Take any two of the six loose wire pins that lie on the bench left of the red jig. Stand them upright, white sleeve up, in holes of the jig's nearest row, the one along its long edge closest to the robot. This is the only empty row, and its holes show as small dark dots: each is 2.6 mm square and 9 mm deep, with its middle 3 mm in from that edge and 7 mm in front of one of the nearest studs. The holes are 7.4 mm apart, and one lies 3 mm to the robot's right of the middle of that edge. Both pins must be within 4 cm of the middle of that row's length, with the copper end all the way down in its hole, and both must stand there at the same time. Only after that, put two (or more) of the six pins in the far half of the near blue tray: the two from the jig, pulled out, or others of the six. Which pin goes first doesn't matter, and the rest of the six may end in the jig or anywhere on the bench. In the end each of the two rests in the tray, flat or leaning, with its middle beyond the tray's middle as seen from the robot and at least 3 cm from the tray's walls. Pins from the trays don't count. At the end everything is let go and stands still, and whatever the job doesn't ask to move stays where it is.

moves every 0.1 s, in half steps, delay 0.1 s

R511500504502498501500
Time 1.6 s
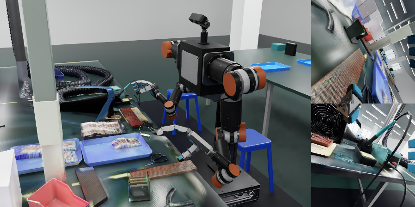C520 R465693827412536469522472406141e550687842 L523692592428564473440423477144e589690635

R523498506504496501500
R525498507
R523500508504496499500
R524500509504496499500
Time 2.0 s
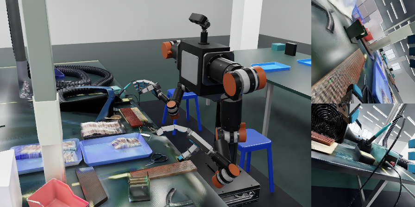C520 R469692828413537467524474406141e554686844 L523692592428564473440423477144e589690635

R524498509504496499500e537490509
R525498507506496500500e540488508
R526500509506496500500
R523498506504494499500
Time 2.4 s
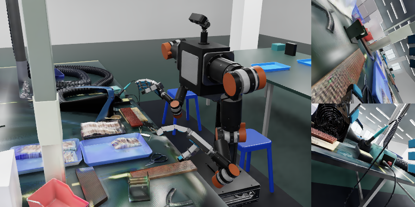C520 R474692829414538466527478406141e560684847 L523692592428564473440423477144e589690635

R524494504506492500460
R525492501510490502460
R523494502510492502460e528486516
R520488497513488500460e531484520
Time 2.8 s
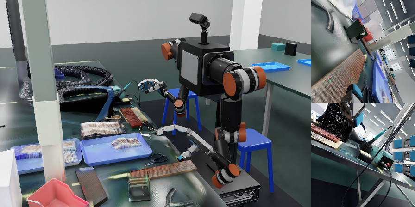C520 R479691830416539463533484407071e564682853 L523692592428564473440423477144e589690635

R520484492517484500486
R515486493515486501480
R510484491515486501494
R509480486518482502505
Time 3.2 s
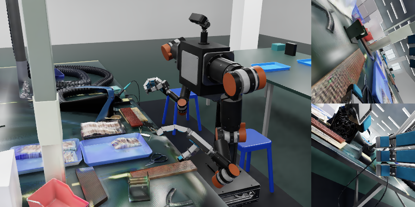C520 R483687828420544458544495410028e569679859 L523692592428564473440423477144e589690635

R509482488514484503500e515484529
R507482488515484501500e518484526
R507482488519484500500
R504484489514486503500
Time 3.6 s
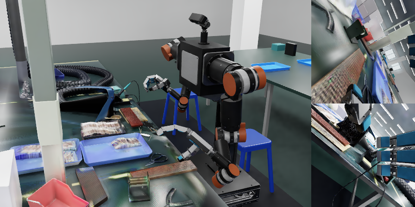C520 R485683825426549454555507417028e570676867 L523692592428564473440423477144e589690635

R505482487514486503500
R505480485518482502500
R505482487515484501500
R502492494506494500500
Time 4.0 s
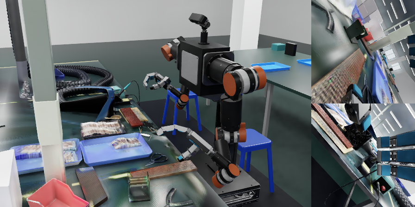C520 R486679822430552452564516424028e569674873 L523692592428564473440423477144e589690635

hold
hold
hold
R495502492501498498500e496502501
R482512468500494494500e482514491
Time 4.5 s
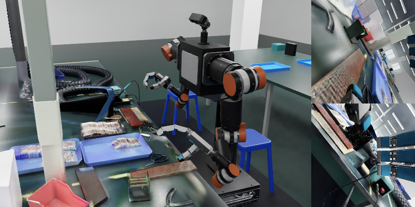C520 R486679821431553451565517426029e568673875 L523692592428564473440423477144e589690635

R465524432500486489500e464528481
R453532394501478485500e448538468
R450532361504472484500e430544458
R453528330507464486500e414546450
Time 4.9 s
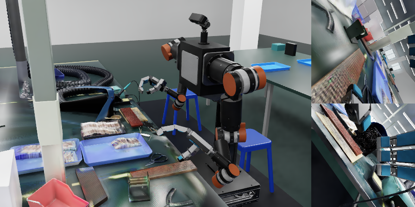C520 R478685803443561444575511435029e559679870 L523692592428564473440423477144e589690635

R464520304515454488500e400540443
R482512290522448493500e388532438
R503504284528442499500e382522432
R526502292533440508500e380508431
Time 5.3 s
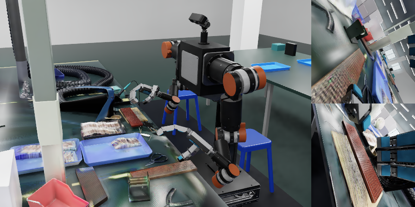C520 R472691760471573439594511468029e538686857 L523692592428564473440423477144e589690635

R546504306540440514500e377494428
R560512333545440523500e383480430
R564520364547442530500e391470437
R557530395546450531500e400462441
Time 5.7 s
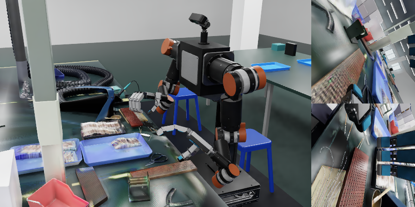C520 R483694721485589456595525518029e513685843 L523692592428564473440423477144e589690635

R547536423544456533500e415458446
R535536449537462533500e429458455
R520530469530472528500e445462465
R511528483524480521500e460470475
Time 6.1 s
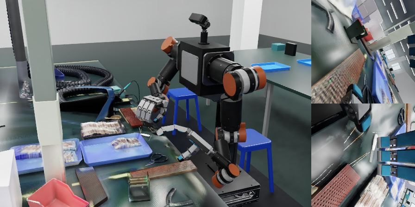C520 R493702706473594480576534555029e496677832 L523692592428564473440423477144e589690635

R505516491513488511500e478482486
R501504496505496504500e491494495
hold
hold
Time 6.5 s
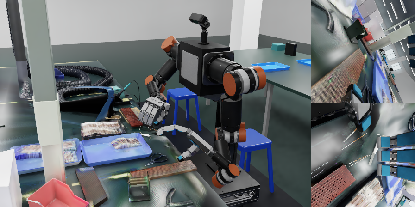C520 R494705704468594486569534564029e492673829 L523692592428564473440423477144e589690635

hold
hold
R503508492500500500483
R506516483500498500483
R508516484
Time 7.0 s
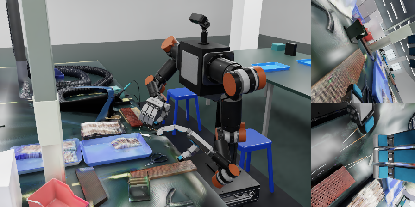C520 R494707702468594485569533564011e492673827 L523692592428564473440423477144e589690635

R506516483
R507516481
R508514484498498499500
R505516491
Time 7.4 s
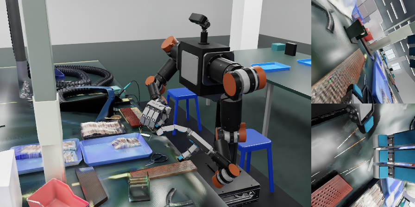C520 R496710699469594484569534564012e493673823 L523692592428564473440423477144e589690635

R499516497
R500514500
R500512500
R500510500
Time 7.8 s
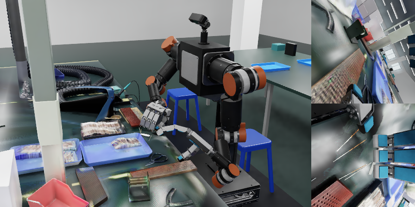C520 R496713698468594484569534564012e494673822 L523692592428564473440423477144e589690635

R500510500
R498506506499512504500
R496502511498524506500
R502502507497516501500
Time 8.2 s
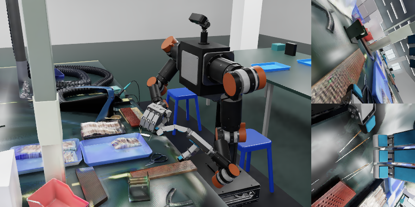C520 R495714699465593486572536560011e497675822 L523692592428564473440423477144e589690635

R502502505497514501500
R497500508498518506500
R502500507497516503500
R502500507497516501500
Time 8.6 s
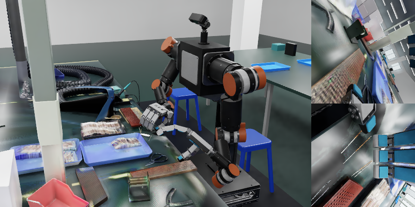C520 R495714701460591489578540548011e506679821 L523692592428564473440423477144e589690635

R499500508499516504500
R500500506499514504500
R501502504499512502500
R501502504499510502500
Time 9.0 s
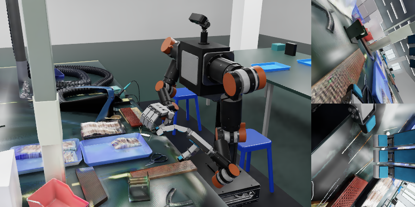C520 R494714702457590492581542540011e512680819 L523692592428564473440423477144e589690635

R500500506499510502500
R501500504499510502500
R501500504499510502500
R501500504499508502500
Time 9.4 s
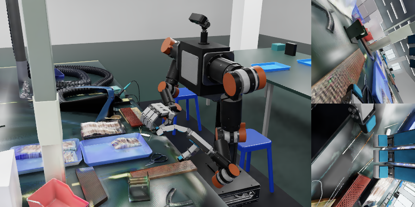C520 R494713703455589495583544533011e517681817 L523692592428564473440423477144e589690635

R499500504499506502500e507496488
R499500504499508502500
R501500504499510504500
R501502503499510502500
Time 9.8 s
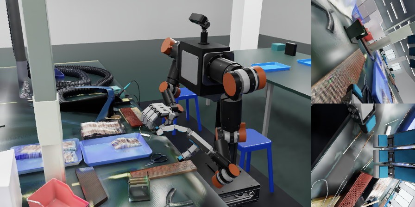C520 R494713704453588497585546526011e520681814 L523692592428564473440423477144e589690635

R501502503499508502500
R501500504499508502500
R501500504501510503500
hold
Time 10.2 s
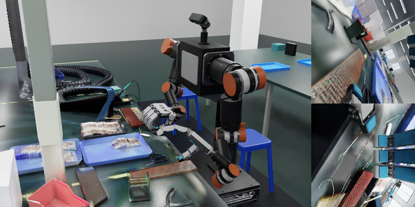C520 R494713705451587500585548520011e524680812 L523692592428564473440423477144e589690635

hold
hold
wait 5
R500494500
R500488500
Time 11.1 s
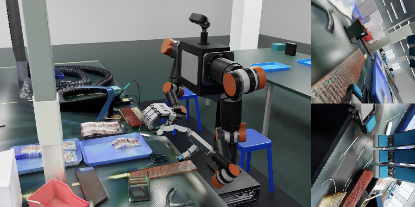C520 R494713705451587501585548520011e525680811 L523692592428564473440423477144e589690635

R499480502
R499474502
R498484499
R498486499
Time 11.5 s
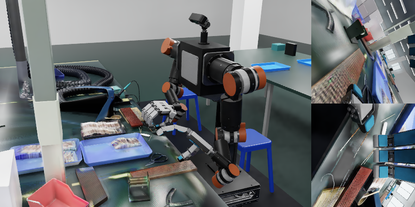C520 R494709705451587501585548520012e524680812 L523692592428564473440423477144e589690635

R500480500e483498500
R500488500e484496498
hold
hold
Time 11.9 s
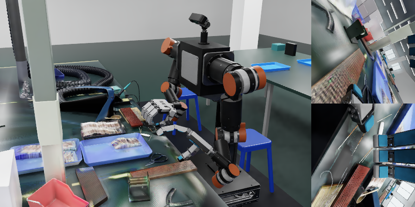C520 R494706705451587501586548520012e521680812 L523692592428564473440423477144e589690635

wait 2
R500504494502484494500
R501510485504470489500
R496512488504466489500
R497512486504466489500
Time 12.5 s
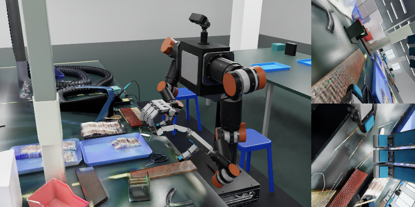C520 R495708702458591494583541537012e511679817 L523692592428564473440423477144e589690635

R494510487506468489500
R497510486506468489500
R495512492502482494500
R494514500
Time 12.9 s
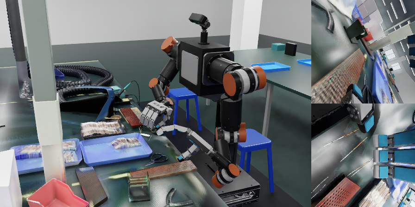C520 R495711700467594489577534554012e500676821 L523692592428564473440423477144e589690635

R499514502
R500512500
R500510500
R500510500
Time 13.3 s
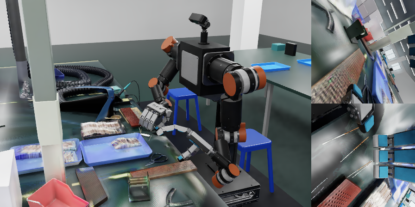C520 R494713700467594489577534555012e500676821 L523692592428564473440423477144e589690635

R498506510499512504500
R494500521497522508500
R499502515499514504500
R500502513499514502500
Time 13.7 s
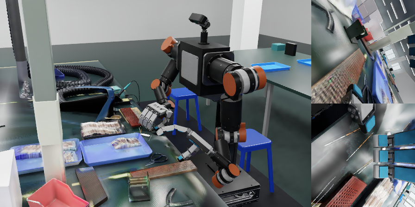C520 R493714702462592491580537547011e504678821 L523692592428564473440423477144e589690635

R496500516499518504500
R499500515497516503500
R499500515497516503500
R499500515499516504500
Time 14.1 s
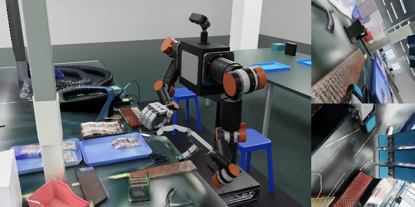C520 R492714706458591495585541534011e511680820 L523692592428564473440423477144e589690635

R500500513499514504500
R500500511499510502500
R498502510501510503500
R498500510499510504500
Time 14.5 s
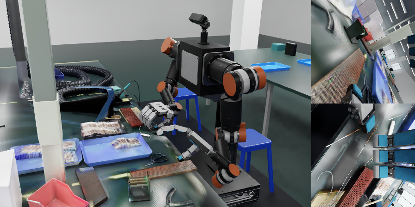C520 R492713708456590498586543527011e516681819 L523692592428564473440423477144e589690635

R501500509499510502500
R499502508499508502500
R500500506499508502500e504496489
R500500506501508503500e504496489
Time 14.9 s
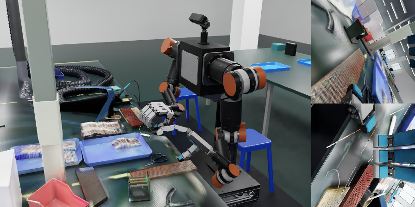C520 R492713710454589501587545521011e519682817 L523692592428564473440423477144e589690635

hold
R501500504499504502500
R498500506
R501500504500504500500
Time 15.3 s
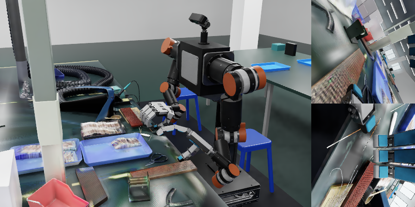C520 R491713712453588502587546517011e521681815 L523692592428564473440423477144e589690635

R501500504499506502500
R501500504499506502500
R499500504
R499502504502504501500
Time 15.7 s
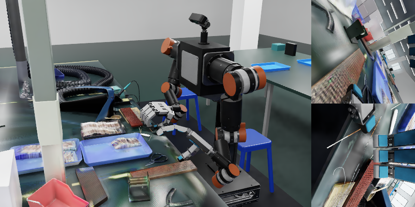C520 R491713712452588504587547514011e523681814 L523692592428564473440423477144e589690635

R499502504501506503500
R501500504
R501500504500504500500
R500500506500506500500
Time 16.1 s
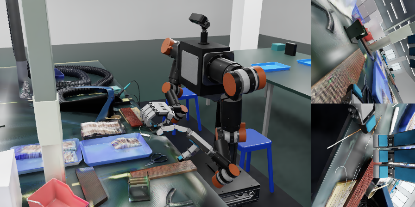C520 R491713713451587506587548511011e524681813 L523692592428564473440423477144e589690635

hold
hold
hold
Re492496493
Re492496493
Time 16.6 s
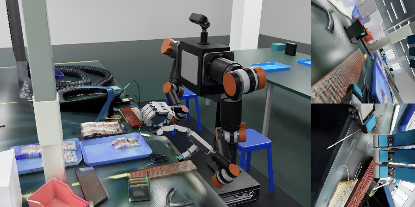C520 R491713714452587507587548509011e525681813 L523692592428564473440423477144e589690635

hold
hold
hold
R499500502
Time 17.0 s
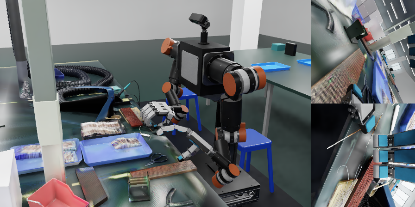C520 R491713714451587507587548510011e524681812 L523692592428564473440423477144e589690635

R501500504
hold
hold
R500494500
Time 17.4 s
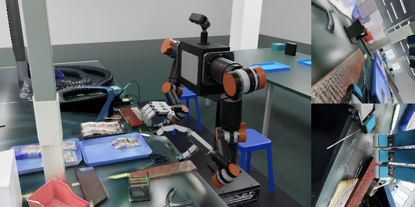C520 R491713714451587507587548509011e524681813 L523692592428564473440423477144e589690635

R500488500
R500482500
R500476500
R507484509498496506518
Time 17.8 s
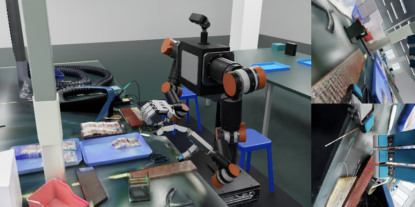C520 R491709714451587507587548510012e522681814 L523692592428564473440423477144e589690635

R515494518497490509518
R515498523499486508509
R515498523499488508500
R515500523497488509500
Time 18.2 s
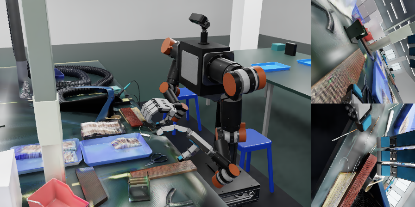C520 R494708718446584502583553515028e519682819 L523692592428564473440423477144e589690635

R515500523497488509500
R515498523498488510500
R516498521499488508500
R515500523499486508500
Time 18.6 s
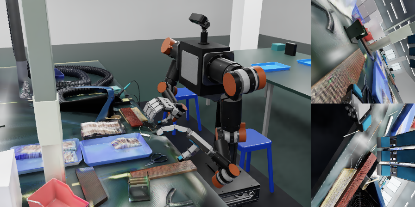C520 R498708722440580495577560522028e515684825 L523692592428564473440423477144e589690635

R515500523498486510500
R515502523498488510500
R515504523498488510500
R512510519497488509500
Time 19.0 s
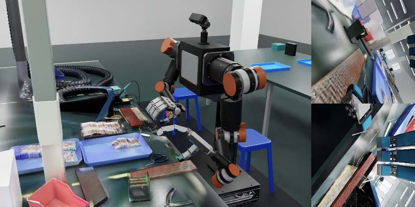C520 R502708727435575487570565528028e511684831 L523692592428564473440423477144e589690635

R511514517497488508500
R507510511501494504500
R501512504501498503500
R500518500499498502500
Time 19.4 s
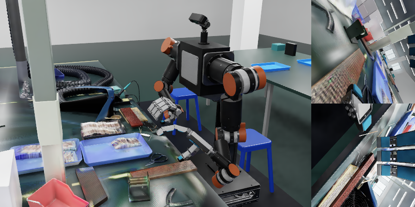C520 R503710730433572482565569532029e509684833 L523692592428564473440423477144e589690635

R500516500
R498514499499498502500
R496514499
R496512499499498502500
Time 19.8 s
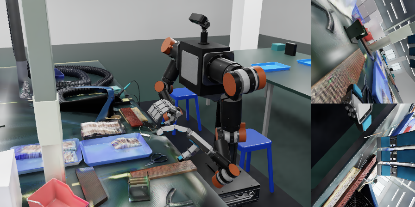C520 R503714729432571481564570532029e510684832 L523692592428564473440423477144e589690635

R498512499
R494508498
R492504497
R492502497
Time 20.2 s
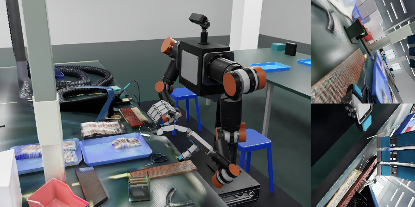C520 R502716729432570480563570533029e511684831 L523692592428564473440423477144e589690635

R492502497
R492500497
R494500498
R496500499
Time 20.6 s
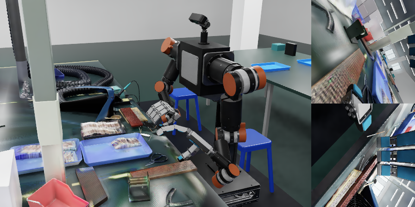C520 R501716729432570480563570533029e510684831 L523692592428564473440423477144e589690635

R496500499
R494500498
R494500498
R496500499
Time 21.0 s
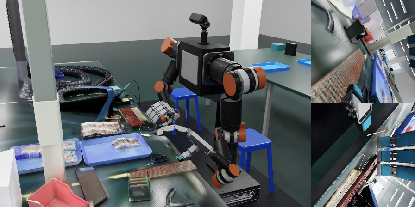C520 R500716728432570480563570533029e510683831 L523692592428564473440423477144e589690635

R496498499
R494498498
R494500498
R496500499
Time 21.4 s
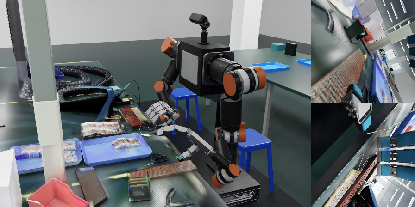C520 R499716728432570480563570533029e509683830 L523692592428564473440423477144e589690635

R496498499
R494498498
R494500498
hold
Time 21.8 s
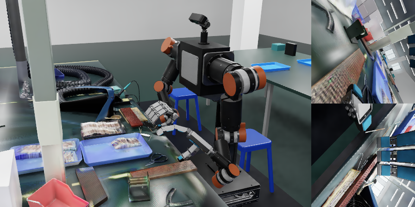C520 R498716727432570480563570533029e509683830 L523692592428564473440423477144e589690635

hold
hold
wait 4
R500498500500498500484
R500496500500498500484
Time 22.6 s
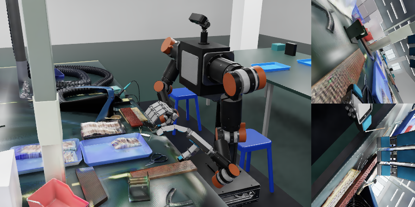C520 R498716727432570480563570533021e509683830 L523692592428564473440423477144e589690635

R500494500
R500492500
R498492499500500500495
R498492499500500500495
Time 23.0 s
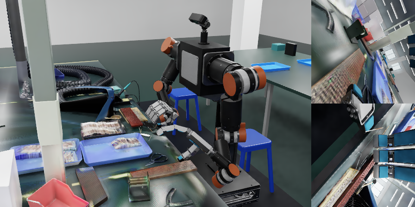C520 R498715727432570479563570533011e508683831 L523692592428564473440423477144e589690635

R499486497
R499482496
R499482496
R498482495
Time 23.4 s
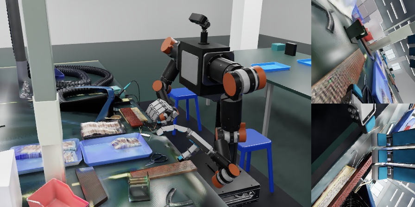C520 R498711726432570480563570533005e506682831 L523692592428564473440423477144e589690635

R499490497
hold
hold
hold
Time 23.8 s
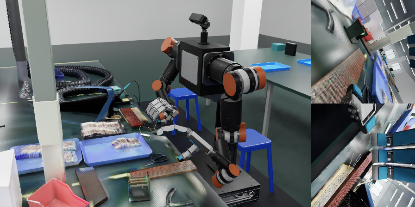C520 R498710726432570479563570533005e505682831 L523692592428564473440423477144e589690635

Re499500502
Re500500500
R502500501e500500500
Re502500501
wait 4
R500502500500500500495
R500504500500500500495
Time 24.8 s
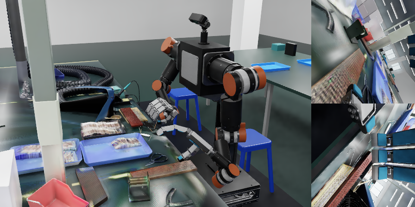C520 R497710726432570480563570533000e506682831 L523692592428564473440423477144e589690635

hold
hold
hold
hold
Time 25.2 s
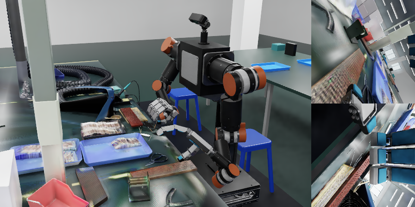C520 R497710726432570480563570533000e506682831 L523692592428564473440423477144e589690635

R500498500
R500496500
R500488500
R500482500
R498478499
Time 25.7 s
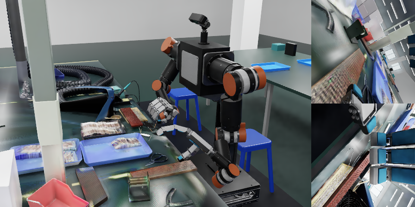C520 R498708726432570479563570533000e505682832 L523692592428564473440423477144e589690635

R498474499
R499484502
R499484502
R500476500
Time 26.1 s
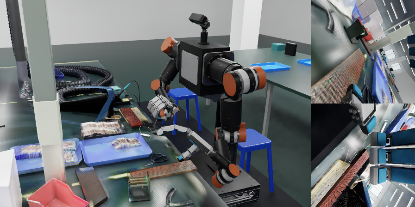C520 R498704726432570479563570533000e503681833 L523692592428564473440423477144e589690635

R498484499
R498484499
R500476500
R500484500
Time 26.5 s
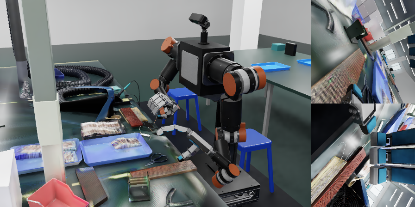C520 R498699726432570480563570533000e502680834 L523692592428564473440423477144e589690635

R500496500
hold
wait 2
R494498500500502500500e498500499
R480496501503506499500e496498501
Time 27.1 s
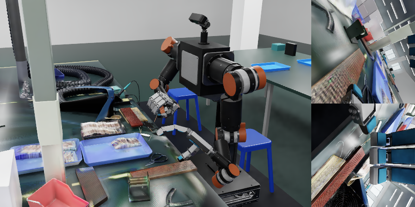C520 R497699726432570480563570533000e501680834 L523692592428564473440423477144e589690635

R463494504505512498500e490494498
R447492506508516495500e486492497
R436490507509518493500e482490498
R428490512512522491500e479488494
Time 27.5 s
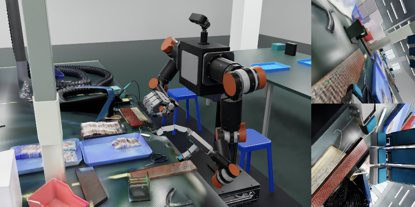C520 R488698727432573490568567530000e499679834 L523692592428564473440423477144e589690635

R424490515515524488500e477484494
R426490516516522486500e474482495
R429490519517520487500e474482495
R435490521521518484500e472480496
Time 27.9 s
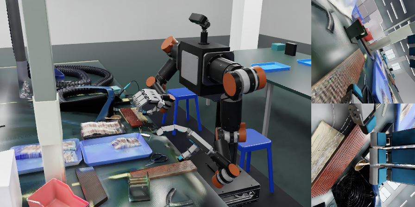C520 R472696731439579511578557525000e493675832 L523692592428564473440423477144e589690635

R446490519521514482500e470478494
R455490518522510480500e470476494
R468490518522506480500e472476496
R479488516521502482500e472474496
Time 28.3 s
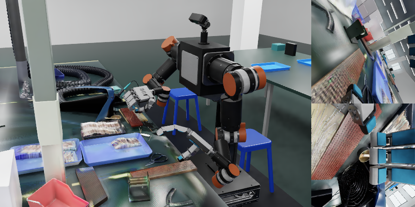C520 R460695736454582534588539526000e487670831 L523692592428564473440423477144e589690635

R490488511519496481500e472474496
R499486508519492481500e475474498
R506484506519488483500e478476496
R512482502516486486500e480478497
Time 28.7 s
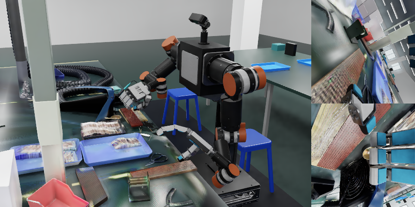C520 R459693739462582544591524534000e482665831 L523692592428564473440423477144e589690635

R514482503515486488500e480478497
R516482502512486491500e484480498
R519484500509486493500e485484499
R517488500506488494500e489486500
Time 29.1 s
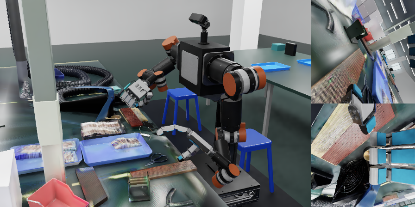C520 R462689739464580548588512546000e478661830 L523692592428564473440423477144e589690635

R511490500506490496500e491490501
R506494500503494497500e496494501
R503496499e500498500
hold
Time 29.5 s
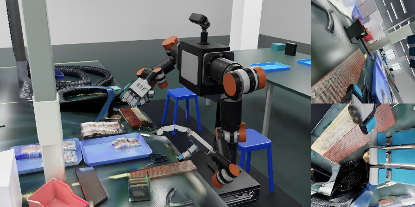C520 R464688739463579549585508552000e476659830 L523692592428564473440423477144e589690635

hold
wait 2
R496504511504502499500e499500502
R483514534515506495500e496496505
R476522561526510488500e492492510
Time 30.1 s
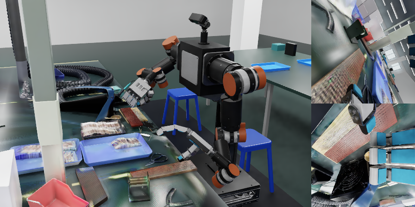C520 R464688742465578552586505551000e476659831 L523692592428564473440423477144e589690635

R475526580531510484500e489490513
R485522582532506482500e489488513
R494516570529504485500e490490509
R497508544518502492500e494494504
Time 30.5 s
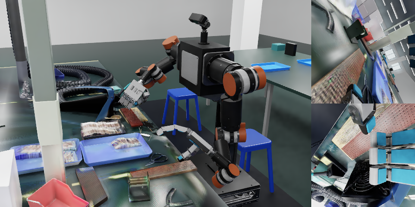C520 R460694758476567571588483545000e474657833 L523692592428564473440423477144e589690635

R499502515505500498500e497498503
hold
hold
hold
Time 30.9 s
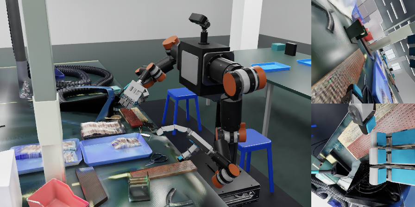C520 R460694762478564574588479544000e474656834 L523692592428564473440423477144e589690635

hold
R502506501e502502501
R508516503502498501500e504506501
R510518502e506508500
R506508500e503504499
R502502501
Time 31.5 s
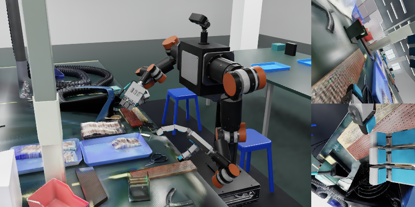C520 R461697762477563574587479544000e474657834 L523692592428564473440423477144e589690635

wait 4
R500502500
R500504500
hold
R500502500
R500504500
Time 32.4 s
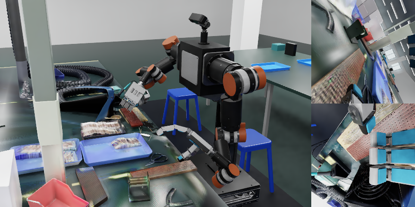C520 R461697762477563574587479544000e475658834 L523692592428564473440423477144e589690635

R499504502
hold
R500504500
R500504500
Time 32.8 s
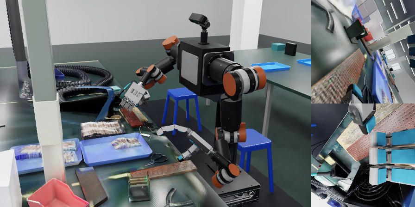C520 R461698762477563574587479544000e475658834 L523692592428564473440423477144e589690635

Re494492500
Re494492498
hold
hold
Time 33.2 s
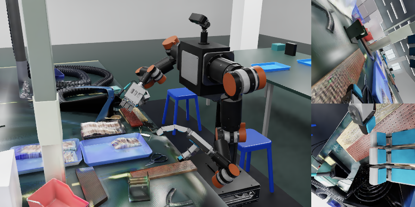C520 R461698762477563574587479544000e474657835 L523692592428564473440423477144e589690635

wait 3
R500502500e501500498
R500508500e502502501
R500510500e502504501
R500504500e502502501
hold
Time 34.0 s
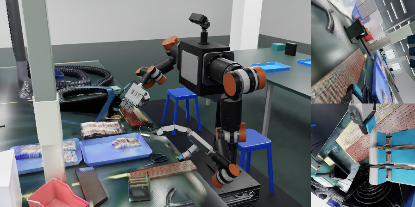C520 R461700762477563574587479544000e474658835 L523692592428564473440423477144e589690635

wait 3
R500500500500500500531
R500500500500500500531
R500500500500500500517
hold
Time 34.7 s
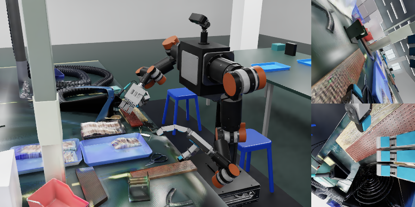C520 R461700762477563574587479544028e474657835 L523692592428564473440423477144e589690635

R500494500
R500488500
R501480498
R503474497
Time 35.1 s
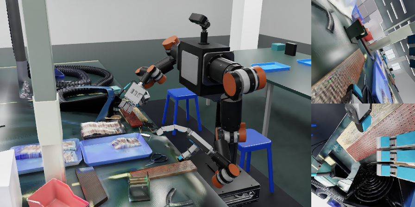C520 R461697762477563575587479544028e474657834 L523692592428564473440423477144e589690635

R501484498
R503484497
R508478496
R508480495
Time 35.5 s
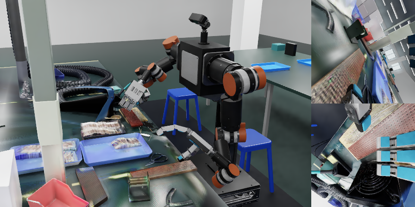C520 R462693762477563575587479544028e473655832 L523692592428564473440423477144e589690635

R510480495
R513478494
R513478492e508504477
R508488495e509508486
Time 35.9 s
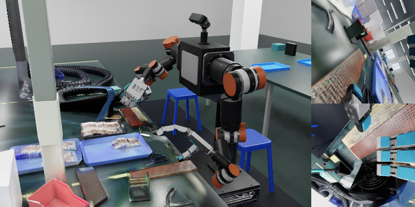C520 R464689760477562575587479544028e473653829 L523692592428564473440423477144e589690635

R503498497
hold
hold
R499500497e500500500
R497500490494504500500e503502499
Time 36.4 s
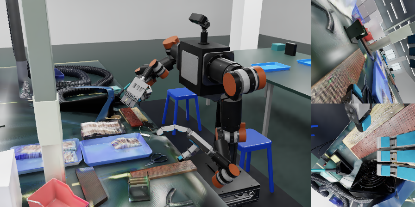C520 R464688760477563574587479544028e474654828 L523692592428564473440423477144e589690635

R493502478487510500500e504506499
R490504469485512501500e508510496
R486502461480514503500e510514495
R483500453475516504500e512516496
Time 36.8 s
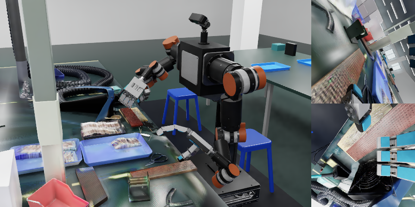C520 R462688753483572567591486538028e475656827 L523692592428564473440423477144e589690635

R480500448471516502500e514518497
R479498441469516504500e516520497
R477496439466516507500e519522494
R478494437465512509500e520522497
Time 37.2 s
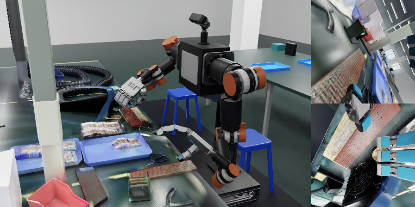C520 R458688742488585552595495530029e478659826 L523692592428564473440423477144e589690635

R483492436467508509500e521522495
R489490436467506509500e524524494
R496492439469502510500e525524494
R503492437470498513500e525524494
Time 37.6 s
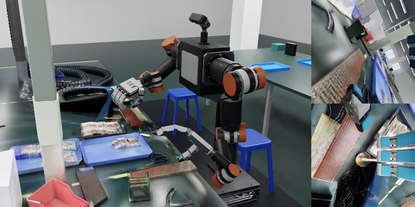C520 R455685728484595528597509523029e483664825 L523692592428564473440423477144e589690635

R513496439472494513500e527522495
R525502441477488511500e527522495
R535508445481486510500e527522495
R544514448485484512500e527520495
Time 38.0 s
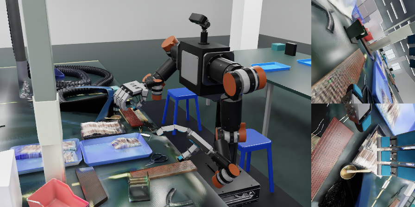C520 R459684714475597506594523526029e488669824 L523692592428564473440423477144e589690635

R553524453490480511500e527518497
R557532459493478508500e526518499
R560538464495478507500e524516498
R561542471500480506500e523514495
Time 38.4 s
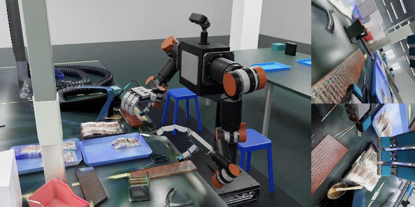C520 R471689704468595493587532538029e494673824 L523692592428564473440423477144e589690635

R559544477502482505500e523512495
R554542481503484503500e520510497
R545540487503486503500e516508497
R539534491504488501500e513506500
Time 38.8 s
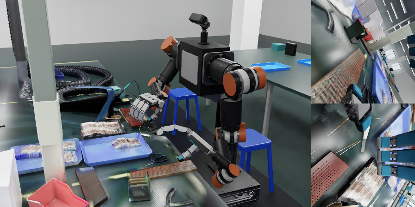C520 R483698699466594490580534549029e498676823 L523692592428564473440423477144e589690635

R527526495504490501500e509506499
R516516497e504502499
R504506499e503500499
hold
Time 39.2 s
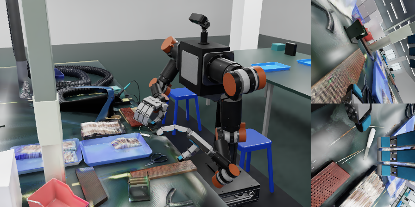C520 R488702698466593489577534554030e500677823 L523692592428564473440423477144e589690635

hold
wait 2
R500512500500500500483
R500524500500498500483
R498524499
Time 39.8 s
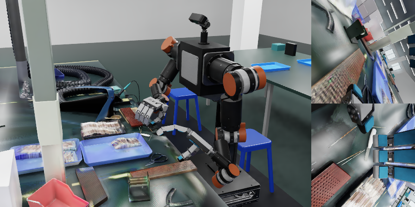C520 R489704698466594489577534555011e500676823 L523692592428564473440423477144e589690635

R496524501
R500526500
R500524500
R500520500
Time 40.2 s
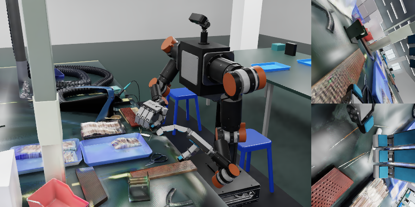C520 R488709698466594489576534555012e500676822 L523692592428564473440423477144e589690635

R500518500
R500514500
R500510500
R500510500
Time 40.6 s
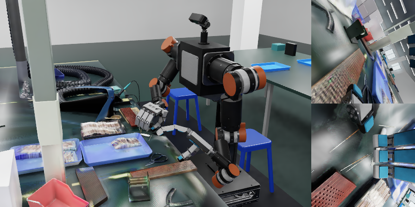C520 R488713698466594489576534555012e500676821 L523692592428564473440423477144e589690635

R500510500
R500506511499508502500
R502502524499518502500
R507502522500516500500
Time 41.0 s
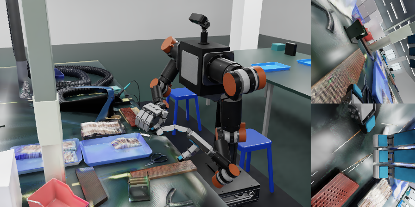C520 R488714700464593490578535551011e502677821 L523692592428564473440423477144e589690635

R505502521497514501500e524512504
R504500525497518503500e526512503
R505502521499514502500
R506502519499514502500
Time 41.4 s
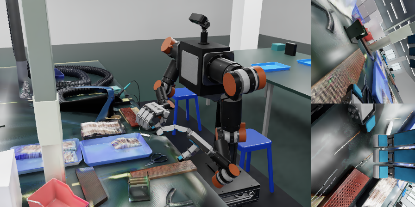C520 R488714704462592494583538541011e509681823 L523692592428564473440423477144e589690635

R501500526499520504500
R503502520499516502500
R504502518499514502500
R501500526499518502500
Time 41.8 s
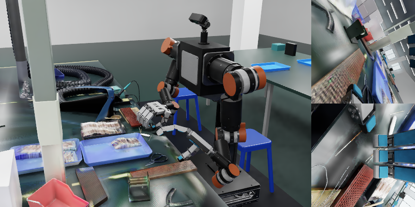C520 R489714709459591498587540530011e516683822 L523692592428564473440423477144e589690635

R503500522499514502500
R501502520499514502500
R500502523499518504500
R501500522499516502500
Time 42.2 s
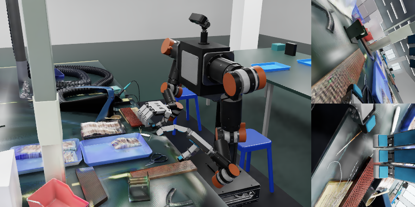C520 R489714714457590503589542518011e522684822 L523692592428564473440423477144e589690635

R500500517501514503500
R500500519501514503500e509498486
R500500517499512502500e506496489
R500500513499510502500
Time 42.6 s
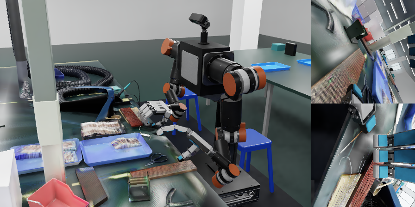C520 R488714719456589508590544508011e526684819 L523692592428564473440423477144e589690635

R500502513501510503500
R500500513501508503500
R500500511499508502500
R498500510499508502500
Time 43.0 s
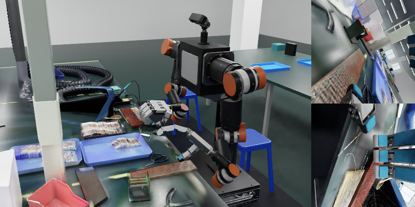C520 R488713721455588511589545502011e529683818 L523692592428564473440423477144e589690635

R498500510502506501500
R499502508500506500500
R500502506
R500500506502504501500e495496492
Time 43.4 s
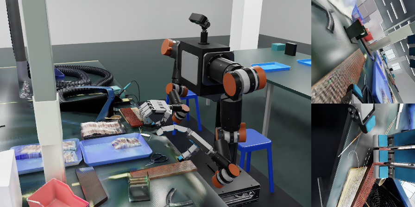C520 R488713723455588513589546498011e530683816 L523692592428564473440423477144e589690635

R500500506501506503500e493496489
R499498504
R499500504500504500500
R499500504
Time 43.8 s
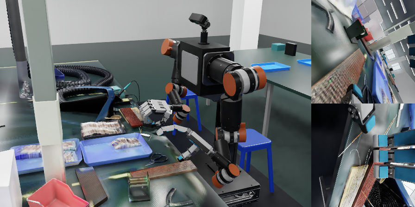C520 R488713725454588515588547495011e530682815 L523692592428564473440423477144e589690635

R501500504500504500500
R500500506
R501500504500502500500
R499502504499504502500
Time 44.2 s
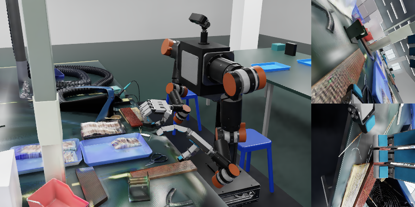C520 R487713726455588516588547492011e531682814 L523692592428564473440423477144e589690635

R499502504
R501500504502504501500e492498493
R498500506e492496493
R499498504
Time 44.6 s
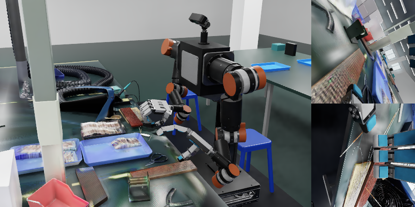C520 R487713727454587517587548490011e531682813 L523692592428564473440423477144e589690635

R498500506500504500500
hold
hold
hold
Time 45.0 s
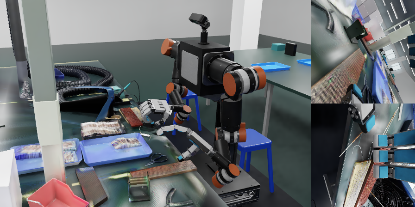C520 R487713727454587518587548489011e532681812 L523692592428564473440423477144e589690635

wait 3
R503500510500504500500
R506500519500510500500
R506500513500506500500
R503500503
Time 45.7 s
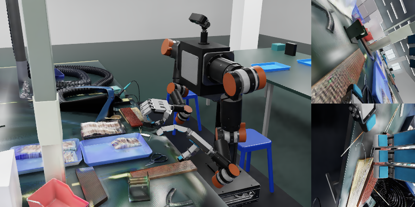C520 R488713729455587520587548485012e533681812 L523692592428564473440423477144e589690635

R500494500
R500488500
R500482500
R500478500
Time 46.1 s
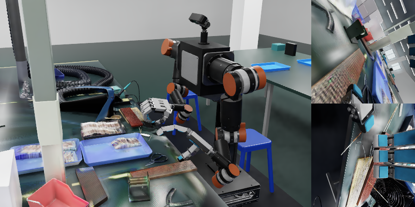C520 R488711730455587520587548485012e531682814 L523692592428564473440423477144e589690635

R505484508500490506518e466508524
R513492517498478510518e453516549
R515498523500474511509
R515500524500476511500
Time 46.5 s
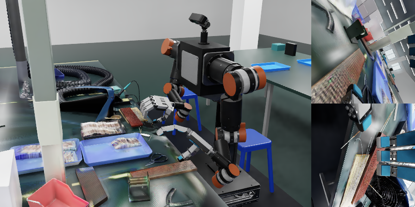C520 R491708733448584513585553497028e525684821 L523692592428564473440423477144e589690635

R515498523498476512500
R515498523498476512500
R515500523500474511500
R515500524500474511500
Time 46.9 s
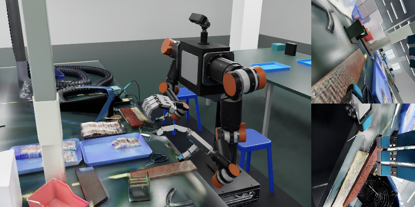C520 R494708737440580503580559510028e517685831 L523692592428564473440423477144e589690635

R515500524500474513500
R515502523500474513500
R512508521500476511500
R510514519500478511500
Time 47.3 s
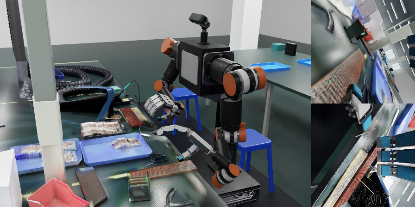C520 R498708742434574488570566526028e508684841 L523692592428564473440423477144e589690635

R505508510500488506500
R501512504501494504500
R502518501499494502500
R500518500499496502500
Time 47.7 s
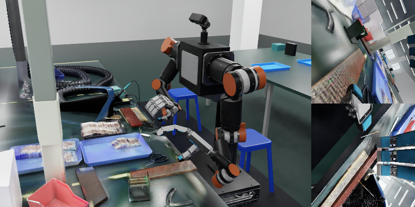C520 R499711743433572483566569531028e505683844 L523692592428564473440423477144e589690635

R498514499499496502500
R497514497
R497514497501498503500
R499512497
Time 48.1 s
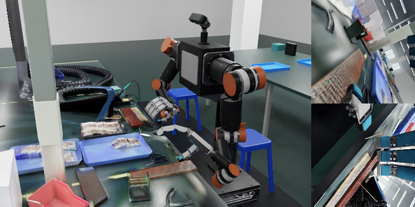C520 R498714743432571482564569532028e505683843 L523692592428564473440423477144e589690635

R494506498
R492504497500498500500
R493504495
R493502495
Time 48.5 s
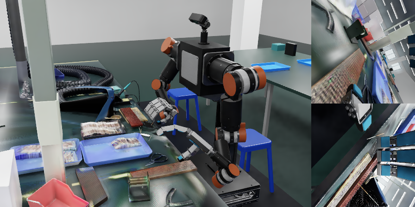C520 R497716742432571481564570533028e504682843 L523692592428564473440423477144e589690635

R493502495
R492502497
hold
R496500499
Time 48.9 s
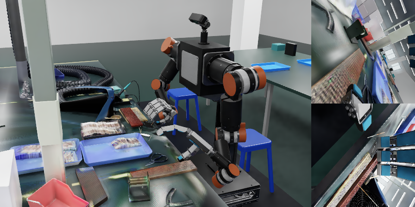C520 R496716742432571481564570533028e504682842 L523692592428564473440423477144e589690635

R496500499
R496500499
R495500496
R495498496
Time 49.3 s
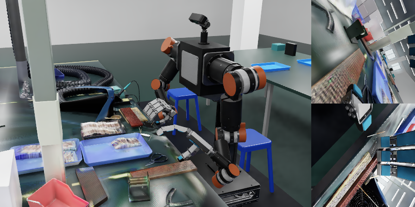C520 R495716741432571481564570533029e503682842 L523692592428564473440423477144e589690635

R496498499
R496500499
R494500498
R494498498
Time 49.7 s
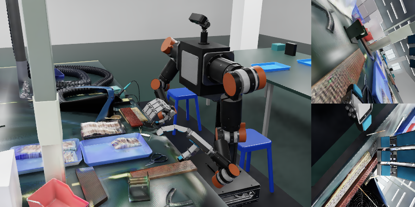C520 R494716741432571481564570533029e503682842 L523692592428564473440423477144e589690635

R497498497
R497500497
R496500499
hold
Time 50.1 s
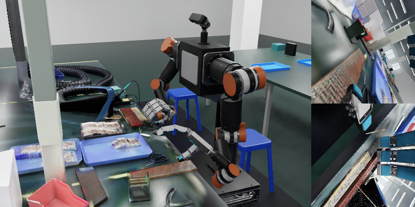C520 R493716740432571481564570533029e503682842 L523692592428564473440423477144e589690635

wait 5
R499500502e497500501
R496500505e496498505
R496500505e498498506
R499500504e499500504
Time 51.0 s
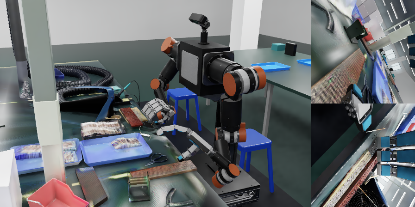C520 R493716741432571481563570533029e502682842 L523692592428564473440423477144e589690635

hold
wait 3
R511500504
R523500508
R517500506
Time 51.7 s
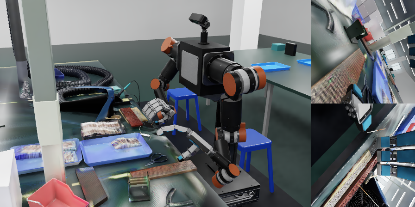C520 R495716742432571481563570533029e503682843 L523692592428564473440423477144e589690635

R513494505
R517486506
R511480504
R502474501
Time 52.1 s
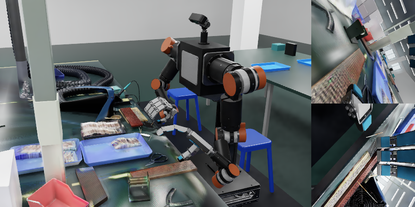C520 R498714743432571481563570533029e503682844 L523692592428564473440423477144e589690635

R500482500
R498482499
R498476499501502498500
R498482499
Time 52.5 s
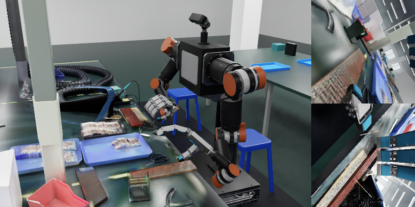C520 R498709743432571481564569533029e502681845 L523692592428564473440423477144e589690635

R493490491501510492500
R485490484501518485500
R491494488499510491500
R492498487502512490500
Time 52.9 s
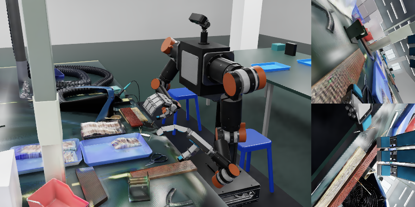C520 R496707741436575487570565528029e504682844 L523692592428564473440423477144e589690635

R485502482504520484500
R490500486500514487500
R492500487500512489500
R486502484500516487500
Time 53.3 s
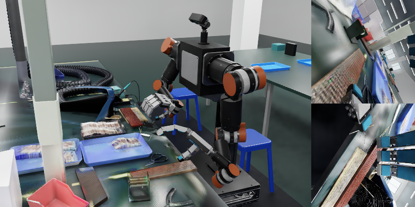C520 R493707738442581495579558521029e508684839 L523692592428564473440423477144e589690635

R490502486500516489500
R490502486502514490500
R490502486502512490500
R492500487500512489500
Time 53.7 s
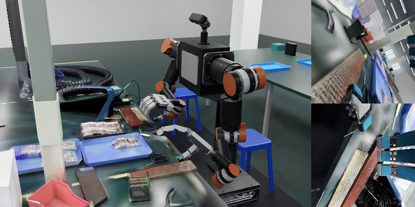C520 R490708735449586503586550511029e513684833 L523692592428564473440423477144e589690635

R493500489501512492500
R493500491501510492500
R493500491501508492500
R495500492500508494500
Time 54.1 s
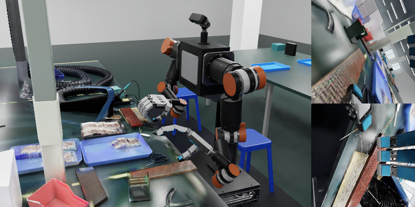C520 R489708733455589507589545505029e516685829 L523692592428564473440423477144e589690635

R495502492500508494500
R496502492500506494500
R496500494499506496500
R495500496
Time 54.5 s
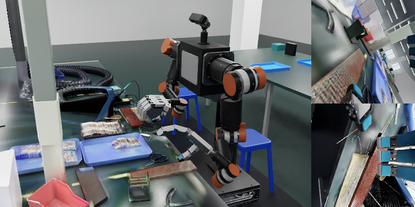C520 R487708732459591509591541501029e518684826 L523692592428564473440423477144e589690635

R498500495501504498500
R498500495501506496500
R498500495499504496500
R497500497499504496500
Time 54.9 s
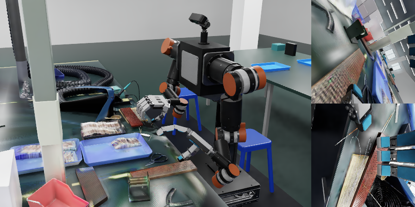C520 R487708731462592511592539497029e519684823 L523692592428564473440423477144e589690635

R497500497
R498500495501504498500
R497500497501504496500
R497500497501504496500
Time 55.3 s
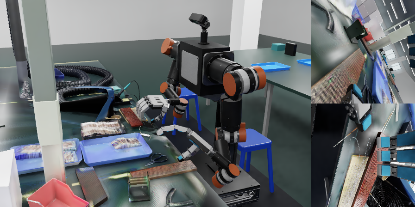C520 R486708730464592513593537495029e520684822 L523692592428564473440423477144e589690635

R497500497
R498500495499504497500
R497500497
R497500497501504496500
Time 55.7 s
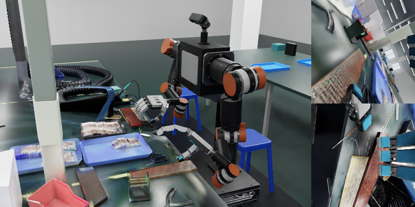C520 R485709729466593514593535493029e521683820 L523692592428564473440423477144e589690635

R497500497
hold
hold
hold
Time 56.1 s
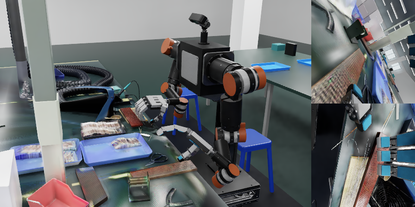C520 R485709729468593515594534491029e522683819 L523692592428564473440423477144e589690635

hold
R500506500499500504484
R503512499499500508484
R504512499501500509500
R502510501
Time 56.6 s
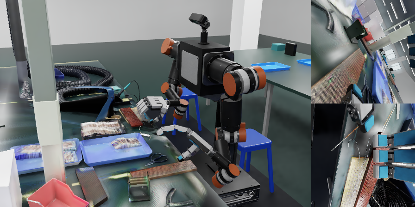C520 R485710729463592514592538491012e522683818 L523692592428564473440423477144e589690635

R500510500
R500508500
R502506501
R502506501
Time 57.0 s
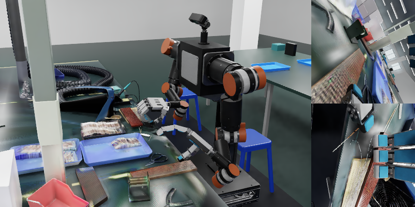C520 R485712729463592515592538491013e523683818 L523692592428564473440423477144e589690635

R500506500
R501506498
R501506498
R500506500
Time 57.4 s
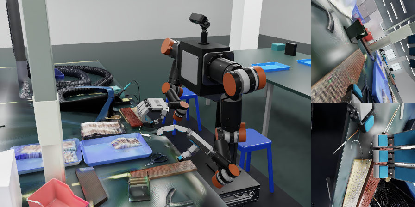C520 R485713729463592514592538491012e523683817 L523692592428564473440423477144e589690635

R500506500
Re491498497
R501502503e488498498
R501500504
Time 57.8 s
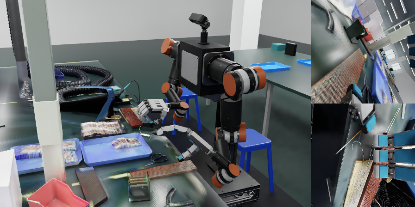C520 R485714729463592514592538491011e523682817 L523692592428564473440423477144e589690635

R502500505
R502500505
R501500504
R501502504
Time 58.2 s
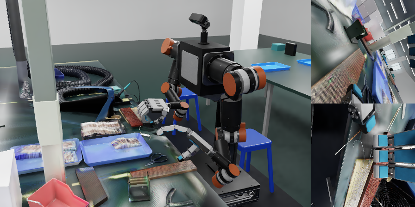C520 R486714730463592514592538491012e522683818 L523692592428564473440423477144e589690635

R502502505
R502500505
hold
hold
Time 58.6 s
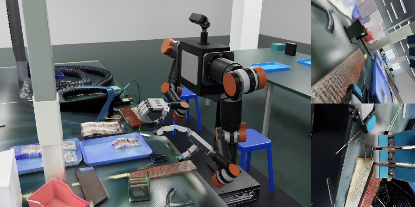C520 R486714731463592514592538491012e522683818 L523692592428564473440423477144e589690635

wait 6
R500494500
R500488500
R498482499
R498476499
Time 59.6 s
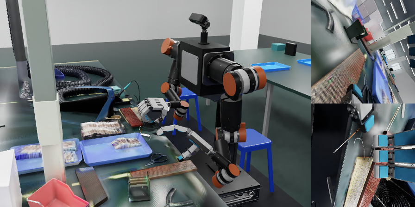C520 R486712731463592515592538491013e521683819 L523692592428564473440423477144e589690635

R508482507498490506517
R515492516498482512517
R516498521499482515509
R517498519499480515500
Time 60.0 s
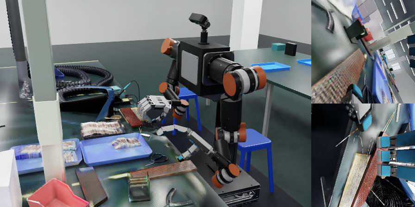C520 R489709733455589509589545500028e517684825 L523692592428564473440423477144e589690635

R517498519500480513500
R514498520498482512500
R514498520497480514500
R516498521499480515500
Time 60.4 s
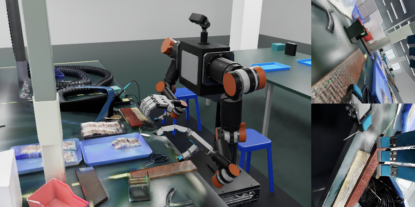C520 R492708737447585501584553511029e512684833 L523692592428564473440423477144e589690635

R516498521499482515500
R514500520499480515500
R515502518499480515500
R515502518499480515500
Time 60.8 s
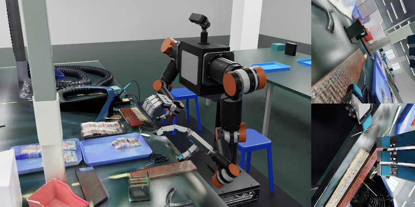C520 R496708741438578492575562523029e506683840 L523692592428564473440423477144e589690635

R513510517498480512500
R510516514498484512500
R504510508499492508500
R500512500501496503500
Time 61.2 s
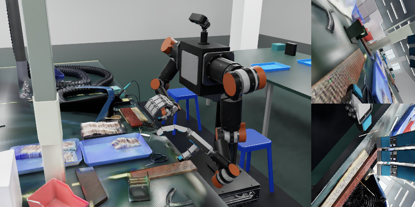C520 R498710744433572482566569531029e503682843 L523692592428564473440423477144e589690635

R501516498499496502500
R500516500
R498514499501498503500
R497512497501496503500
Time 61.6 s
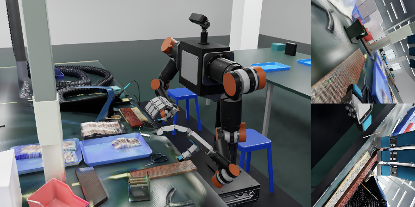C520 R498714744433571481564569532029e503682843 L523692592428564473440423477144e589690635

R497512497
R497510497
R495506496
R492502497499498502500
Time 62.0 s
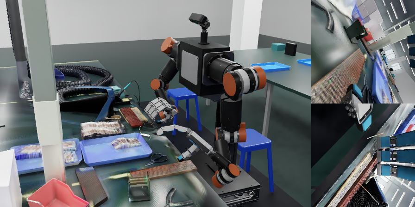C520 R497716743432571480563570533029e503682842 L523692592428564473440423477144e589690635

R492502497
R493502495
R495500496
R495500496
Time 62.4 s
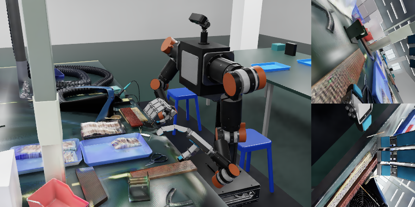C520 R496716743432570479562570534029e502681842 L523692592428564473440423477144e589690635

R494500498
R496500499
R496500499
R495500496
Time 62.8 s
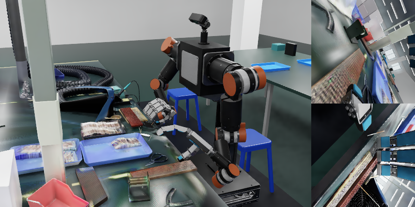C520 R495716742432570479562570534029e502681842 L523692592428564473440423477144e589690635

R495498496
R496498499
R496500499
R494500498
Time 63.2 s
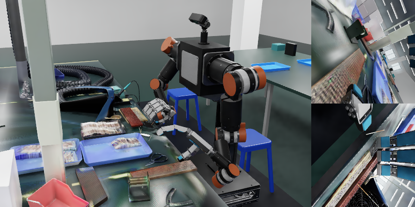C520 R494716742432570479562570534029e501681841 L523692592428564473440423477144e589690635

R495498496
R495498496
R496500499
R496500499
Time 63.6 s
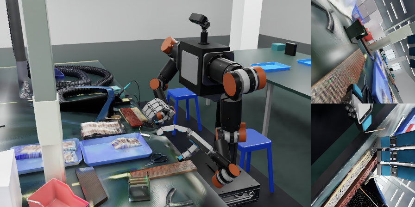C520 R493716741432570479562570534029e501681841 L523692592428564473440423477144e589690635

hold
R499498497
hold
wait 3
R500498500500500500484
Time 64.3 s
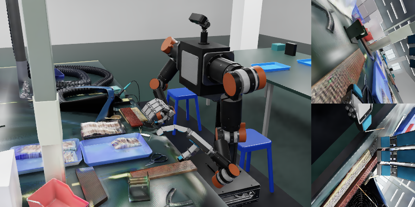C520 R493716741432570479562570534029e501681841 L523692592428564473440423477144e589690635

R500496500500500500484
R500494500
R500492500
R500492500500500500495
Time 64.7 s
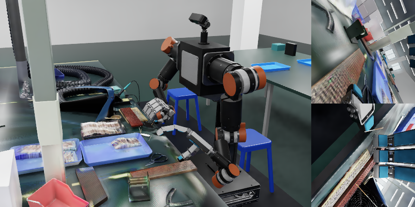C520 R493715741432570479563570534012e500680841 L523692592428564473440423477144e589690635

R498492499500500500495
R499486497
R499482497
R499482497
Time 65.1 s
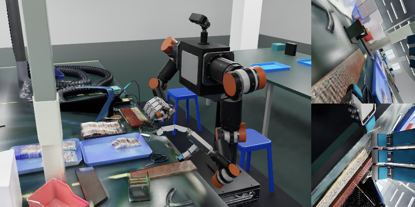C520 R493712741432570479562570534006e499680842 L523692592428564473440423477144e589690635

R498482495
R499490497
hold
hold
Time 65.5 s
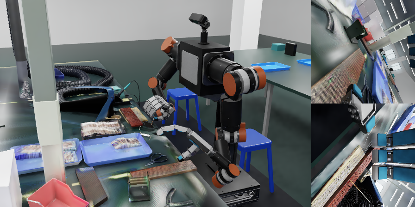C520 R492710740432570479563570534006e498679842 L523692592428564473440423477144e589690635

hold
R500502500500500500495
R500502500500500500495
hold
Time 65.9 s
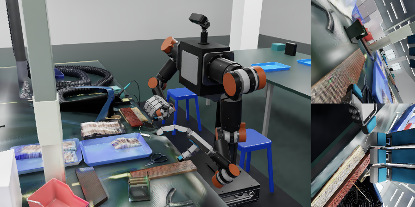C520 R492710740432570479562570534000e498679842 L523692592428564473440423477144e589690635

hold
hold
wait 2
R500498500
R500488500
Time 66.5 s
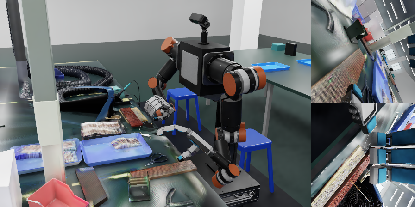C520 R492710740432570479563570534000e498679842 L523692592428564473440423477144e589690635

R500482500
R500478500
R498474499
R498484499
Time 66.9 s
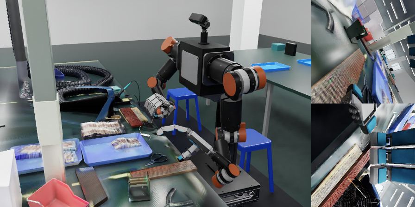C520 R493706740432570479562570534000e496678843 L523692592428564473440423477144e589690635

R499484502
R499474502
R498472499
R498472499
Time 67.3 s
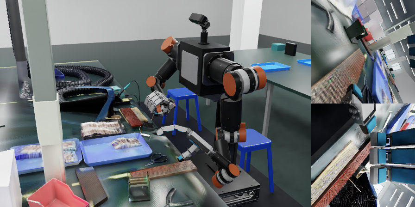C520 R493702740432570479562570534000e494677844 L523692592428564473440423477144e589690635

R500484500
R500496500
hold
hold
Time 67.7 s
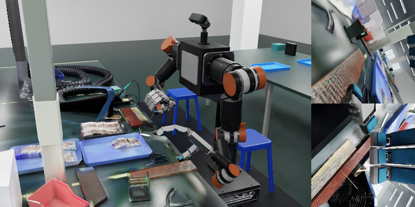C520 R492699740432570479562570534000e493677845 L523692592428564473440423477144e589690635

hold
R494498500e498498499
R482496498503506499500e494496498
R465494498505512498500e494496494
R451490495508516496500e491492490
R438486495510520497500e488490487
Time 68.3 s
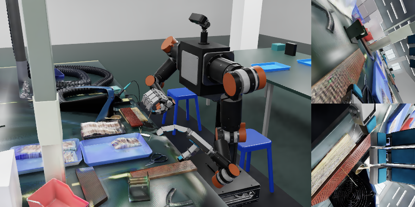C520 R487698740432572486565569532000e492676844 L523692592428564473440423477144e589690635

R431486496510522495500e485488484
R427486497513524492500e483486481
R429486498517524489500e482484479
R436486500517522487500e480482478
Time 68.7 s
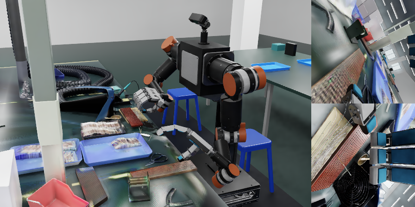C520 R471696740434575506574562526000e489673840 L523692592428564473440423477144e589690635

R442488501520518486500e480480478
R451490499521516482500e478478477
R462488499521512482500e479478475
R476488496521506482500e480476478
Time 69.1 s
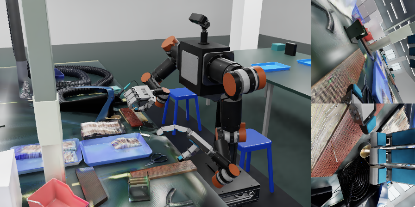C520 R458694740448580530585546525000e484668835 L523692592428564473440423477144e589690635

R488490493522500480500e480476478
R499488491522496480500e482476479
R508486490519494481500e484476479
R516486486519490483500e484478479
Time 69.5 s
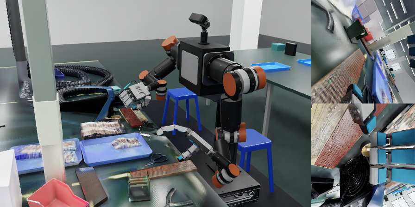C520 R457692739457580542590531532000e480664831 L523692592428564473440423477144e589690635

R522486487517486483500e485478482
R526486486514484486500e486480486
R526486488512484490500e490482488
R525486490510486491500e491484488
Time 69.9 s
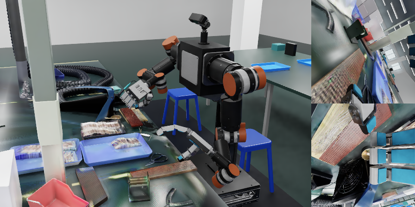C520 R462690737462579548588516545000e477659827 L523692592428564473440423477144e589690635

R522488491507488492500e493488491
R515492493506490494500e496492494
R510494497503494497500e497494497
R504496499e498498499
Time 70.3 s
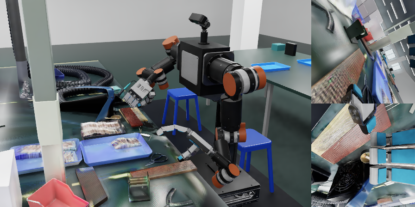C520 R466688735462578549585508553000e476657826 L523692592428564473440423477144e589690635

hold
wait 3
R495504507503502499500e501500498
R486514527515506495500e499498497
R481522548527510489500e498494493
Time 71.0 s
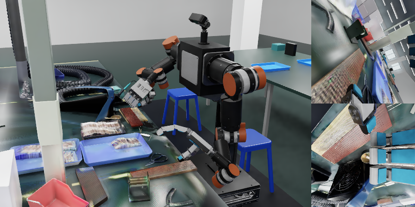C520 R465689737463577552585506552000e476657825 L523692592428564473440423477144e589690635

R485524560531510486500e496492492
R492522563531508484500e496492494
R500518553529504485500e498494493
R503510533519500490500e498496495
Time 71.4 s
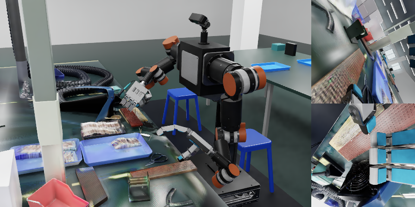C520 R463694750474565571588485546000e475655825 L523692592428564473440423477144e589690635

R502502511506500496500e499498497
hold
hold
hold
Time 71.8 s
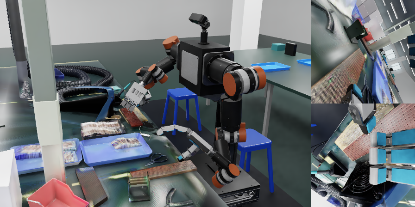C520 R463695753476562575587479545000e475655824 L523692592428564473440423477144e589690635

hold
R502506501e502504501
R506516502e506510506
R508520503e506512506
R504510501e505508504
hold
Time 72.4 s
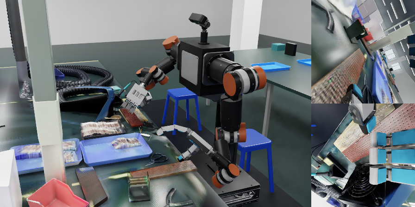C520 R464697753476562575587480545000e476657825 L523692592428564473440423477144e589690635

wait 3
R500502500
hold
R499502502
R499504502
R500504500
R500504500
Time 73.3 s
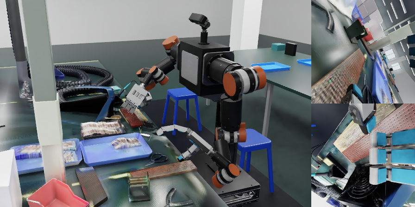C520 R464698753476562575587479545000e476657825 L523692592428564473440423477144e589690635

hold
R500504500
R500504500
R499504502
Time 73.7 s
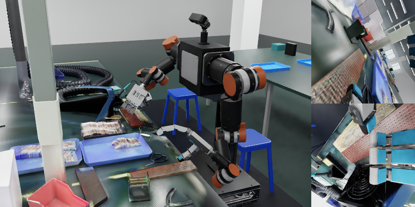C520 R464698753476562575587479545000e477657825 L523692592428564473440423477144e589690635

hold
Re495494502
Re493492502
hold
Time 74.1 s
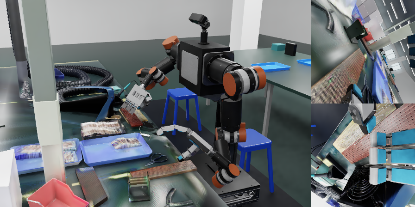C520 R464699753477562575587479545000e476657826 L523692592428564473440423477144e589690635

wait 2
R500502500e499500502
R498508499e501504503
R498510499e504504501
R500506500e502502501
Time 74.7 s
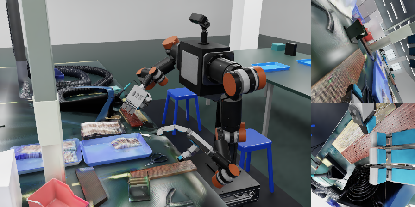C520 R464700753476562575587479545000e476657826 L523692592428564473440423477144e589690635

hold
hold
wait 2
R500500500500500500531 L500500500500500500460
R500500500500500500531 L500500500500500500460
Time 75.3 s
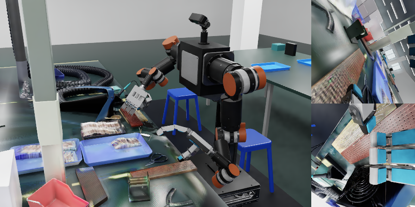C520 R464700753476562575587479545013e476657826 L523692592428564473440423477097e589690635

R500500500500500500517 L500500500500500500460
L500500500500500500460e536508500
L500500500500500500484e546510502
R500498500 L502504505501502498477
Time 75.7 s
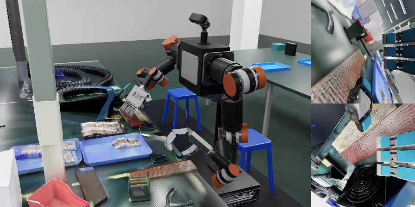C520 R464700753476562575587479545028e476657826 L522692592428564473441423477046e592691635

L500500500500500500494
L498498499500500500505
hold
hold
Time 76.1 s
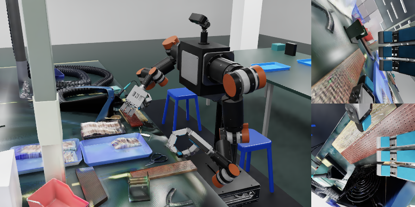C520 R464700753476562575587479545028e476657826 L522692592428564473440423478028e593691635

hold
hold
hold
hold
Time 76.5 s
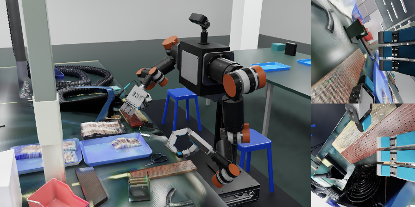C520 R464700753476562575587479545028e476657826 L522692592428564474440423478028e594691635

L499500491496498499500e504500495
L494500470483494494500e515502482
L485498446466490488500e527504465
L480492425450486484500e538504448
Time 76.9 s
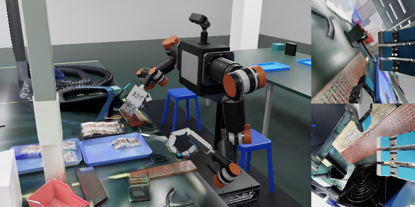C520 R464700753476562575587479545028e476657826 L521692587431563465438423483028e597692631

L475482410436484483500e546500436
L471468409423484483500e553496423
L467450416414486484500e557488418
L462432429410488489500e556480414
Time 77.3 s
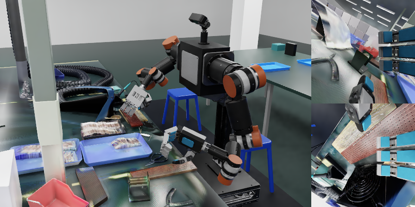C520 R464700753476562575587479545028e476657826 L515686567445541427430430513028e607691617

L459420453408494495500e555472413
L458416481410498497500e549466416
L460416505416502502500e542462424
L466424524426506505500e534462434
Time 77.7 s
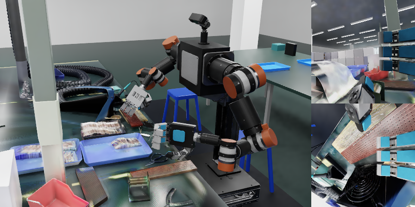C520 R464700753476562575587479545028e476657826 L506668559450485414426455550029e618685600

L473438535439508505500e526464446
L481456536456508503500e517472459
L490476522476504502500e509482476
L497492509491502501500e505494491
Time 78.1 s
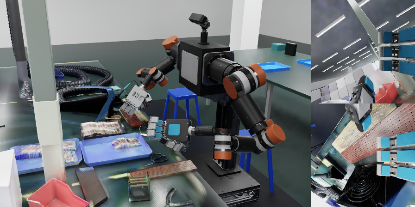C520 R464700753476562575587479545028e476657826 L501656565448451430430476568029e623679590

hold
hold
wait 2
L499500497e498500499
L493500489497496503500e495502502
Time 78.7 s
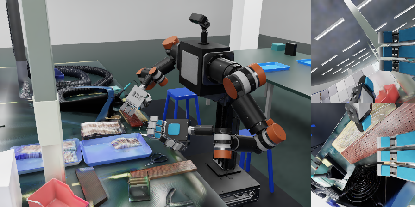C520 R464700753476562575587479545028e476657826 L501656565448450431431478569029e623678589

L487498478492490504500e490504503
L480498467490486505500e482504504
L474498461485484507500e477506505
L471498458480482508500e473506505
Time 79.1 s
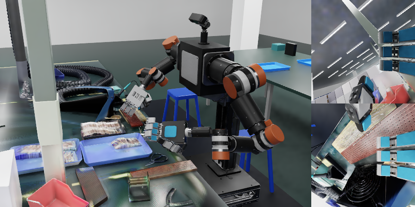C520 R464700753476562575587479545028e476657826 L497655560455443431426480564029e620679589

L468496454476478506500e468506507
L463494455472476507500e461506507
L459490462466476507500e457504508
L456488474463476504500e454504509
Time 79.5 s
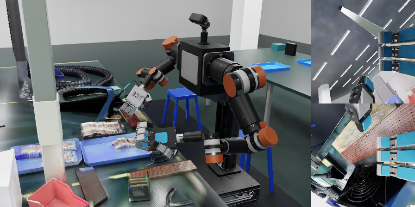C520 R464700753476562575587479545028e476657826 L490654550470427439417489554029e613680591

L452482485456476503500e450502510
L449474499448478503500e445500510
L445468518444480501500e443496509
L439460540440482502500e440492508
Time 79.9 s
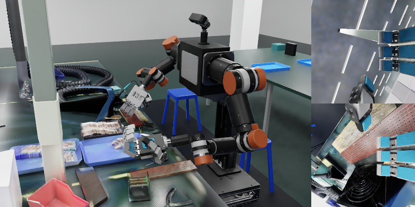C520 R464700753476562575587479545028e476657826 L478649548482406471407506537029e601680593

L437450562434484502500e437490509
L435444585429486502500e437486509
L437438609426488505500e437482509
L439434633421488508500e435478509
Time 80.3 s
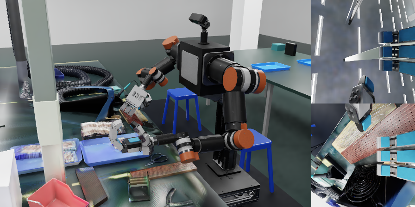C520 R464700753476562575587479545028e476657826 L465637567484404523404520518030e588677595

L446436655416490508500e436476511
L457438672414492514500e439472510
L470446683415496518500e442468509
L483458694413496524500e442464507
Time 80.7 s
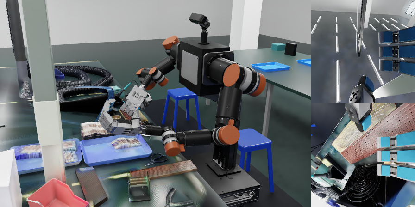C520 R464700753476562575587479545028e476657826 L456625599488432572401517499030e576672597

L497470697415496529500e444462508
L511486695416498532500e448460509
L522502680421500535500e453460506
L533516669424502541500e455458507
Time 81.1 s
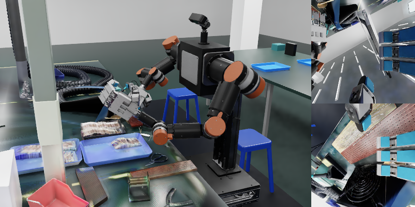C520 R464700753476562575587479545028e476657826 L457621641494489599401491493030e565664598

L543528653428504540500e459458507
L547540634434504542500e466460505
L547548611443506541500e468462507
L546550591448508539500e473464505
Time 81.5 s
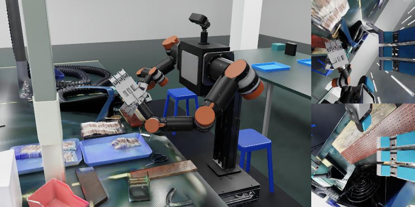C520 R464700753476562575587479545028e476657826 L467629673491539592409459508030e556655600

L544552573453510536500e475466504
L538548554461510531500e479470505
L533544539469508527500e484474503
L527536527475508523500e489480502
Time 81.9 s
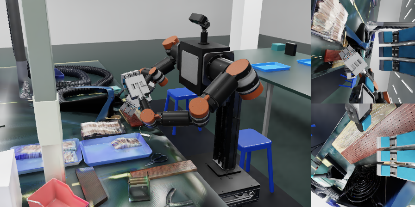C520 R464700753476562575587479545028e476657826 L477641688481565573425442532029e551648601

L519526518482506515500e491486501
L509512510491502507500e496492501
L503504503e497496501
hold
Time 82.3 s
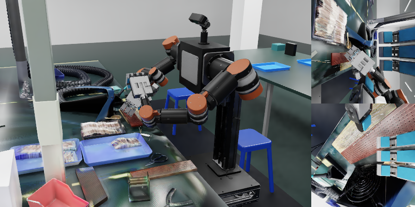C520 R464700753476562575587479545028e476657826 L480644691479570568430440540029e550646601

hold
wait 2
R501500503499498497500
R501502503500496494500
R499502502499498496495
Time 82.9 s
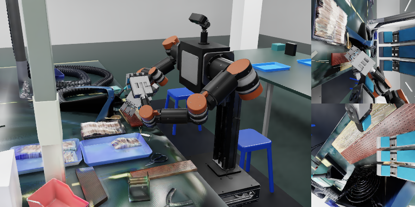C520 R464700753476563574586478546028e476657826 L480644691479570568430440540029e550646601

R499498502499500497495
R502500501500500500495
R500500500500500500495
R500500500500500500495
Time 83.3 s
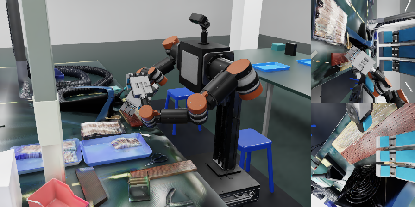C520 R464700754477563574586477546020e476657827 L480644691479570568430440540029e550646601

R500498500500500500495
R502500501500500500495
R500500500500500500495
R500496500500500500495e494490500
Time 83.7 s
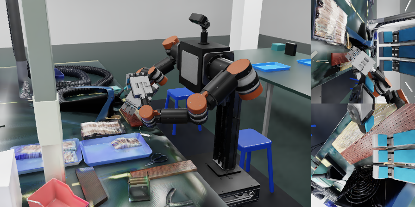C520 R464700754477563574586477546007e476657827 L480644691479570568430440540029e550646601

R500492500500500500496
R500488500
R500482500
R500476500
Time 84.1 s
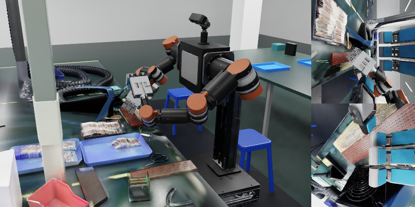C520 R464698754477563574586477546000e474655827 L480644691479570568430440540029e550646601

R503474499
R503482499500500500507
R506482496
R510476495
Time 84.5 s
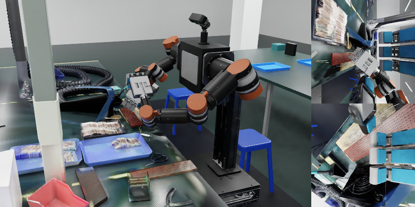C520 R465693754477563575586477546000e474653824 L480644691479570568430440540029e550646601

R508478495
R509480493e508504484
R512478491e509504480
R511486493
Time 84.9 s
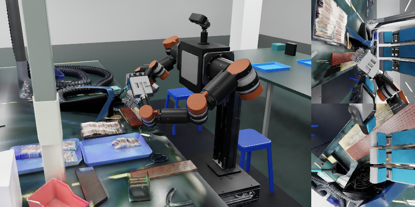C520 R466689752477563575586477546000e474652822 L480644691479570568430440540029e550646601

R503494499
hold
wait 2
R499500497e500500500
R493498495497502503500e500500500
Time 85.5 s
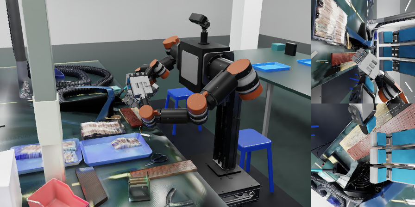C520 R467688752477563574586477546000e474652820 L480644691479570568430440540029e550646601

R486494491492506505500e501502503
R480490484488508509500e501502503
R473486480486510510500e500502500
R468482478483510513500e501502503
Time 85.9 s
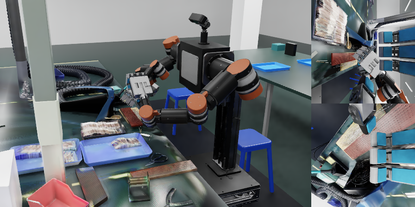C520 R464686749478567571589485543000e474652821 L480644691479570568430440540029e550646601

R465476474479510516500e501502503
R463472472479512518500e501502503
R462468469476510519500e502502501
R461460467474508520500e501504504
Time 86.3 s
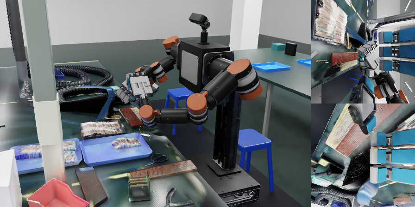C520 R456680743474575561593503536000e474653821 L480644691479570568430440540029e550646601

R463454467473508522500e501504504
R465448466472506526500e501504504
R472446466472502526500e500504506
R479442465471500528500e502504507
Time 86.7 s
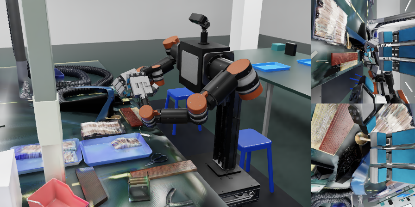C520 R448668735463581544592527528000e475653822 L480644691479570568430440540029e550646601

R487440466470496530500e502506507
R497438467472492530500e501506509
R505440468474490531500e502504507
R517442466477488530500e501504504
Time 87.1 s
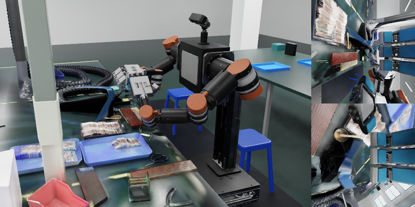C520 R446655727443579523582553523000e475654824 L480644691479570568430440540029e550646601

R527446467480484531500e502504505
R537452469482482532500e502506507
R544460471485480531500e502506507
R551468471487478529500e502504507
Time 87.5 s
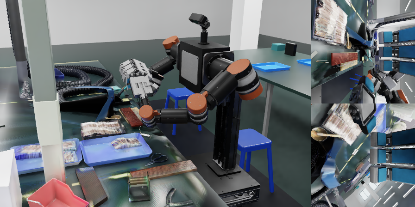C520 R453643720424565503564574522000e475655825 L480644691479570568430440540029e550646601

R556478475490480528500e501504504
R559486477492480527500e501504503
R559494477496478524500e502504505
R558500481498480523500e502504507
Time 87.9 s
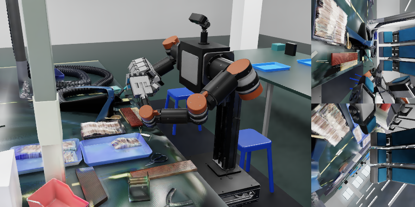C520 R466638714414548485543587525000e475656826 L480644691479570568430440540029e550646601

R556506486499482521500e501504504
R551512489500482519500e501502504
R544512490502484518500e501502504
R537514492502488513500e501502503
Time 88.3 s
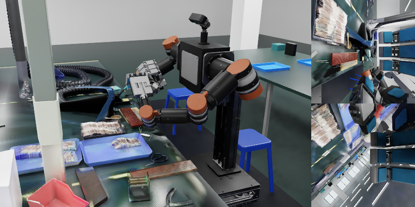C520 R479639711410532470524593530000e476657827 L480644691479570568430440540029e550646601

R530512494500492511500e503502499
R521510495501494509500e502502501
R512506496502496505500e499500502
R503504499e499500502
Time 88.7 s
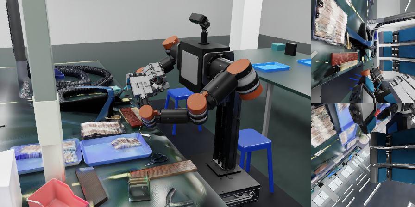C520 R484641710410528466517594531000e476657827 L480644691479570568430440540029e550646601

hold
hold
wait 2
L502500530502500501500e496508516
L508498584506498500500e494524540
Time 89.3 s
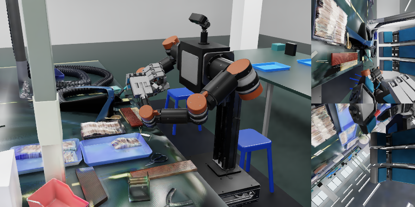C520 R484642710410527466516593532000e476657827 L479645692478570568430440539029e550646602

L514494592507498498500e495526543
L510496542e499512521
L503500510
hold
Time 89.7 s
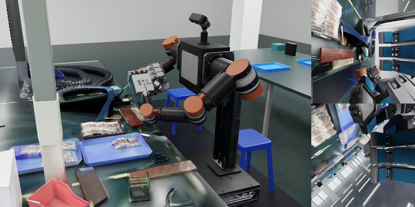C520 R484642710410527466516593532000e476657827 L481644705478568570430439537029e549650608

hold
hold
L503500499e501502498
L506500496e505502493
L506502494e505502491
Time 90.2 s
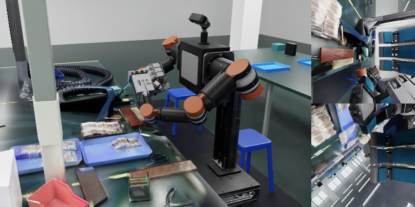C520 R484642710410527466516593532000e476657827 L481644705478568570430439537029e549650608

L503502497e501502496
hold
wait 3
L500500500500500500495
L500500500500500500495
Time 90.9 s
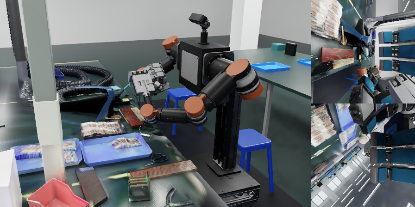C520 R484642710410527466516593532000e476657827 L482644704478568570430439537029e550650607

L500500500500500500495
L500500500500500500495
L500500500500500500495
L500500500500500500495
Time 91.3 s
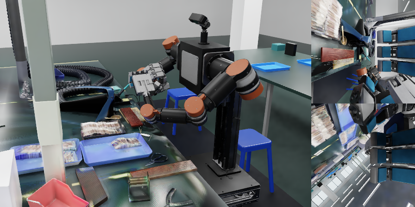C520 R484642710410527466516593532000e476657827 L482644704478568570430439537018e550650607

L500500500500500500495
L500500500500500500495
L500500500500500500495
L500500500500500500495
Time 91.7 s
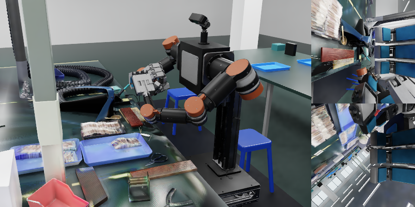C520 R484642710410527466516593532000e476657827 L482644704478568570430439537002e550650607

hold
hold
hold
hold
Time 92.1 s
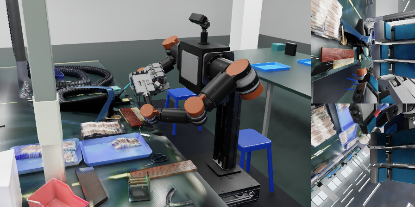C520 R484642710410527466516593532000e476657827 L482644704478568570430439537000e550650607

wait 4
R500500500500500500516
R500500500500500500516
R500500500500500500508
hold
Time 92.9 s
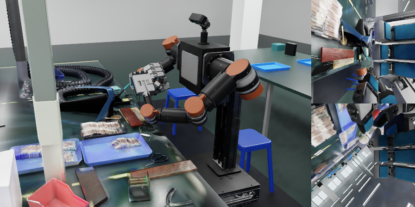C520 R484642710410527466516593532014e476657828 L482644704478568570430439537000e550650607

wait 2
R502498507
R503498514
R506500519
R505498521e510520525
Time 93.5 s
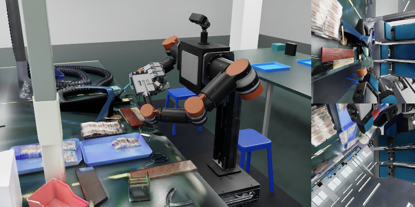C520 R485641712410527466516593532014e476658829 L482644704478568570430439537000e550650607

R505498521e513522528
R502500518
R503498514501500498513
R503496514501500498513
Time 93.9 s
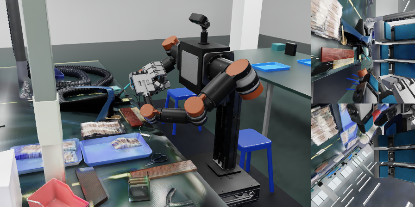C520 R486641716410527466516593532017e477661834 L482644704478568570430439537000e550650607

R502496513498500499507
R502498511
R503498510e511516517
R503498510e513516517
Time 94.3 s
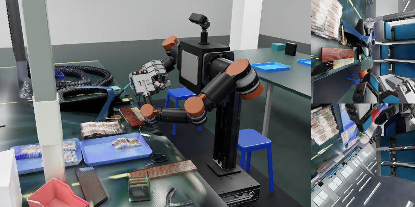C520 R487640719410527466517594531025e477662836 L482644704478568570430439537000e550650607

R501498509
R501490509
R502480511
R503476514
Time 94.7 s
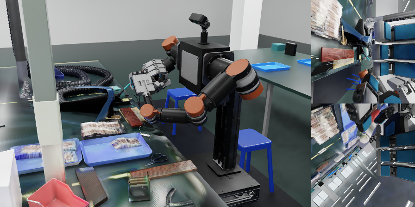C520 R487638721410528466517593531025e479663838 L482644704478568570430439537000e550650607

R501486509
R499496502
Re507508505
Re507508505
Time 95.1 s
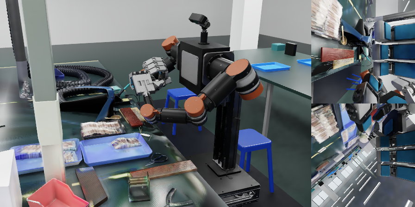C520 R487636722410528466517593531025e478663840 L482644704478568570430439537000e550650607

hold
hold
hold
hold
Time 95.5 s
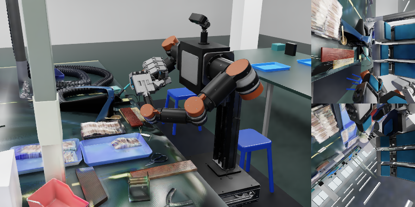C520 R487636722410528466517594531026e479664840 L482644704478568570430439537000e550650607

L488512498496496501500e500500500
L457544489483484500500e501500496
L421584472466468500500e503498492
L391618444453454502500e502498488
L373636405441446504500e502496488
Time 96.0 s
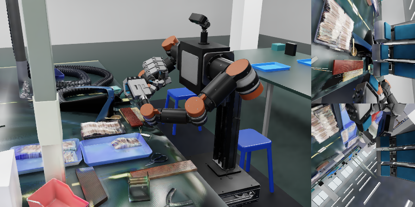C520 R487636722410528466517594531026e479664840 L469658699466579550423446534000e550650606

L368642365434442506500e502496488
L374632329430440507500e502496490
L393610306430442507500e502496488
L415582299433448508500e502496490
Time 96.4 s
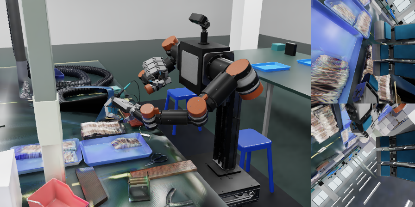C520 R487636722410528466517594531026e479664840 L438690662453586478412457521000e551649603

L440554317442458507500e501498492
L464530357456468505500e502498494
L482512413473480503500e501498496
L494504468491494501500e501500498
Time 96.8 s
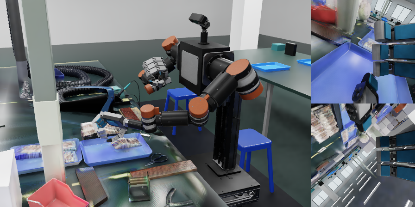C520 R487636722410528466517594531026e479664840 L429698633460571442410459513000e551649602

L499500496
hold
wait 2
L500512500498500495500
L502524501497500490500
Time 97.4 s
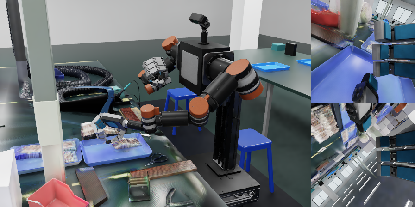C520 R487636722410528466517594531026e479664840 L429700630462570439409461513000e550648602

L502524501495500490500
L500518500496500492500
L500516500498500495500
L502524501496500492500e491498518
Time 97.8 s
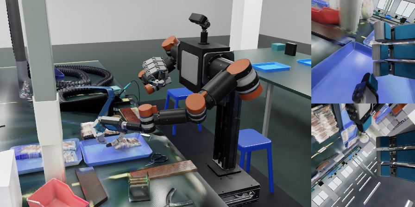C520 R487636722410528466517594531026e479664840 L430704630466571438407467513000e548645605

L500520500496500492500
L500512500498500495500
L500510500498500495500
L499506502499500497521
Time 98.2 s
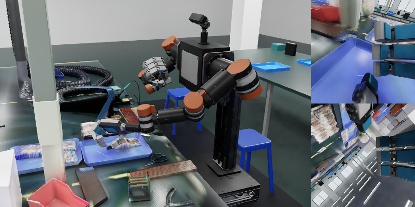C520 R487636722410528466517594531026e479664840 L430708630470571436405472514000e546645607

L499500502500500500521
L500500500500500500512
hold
hold
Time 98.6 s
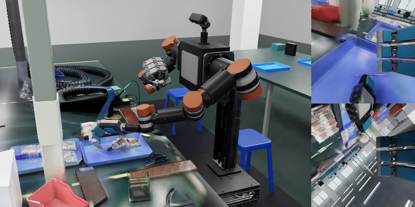C520 R487636722410528466517594531026e479664840 L430708630470571436405472514017e546644607

hold
L505498498500500500512
L512498496500500500512
L519498490500500500505
L523496489
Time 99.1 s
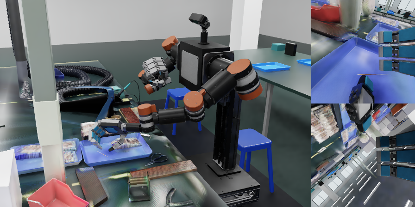C520 R487636722410528466517594531026e479664840 L431708630470571436405472514028e547644605

L515498493
L511490493
L513482492
L512484491
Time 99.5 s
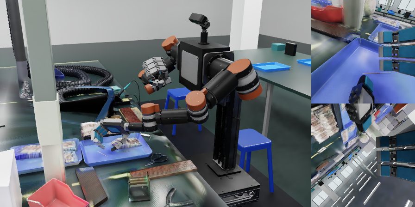C520 R487636722410528466517594531026e479664840 L435706628470571437405472514028e550643599

L506480496
L503474499
L501472498
L501472498
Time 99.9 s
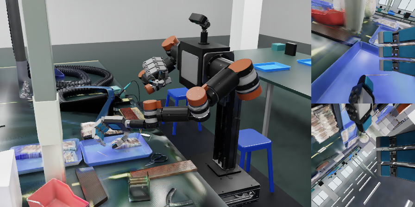C520 R487636722410528466517594531026e479664840 L436701627470571436405472514028e551639594

L501476498
L499476497
L498474499
L498472499
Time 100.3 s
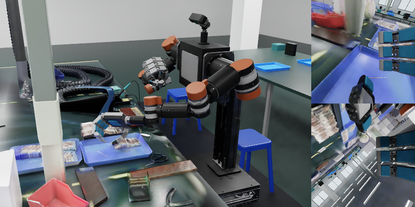C520 R487636722410528466517594531026e479664840 L436696627470571436405472514028e550633592

L500472500
L500470500
L499478497
L499492497
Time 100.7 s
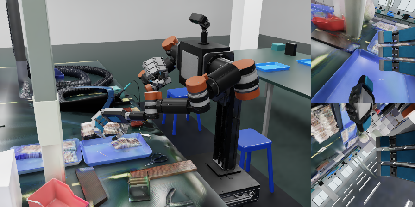C520 R487636722410528466517594531026e479664840 L436690627470571436405472514028e549627591

hold
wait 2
L502502507501502498500e499500502
L508508531508506496500e499504504
L517512559518512492500e500512506
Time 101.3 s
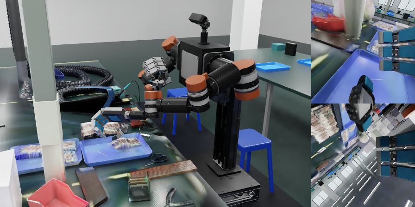C520 R487636722410528466517594531026e479664840 L437690630469573439405473516028e549627591

L529516585528518487500e499516508
L537508605534524487500e498520510
L545496618541528485500e498524512
L553480630548530485500e499528515
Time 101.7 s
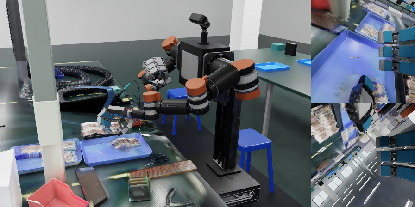C520 R487636722410528466517594531026e479664840 L444692649469587461406478524028e549631593

L560460630551532489500e499528515
L566438624554534492500e500530517
L567420609555536494500e500530517
L567406590556534499500e500530517
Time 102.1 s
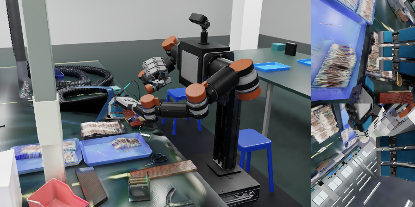C520 R487636722410528466517594531026e479664840 L458681677472596506412472539028e549637596

L564396570554530503500e503528516
L560396547549528505500e503526514
L556402529544524507500e503524514
L548414513540520508500e502520511
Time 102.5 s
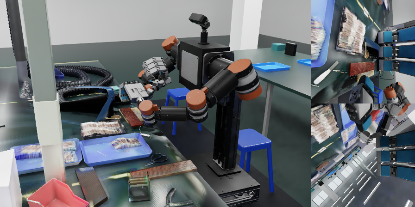C520 R487636722410528466517594531026e479664840 L472659690477584548423453544029e549642599

L538430501531516507500e502516511
L527450497523510506500e502512507
L516472497513504505500e501506504
L504492499e499502502
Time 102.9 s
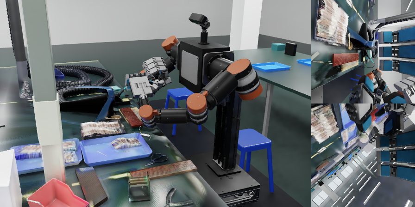C520 R487636722410528466517594531026e479664840 L479645691478571567430441540029e550645601

hold
hold
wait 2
R497500501e499498502
R491498501501502498500e498498499
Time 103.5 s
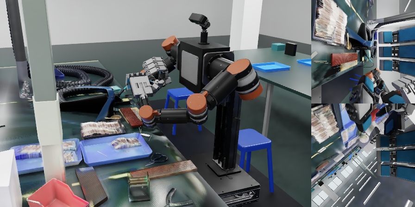C520 R487636722410528466517593531026e479664840 L479645691478570568430440539029e550646601

R482494502500504494500e499498497
R475490504498506489500e498498495
R468488506498510487500e496496492
R462490505499510485500e496496492
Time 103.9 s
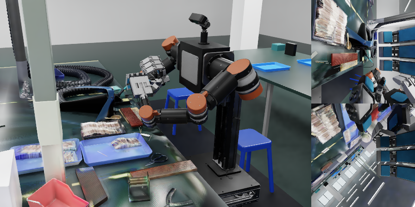C520 R482634723411534471525592530026e479663839 L479645691478570568430440539029e550646601

R456492505500512483500e496494494
R448494509500514481500e495494492
R445500510502514477500e495494492
R443506511502516475500e495492490
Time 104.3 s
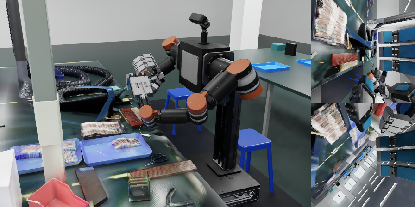C520 R472633725414546479539588527026e478662838 L479645691478570568430440539029e550646601

R443512511505518474500e494492487
R444520514508518473500e494492487
R448528515510516472500e495492490
R449536518515516471500e493490489
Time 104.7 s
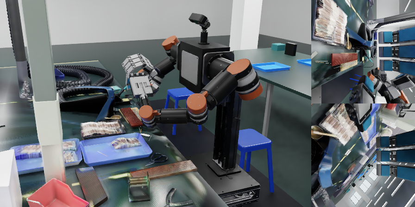C520 R459637728423563493560576525026e477661835 L479645691478570568430440539029e550646601

R455544520516516472500e493490489
R465552521519516471500e494490487
R473558522521514471500e495490485
R482560521523512472500e494488487
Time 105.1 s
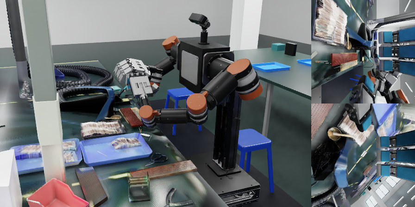C520 R450648732439578512578557526026e476659833 L479645691478570568430440539029e550646601

R491564524527510472500e494488487
R501564526529506472500e493490489
R509564529530504475500e495490490
R516562531530502475500e495490490
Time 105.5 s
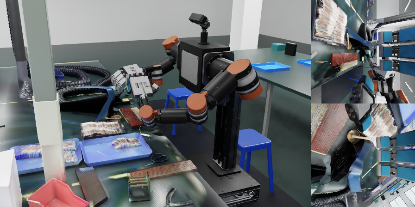C520 R449663738457584534589533530026e474656830 L479645691478570568430440539029e550646601

R523558532532498475500e495490492
R526552533532496477500e495490492
R530548534530496481500e496490492
R532542535530494483500e496492492
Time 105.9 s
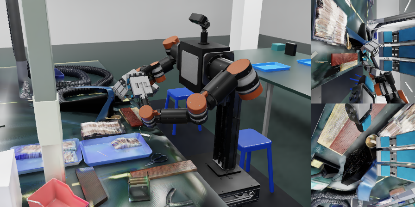C520 R454676746471579554593509536027e473654828 L479645691478570568430440539029e550646601

R535536534528492482500e496492492
R532530530524492485500e496492494
R530524530524490487500e498492495
R527520527521490488500e498494495
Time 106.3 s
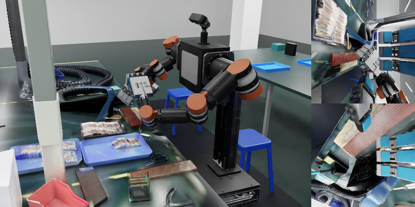C520 R461684753476569568590489542027e473652826 L479645691478570568430440539029e550646601

R523516523516492491500e499496496
R517510519511494493500e499496497
R512506513508496495500e499496497
R506504506505498498500e499498496
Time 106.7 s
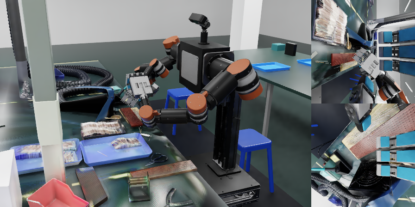C520 R466687758477563574586478545027e473652825 L479645691478570568430440539029e550646601

Re501498498
hold
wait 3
R487526506e501512520
R467576520499500497500e511538557
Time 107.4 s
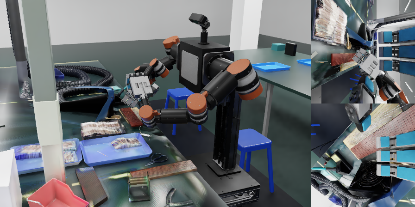C520 R465689758476562575586478546027e473653828 L479645691478570568430440539029e550646601

R466586530e515542565
R484546522e507520532
R497510508
hold
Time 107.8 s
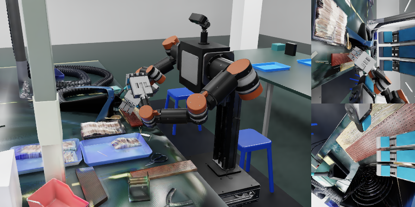C520 R461700762477562575586476546027e474658835 L479645691478570568430440539029e550646601

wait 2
R498500499500500500495
R499500497500502500495
R500500500500502500495
R500500500500500500495
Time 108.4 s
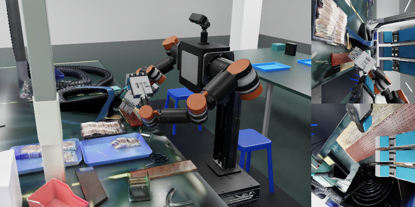C520 R461700762478562575586476545021e474657835 L479645691478570568430440539029e550646601

R500500500502500501495
R500500500500500500495e492490499
R501500498500500500495e493490502
R497500501502500501495
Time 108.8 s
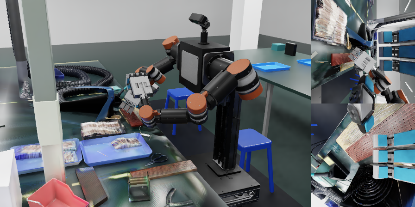C520 R461700762477562575586476545010e474657835 L479645691478570568430440539029e550646601

R500496500500500500495
R500492500
R500488500
R501484498
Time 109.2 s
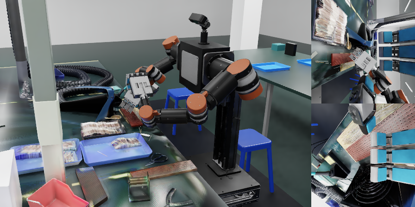C520 R461698762478562575586476545000e473656834 L479645691478570568430440539029e550646601

R503478497
R506474494
R504480495
R506486489
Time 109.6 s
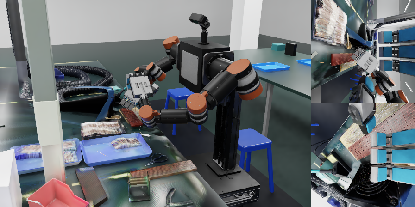C520 R461694762478562575586476545000e472654832 L479645691478570568430440539029e550646601

R511486483
R512482479
R511482481e506500470
R510488484e510506478
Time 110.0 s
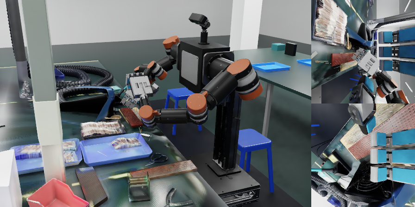C520 R463691758477562575586476545000e472652828 L479645691478570568430440539029e550646601

R509496488
R505496491
R505496491
R505496493
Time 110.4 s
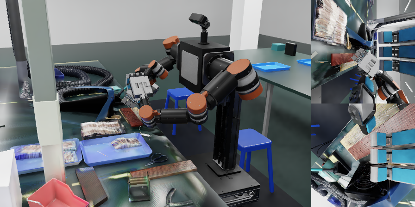C520 R465690756478562575586476545000e474653824 L479645691478570568430440539029e550646601

R502496494
R502496494
R504498495
R502498494
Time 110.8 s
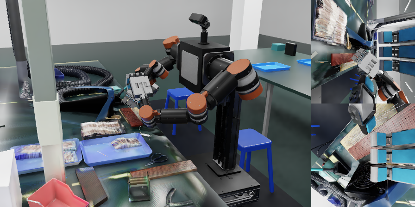C520 R466689755478562575586476545000e474652823 L479645691478570568430440539029e550646601

R502498494
R501498496
R501498496
R503498497
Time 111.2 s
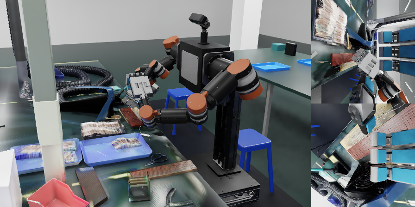C520 R466689754478562575586476545000e474652822 L479645691478570568430440539029e550646601

R503498497
R501498496
R501498496
R502496494
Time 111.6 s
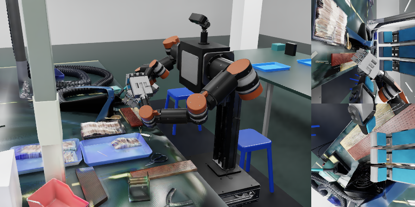C520 R466688753478562575586476545000e474652821 L479645691478570568430440539029e550646601

R502496494
R501498496e504504495
Re503504497
hold
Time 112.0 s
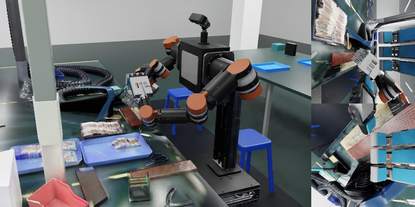C520 R467688752477562575586476545000e475652820 L479645691478570568430440539029e550646601

hold
hold
hold
hold
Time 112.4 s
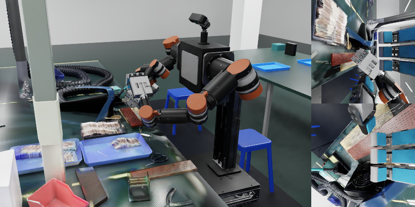C520 R467688752477562575586476545000e475652820 L479645691478570568430440539029e550646601

R498500499e500500500
R493496495497502503500e499500502
R487492489492506505500e499502502
R480490484488508509500e501502503
R474488482486510510500e501502504
R468482478483510513500e501502504
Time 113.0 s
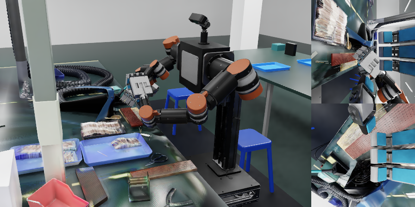C520 R463686749478566572589484542000e475652820 L479645691478570568430440539029e550646601

R463476474479510516500e501502504
R461472471477512517500e501502503
R462466469476512519500e501504503
R460460469475510523500e501504503
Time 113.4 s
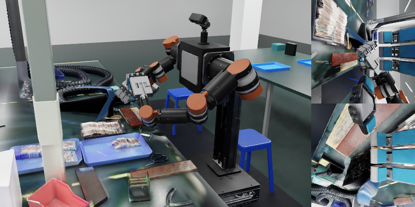C520 R454679742474576560594505534001e475653821 L479645691478570568430440539029e550646601

R463454467472506524500e500504506
R465450466470504525500e499504508
R470444466469502527500e500504506
R478440467471500528500e501504504
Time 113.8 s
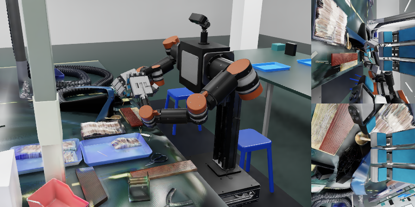C520 R448669736463581545592527528001e475653822 L479645691478570568430440539029e550646601

R487438466473496528500e503504503
R496438464472492530500e502506505
R506438466474490531500e502506507
R516442467476488532500e501504504
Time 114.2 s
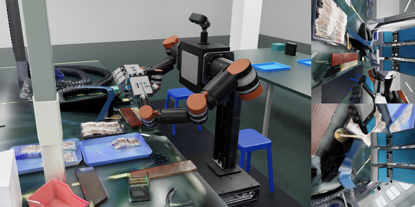C520 R446653727441578522580555522001e475655824 L479645691478570568430440539029e550646601

R527446467478484530496e500504506
R537452469482482532500e502504507
R544460471485480531500e502506505
R551468471487478529500e502504507
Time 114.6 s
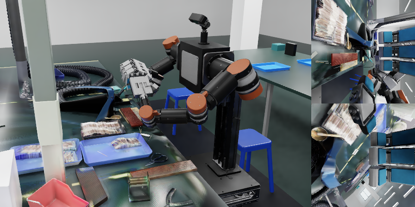C520 R453643720424565503564573522000e475655825 L479645691478570568430440539029e550646601

R556476474490478528500e501504504
R559486477493480525507e503504503
R561492479495480526500e503504503
R559500483498480525500e500504506
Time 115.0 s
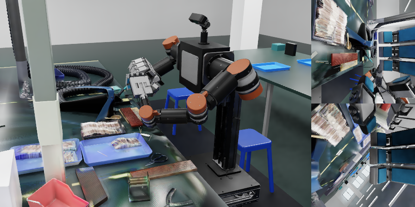C520 R468638714413546483541588525000e475656826 L479645691478570568430440539029e550646601

R555506484499480521500e500504506
R552510487500482519500e501504504
R546512491500486517500e501502503
R539514493502488513500e501502503
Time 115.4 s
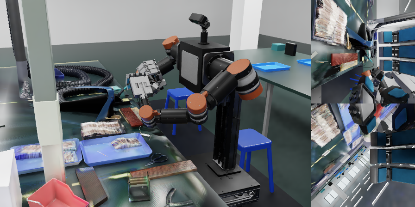C520 R479639711410533470524593529000e476657827 L479645691478570568430440539029e550646601

R530512494502490511500e501502504
R520510497502492507500e501502503
R511506498e499500502
R503502499e500500500
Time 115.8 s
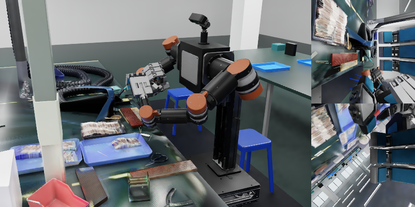C520 R484641710411528465517593531000e476657827 L479645691478570568430440539029e550646602

hold
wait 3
L505500527504502499500e496510518
L514498579512502496500e493528549
L517498589514502497500e496530552
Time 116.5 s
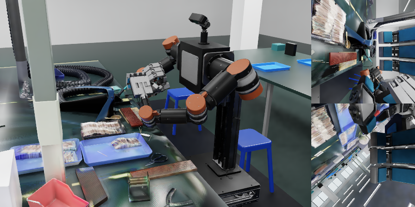C520 R484641710411528465517593531000e476657827 L480644699479567571430439537029e549647604

L512498543507502498500e499516527
L502498507
hold
hold
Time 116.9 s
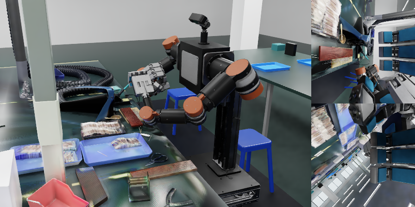C520 R484641710411528465517593531000e476657827 L482644704480565573430439536029e549650609

hold
L500500500500500500495
L500500500500500500495
L500500500500500500495
L500500500500500500495
L500500500500500500495
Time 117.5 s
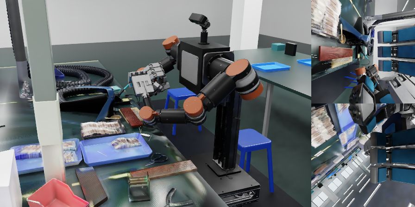C520 R484641710411528465517593531000e476657827 L482644704480565573430439536019e549650609

L500500500500500500495
L500500500500500500495
L500500500500500500495
L500500500500500500495
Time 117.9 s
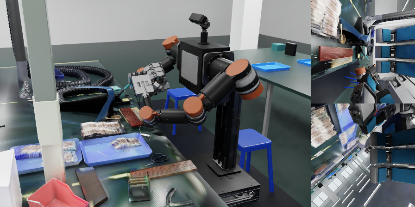C520 R484641710411528465517593531000e476657827 L482644704480565573430439536008e549650609

L500500500500500500496
hold
hold
hold
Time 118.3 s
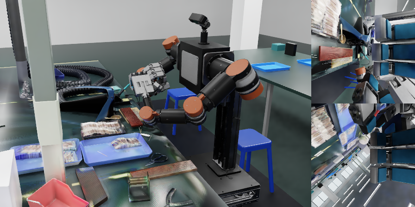C520 R484641710411528465517593531000e476657827 L482644704480565573430439536000e549650609

hold
L500500500500500500507
hold
hold
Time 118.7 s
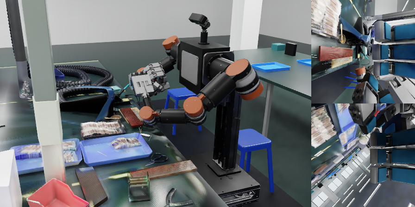C520 R484641710411528465517593531000e476657827 L482644704480565573430439536000e549650609

hold
hold
R500500500501500503516
R500500500501500503516
R500500500500500500508
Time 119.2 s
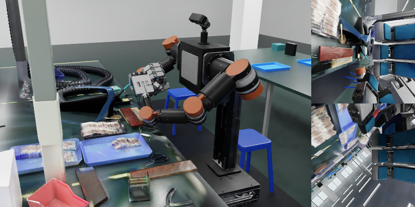C520 R484641710410528466517593532013e476657827 L482644704480565573430439536000e549650609

hold
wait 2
R502500507
R503498514
R506498519
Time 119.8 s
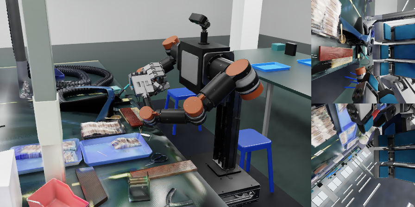C520 R485641711410528466517593532014e476658828 L482644704480565573430439536000e549650609

R505498521e510520525
R505498521e513524528
R502498518
R503498514500500500513
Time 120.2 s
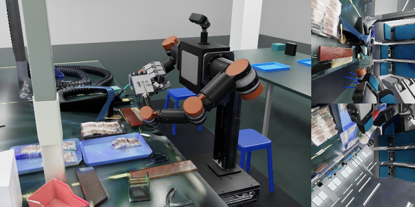C520 R486641715410528465516593532014e477660833 L482644704480565573430439536000e549650609

R503496514500500500513
R503496514500500500507
R502498511e511514517
R502498511e514516516
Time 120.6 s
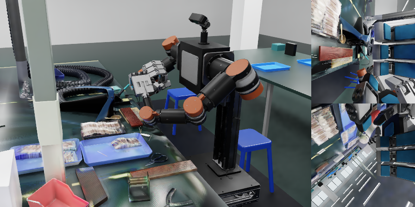C520 R487640718410527465516593532025e477661836 L482644704480565573430439536000e549650609

R500496511
R502498507
R502490507
R502480511
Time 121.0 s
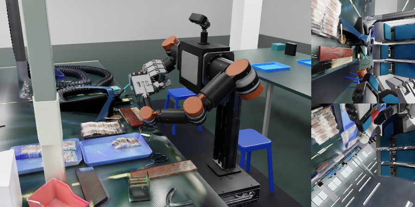C520 R487639720410527465516593532025e479663838 L482644704480565573430439536000e549650609

R503474514
R502484507e509510510
R499496502e511512506
hold
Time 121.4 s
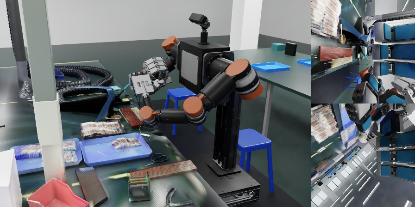C520 R488635722410527465516593532026e479664840 L482644704480565573430439536000e549650609

hold
hold
L491512497496496501500e501500498
L460546486481484500500e503498492
L424586464464468500500e504496482
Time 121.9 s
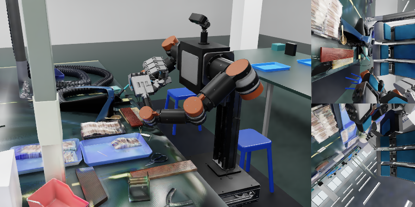C520 R488635722410527465516593532026e479664840 L478649703476570567428441536000e549650608

L395618430451456501500e507496475
L378640390439446504500e510496472
L373644346432440505500e512494468
L381632306427440508500e512492468
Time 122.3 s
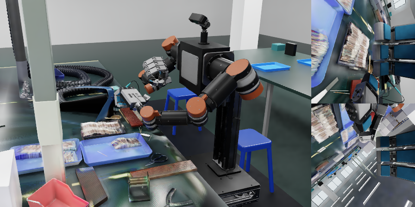C520 R488635722410527465516593532026e479664840 L452678679456589516416454528000e551649603

L396608280425442509500e512492468
L419576275431446509500e513492471
L448544301442456509500e511494476
L470524336454466505500e509494480
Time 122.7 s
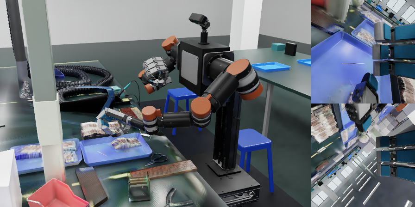C520 R488635722410527465516593532026e479664840 L434696632457576452410459515000e553648597

L485508401473480503500e504496489
L494500464490494503500e501498496
L499500496
hold
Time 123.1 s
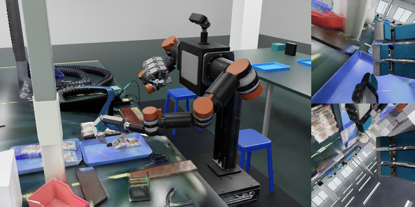C520 R488635722410527465516593532026e479664840 L432697620460569440410459513000e554647595

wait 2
L499512502499498496490
L500524506497498490500
L499526508495500492500
L498522506496502492500
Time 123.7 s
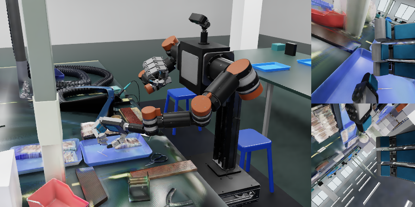C520 R488635722410527465516593532026e479664840 L432701621464570439408463512000e552646597

L497522508496500492500
L497522508496500492500
L499524508496500492500
L500516506498500495500
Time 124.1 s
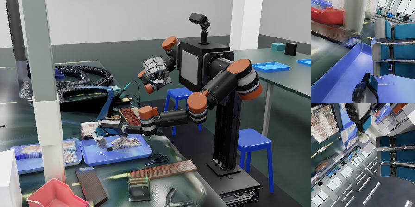C520 R488635722410527465516593532026e479664840 L431707622468570436406470514000e549644601

L500514506499500496500
L499508502499500497521
L499500502500500500521
L500500500500500500513
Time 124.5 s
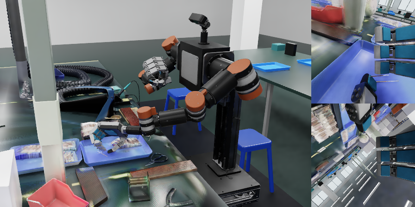C520 R488635722410527465516593532026e479664840 L431708623470571436405472514017e548643603

hold
hold
hold
L505498498500500500512
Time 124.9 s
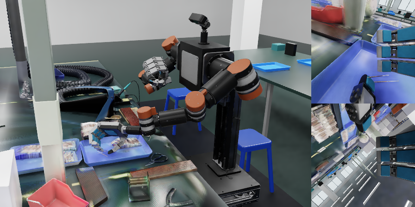C520 R488635722410527465516593532026e479664840 L431708623470571436405472514017e548643603

L510498495500500500512
L519498490500500500506
L524496487
L516498491
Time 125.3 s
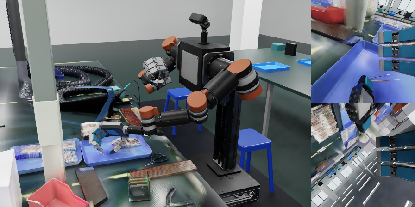C520 R488635722410527465516593532026e479664840 L434708622470571436405472514028e550643599

L510492495
L513482494
L511482493
L506480496
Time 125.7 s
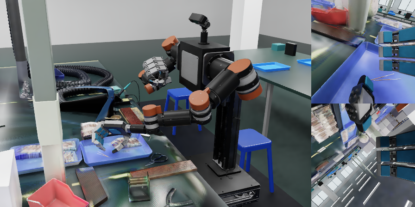C520 R488635722410527465516593532026e479664840 L437705620470571436405472514028e553642593

L503474497
L501472496
L501472498
L501478498
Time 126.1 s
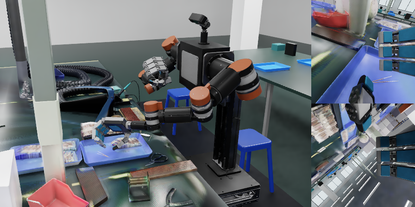C520 R488635722410527465516593532026e479664840 L438700620470571436405472514028e553637590

L501478498
L500474500
L498470499
L498470499
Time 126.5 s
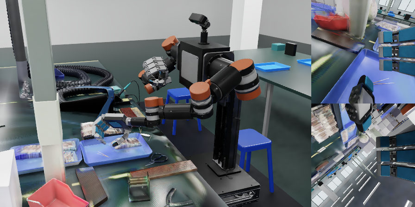C520 R488635722410527465516593532026e479664840 L438695620470571436405472514028e553632588

L498472499
L498480499
L499492497
hold
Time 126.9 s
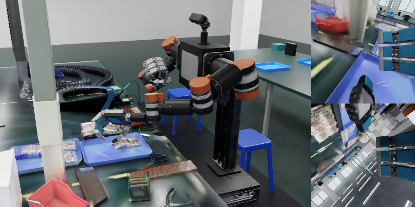C520 R488635722410527465516593532026e479664840 L438690620470571436405472514028e552628587

hold
hold
hold
hold
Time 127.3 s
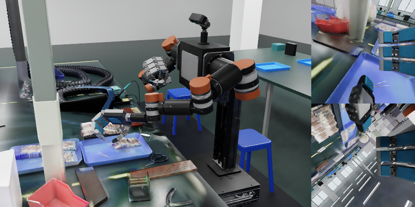C520 R488635722410527465516593532026e479664840 L438690620470571436405472514028e552627587

hold
hold
hold
hold
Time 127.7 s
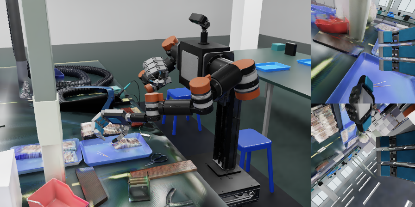C520 R488635722410527465516593532026e479664840 L438690620470571436405472514028e552627587

hold
hold
hold
hold
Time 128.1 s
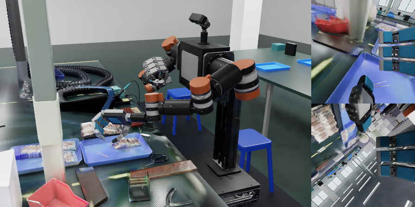C520 R488635722410527465516593532026e479664840 L438690620470571436405472514028e552627587

done
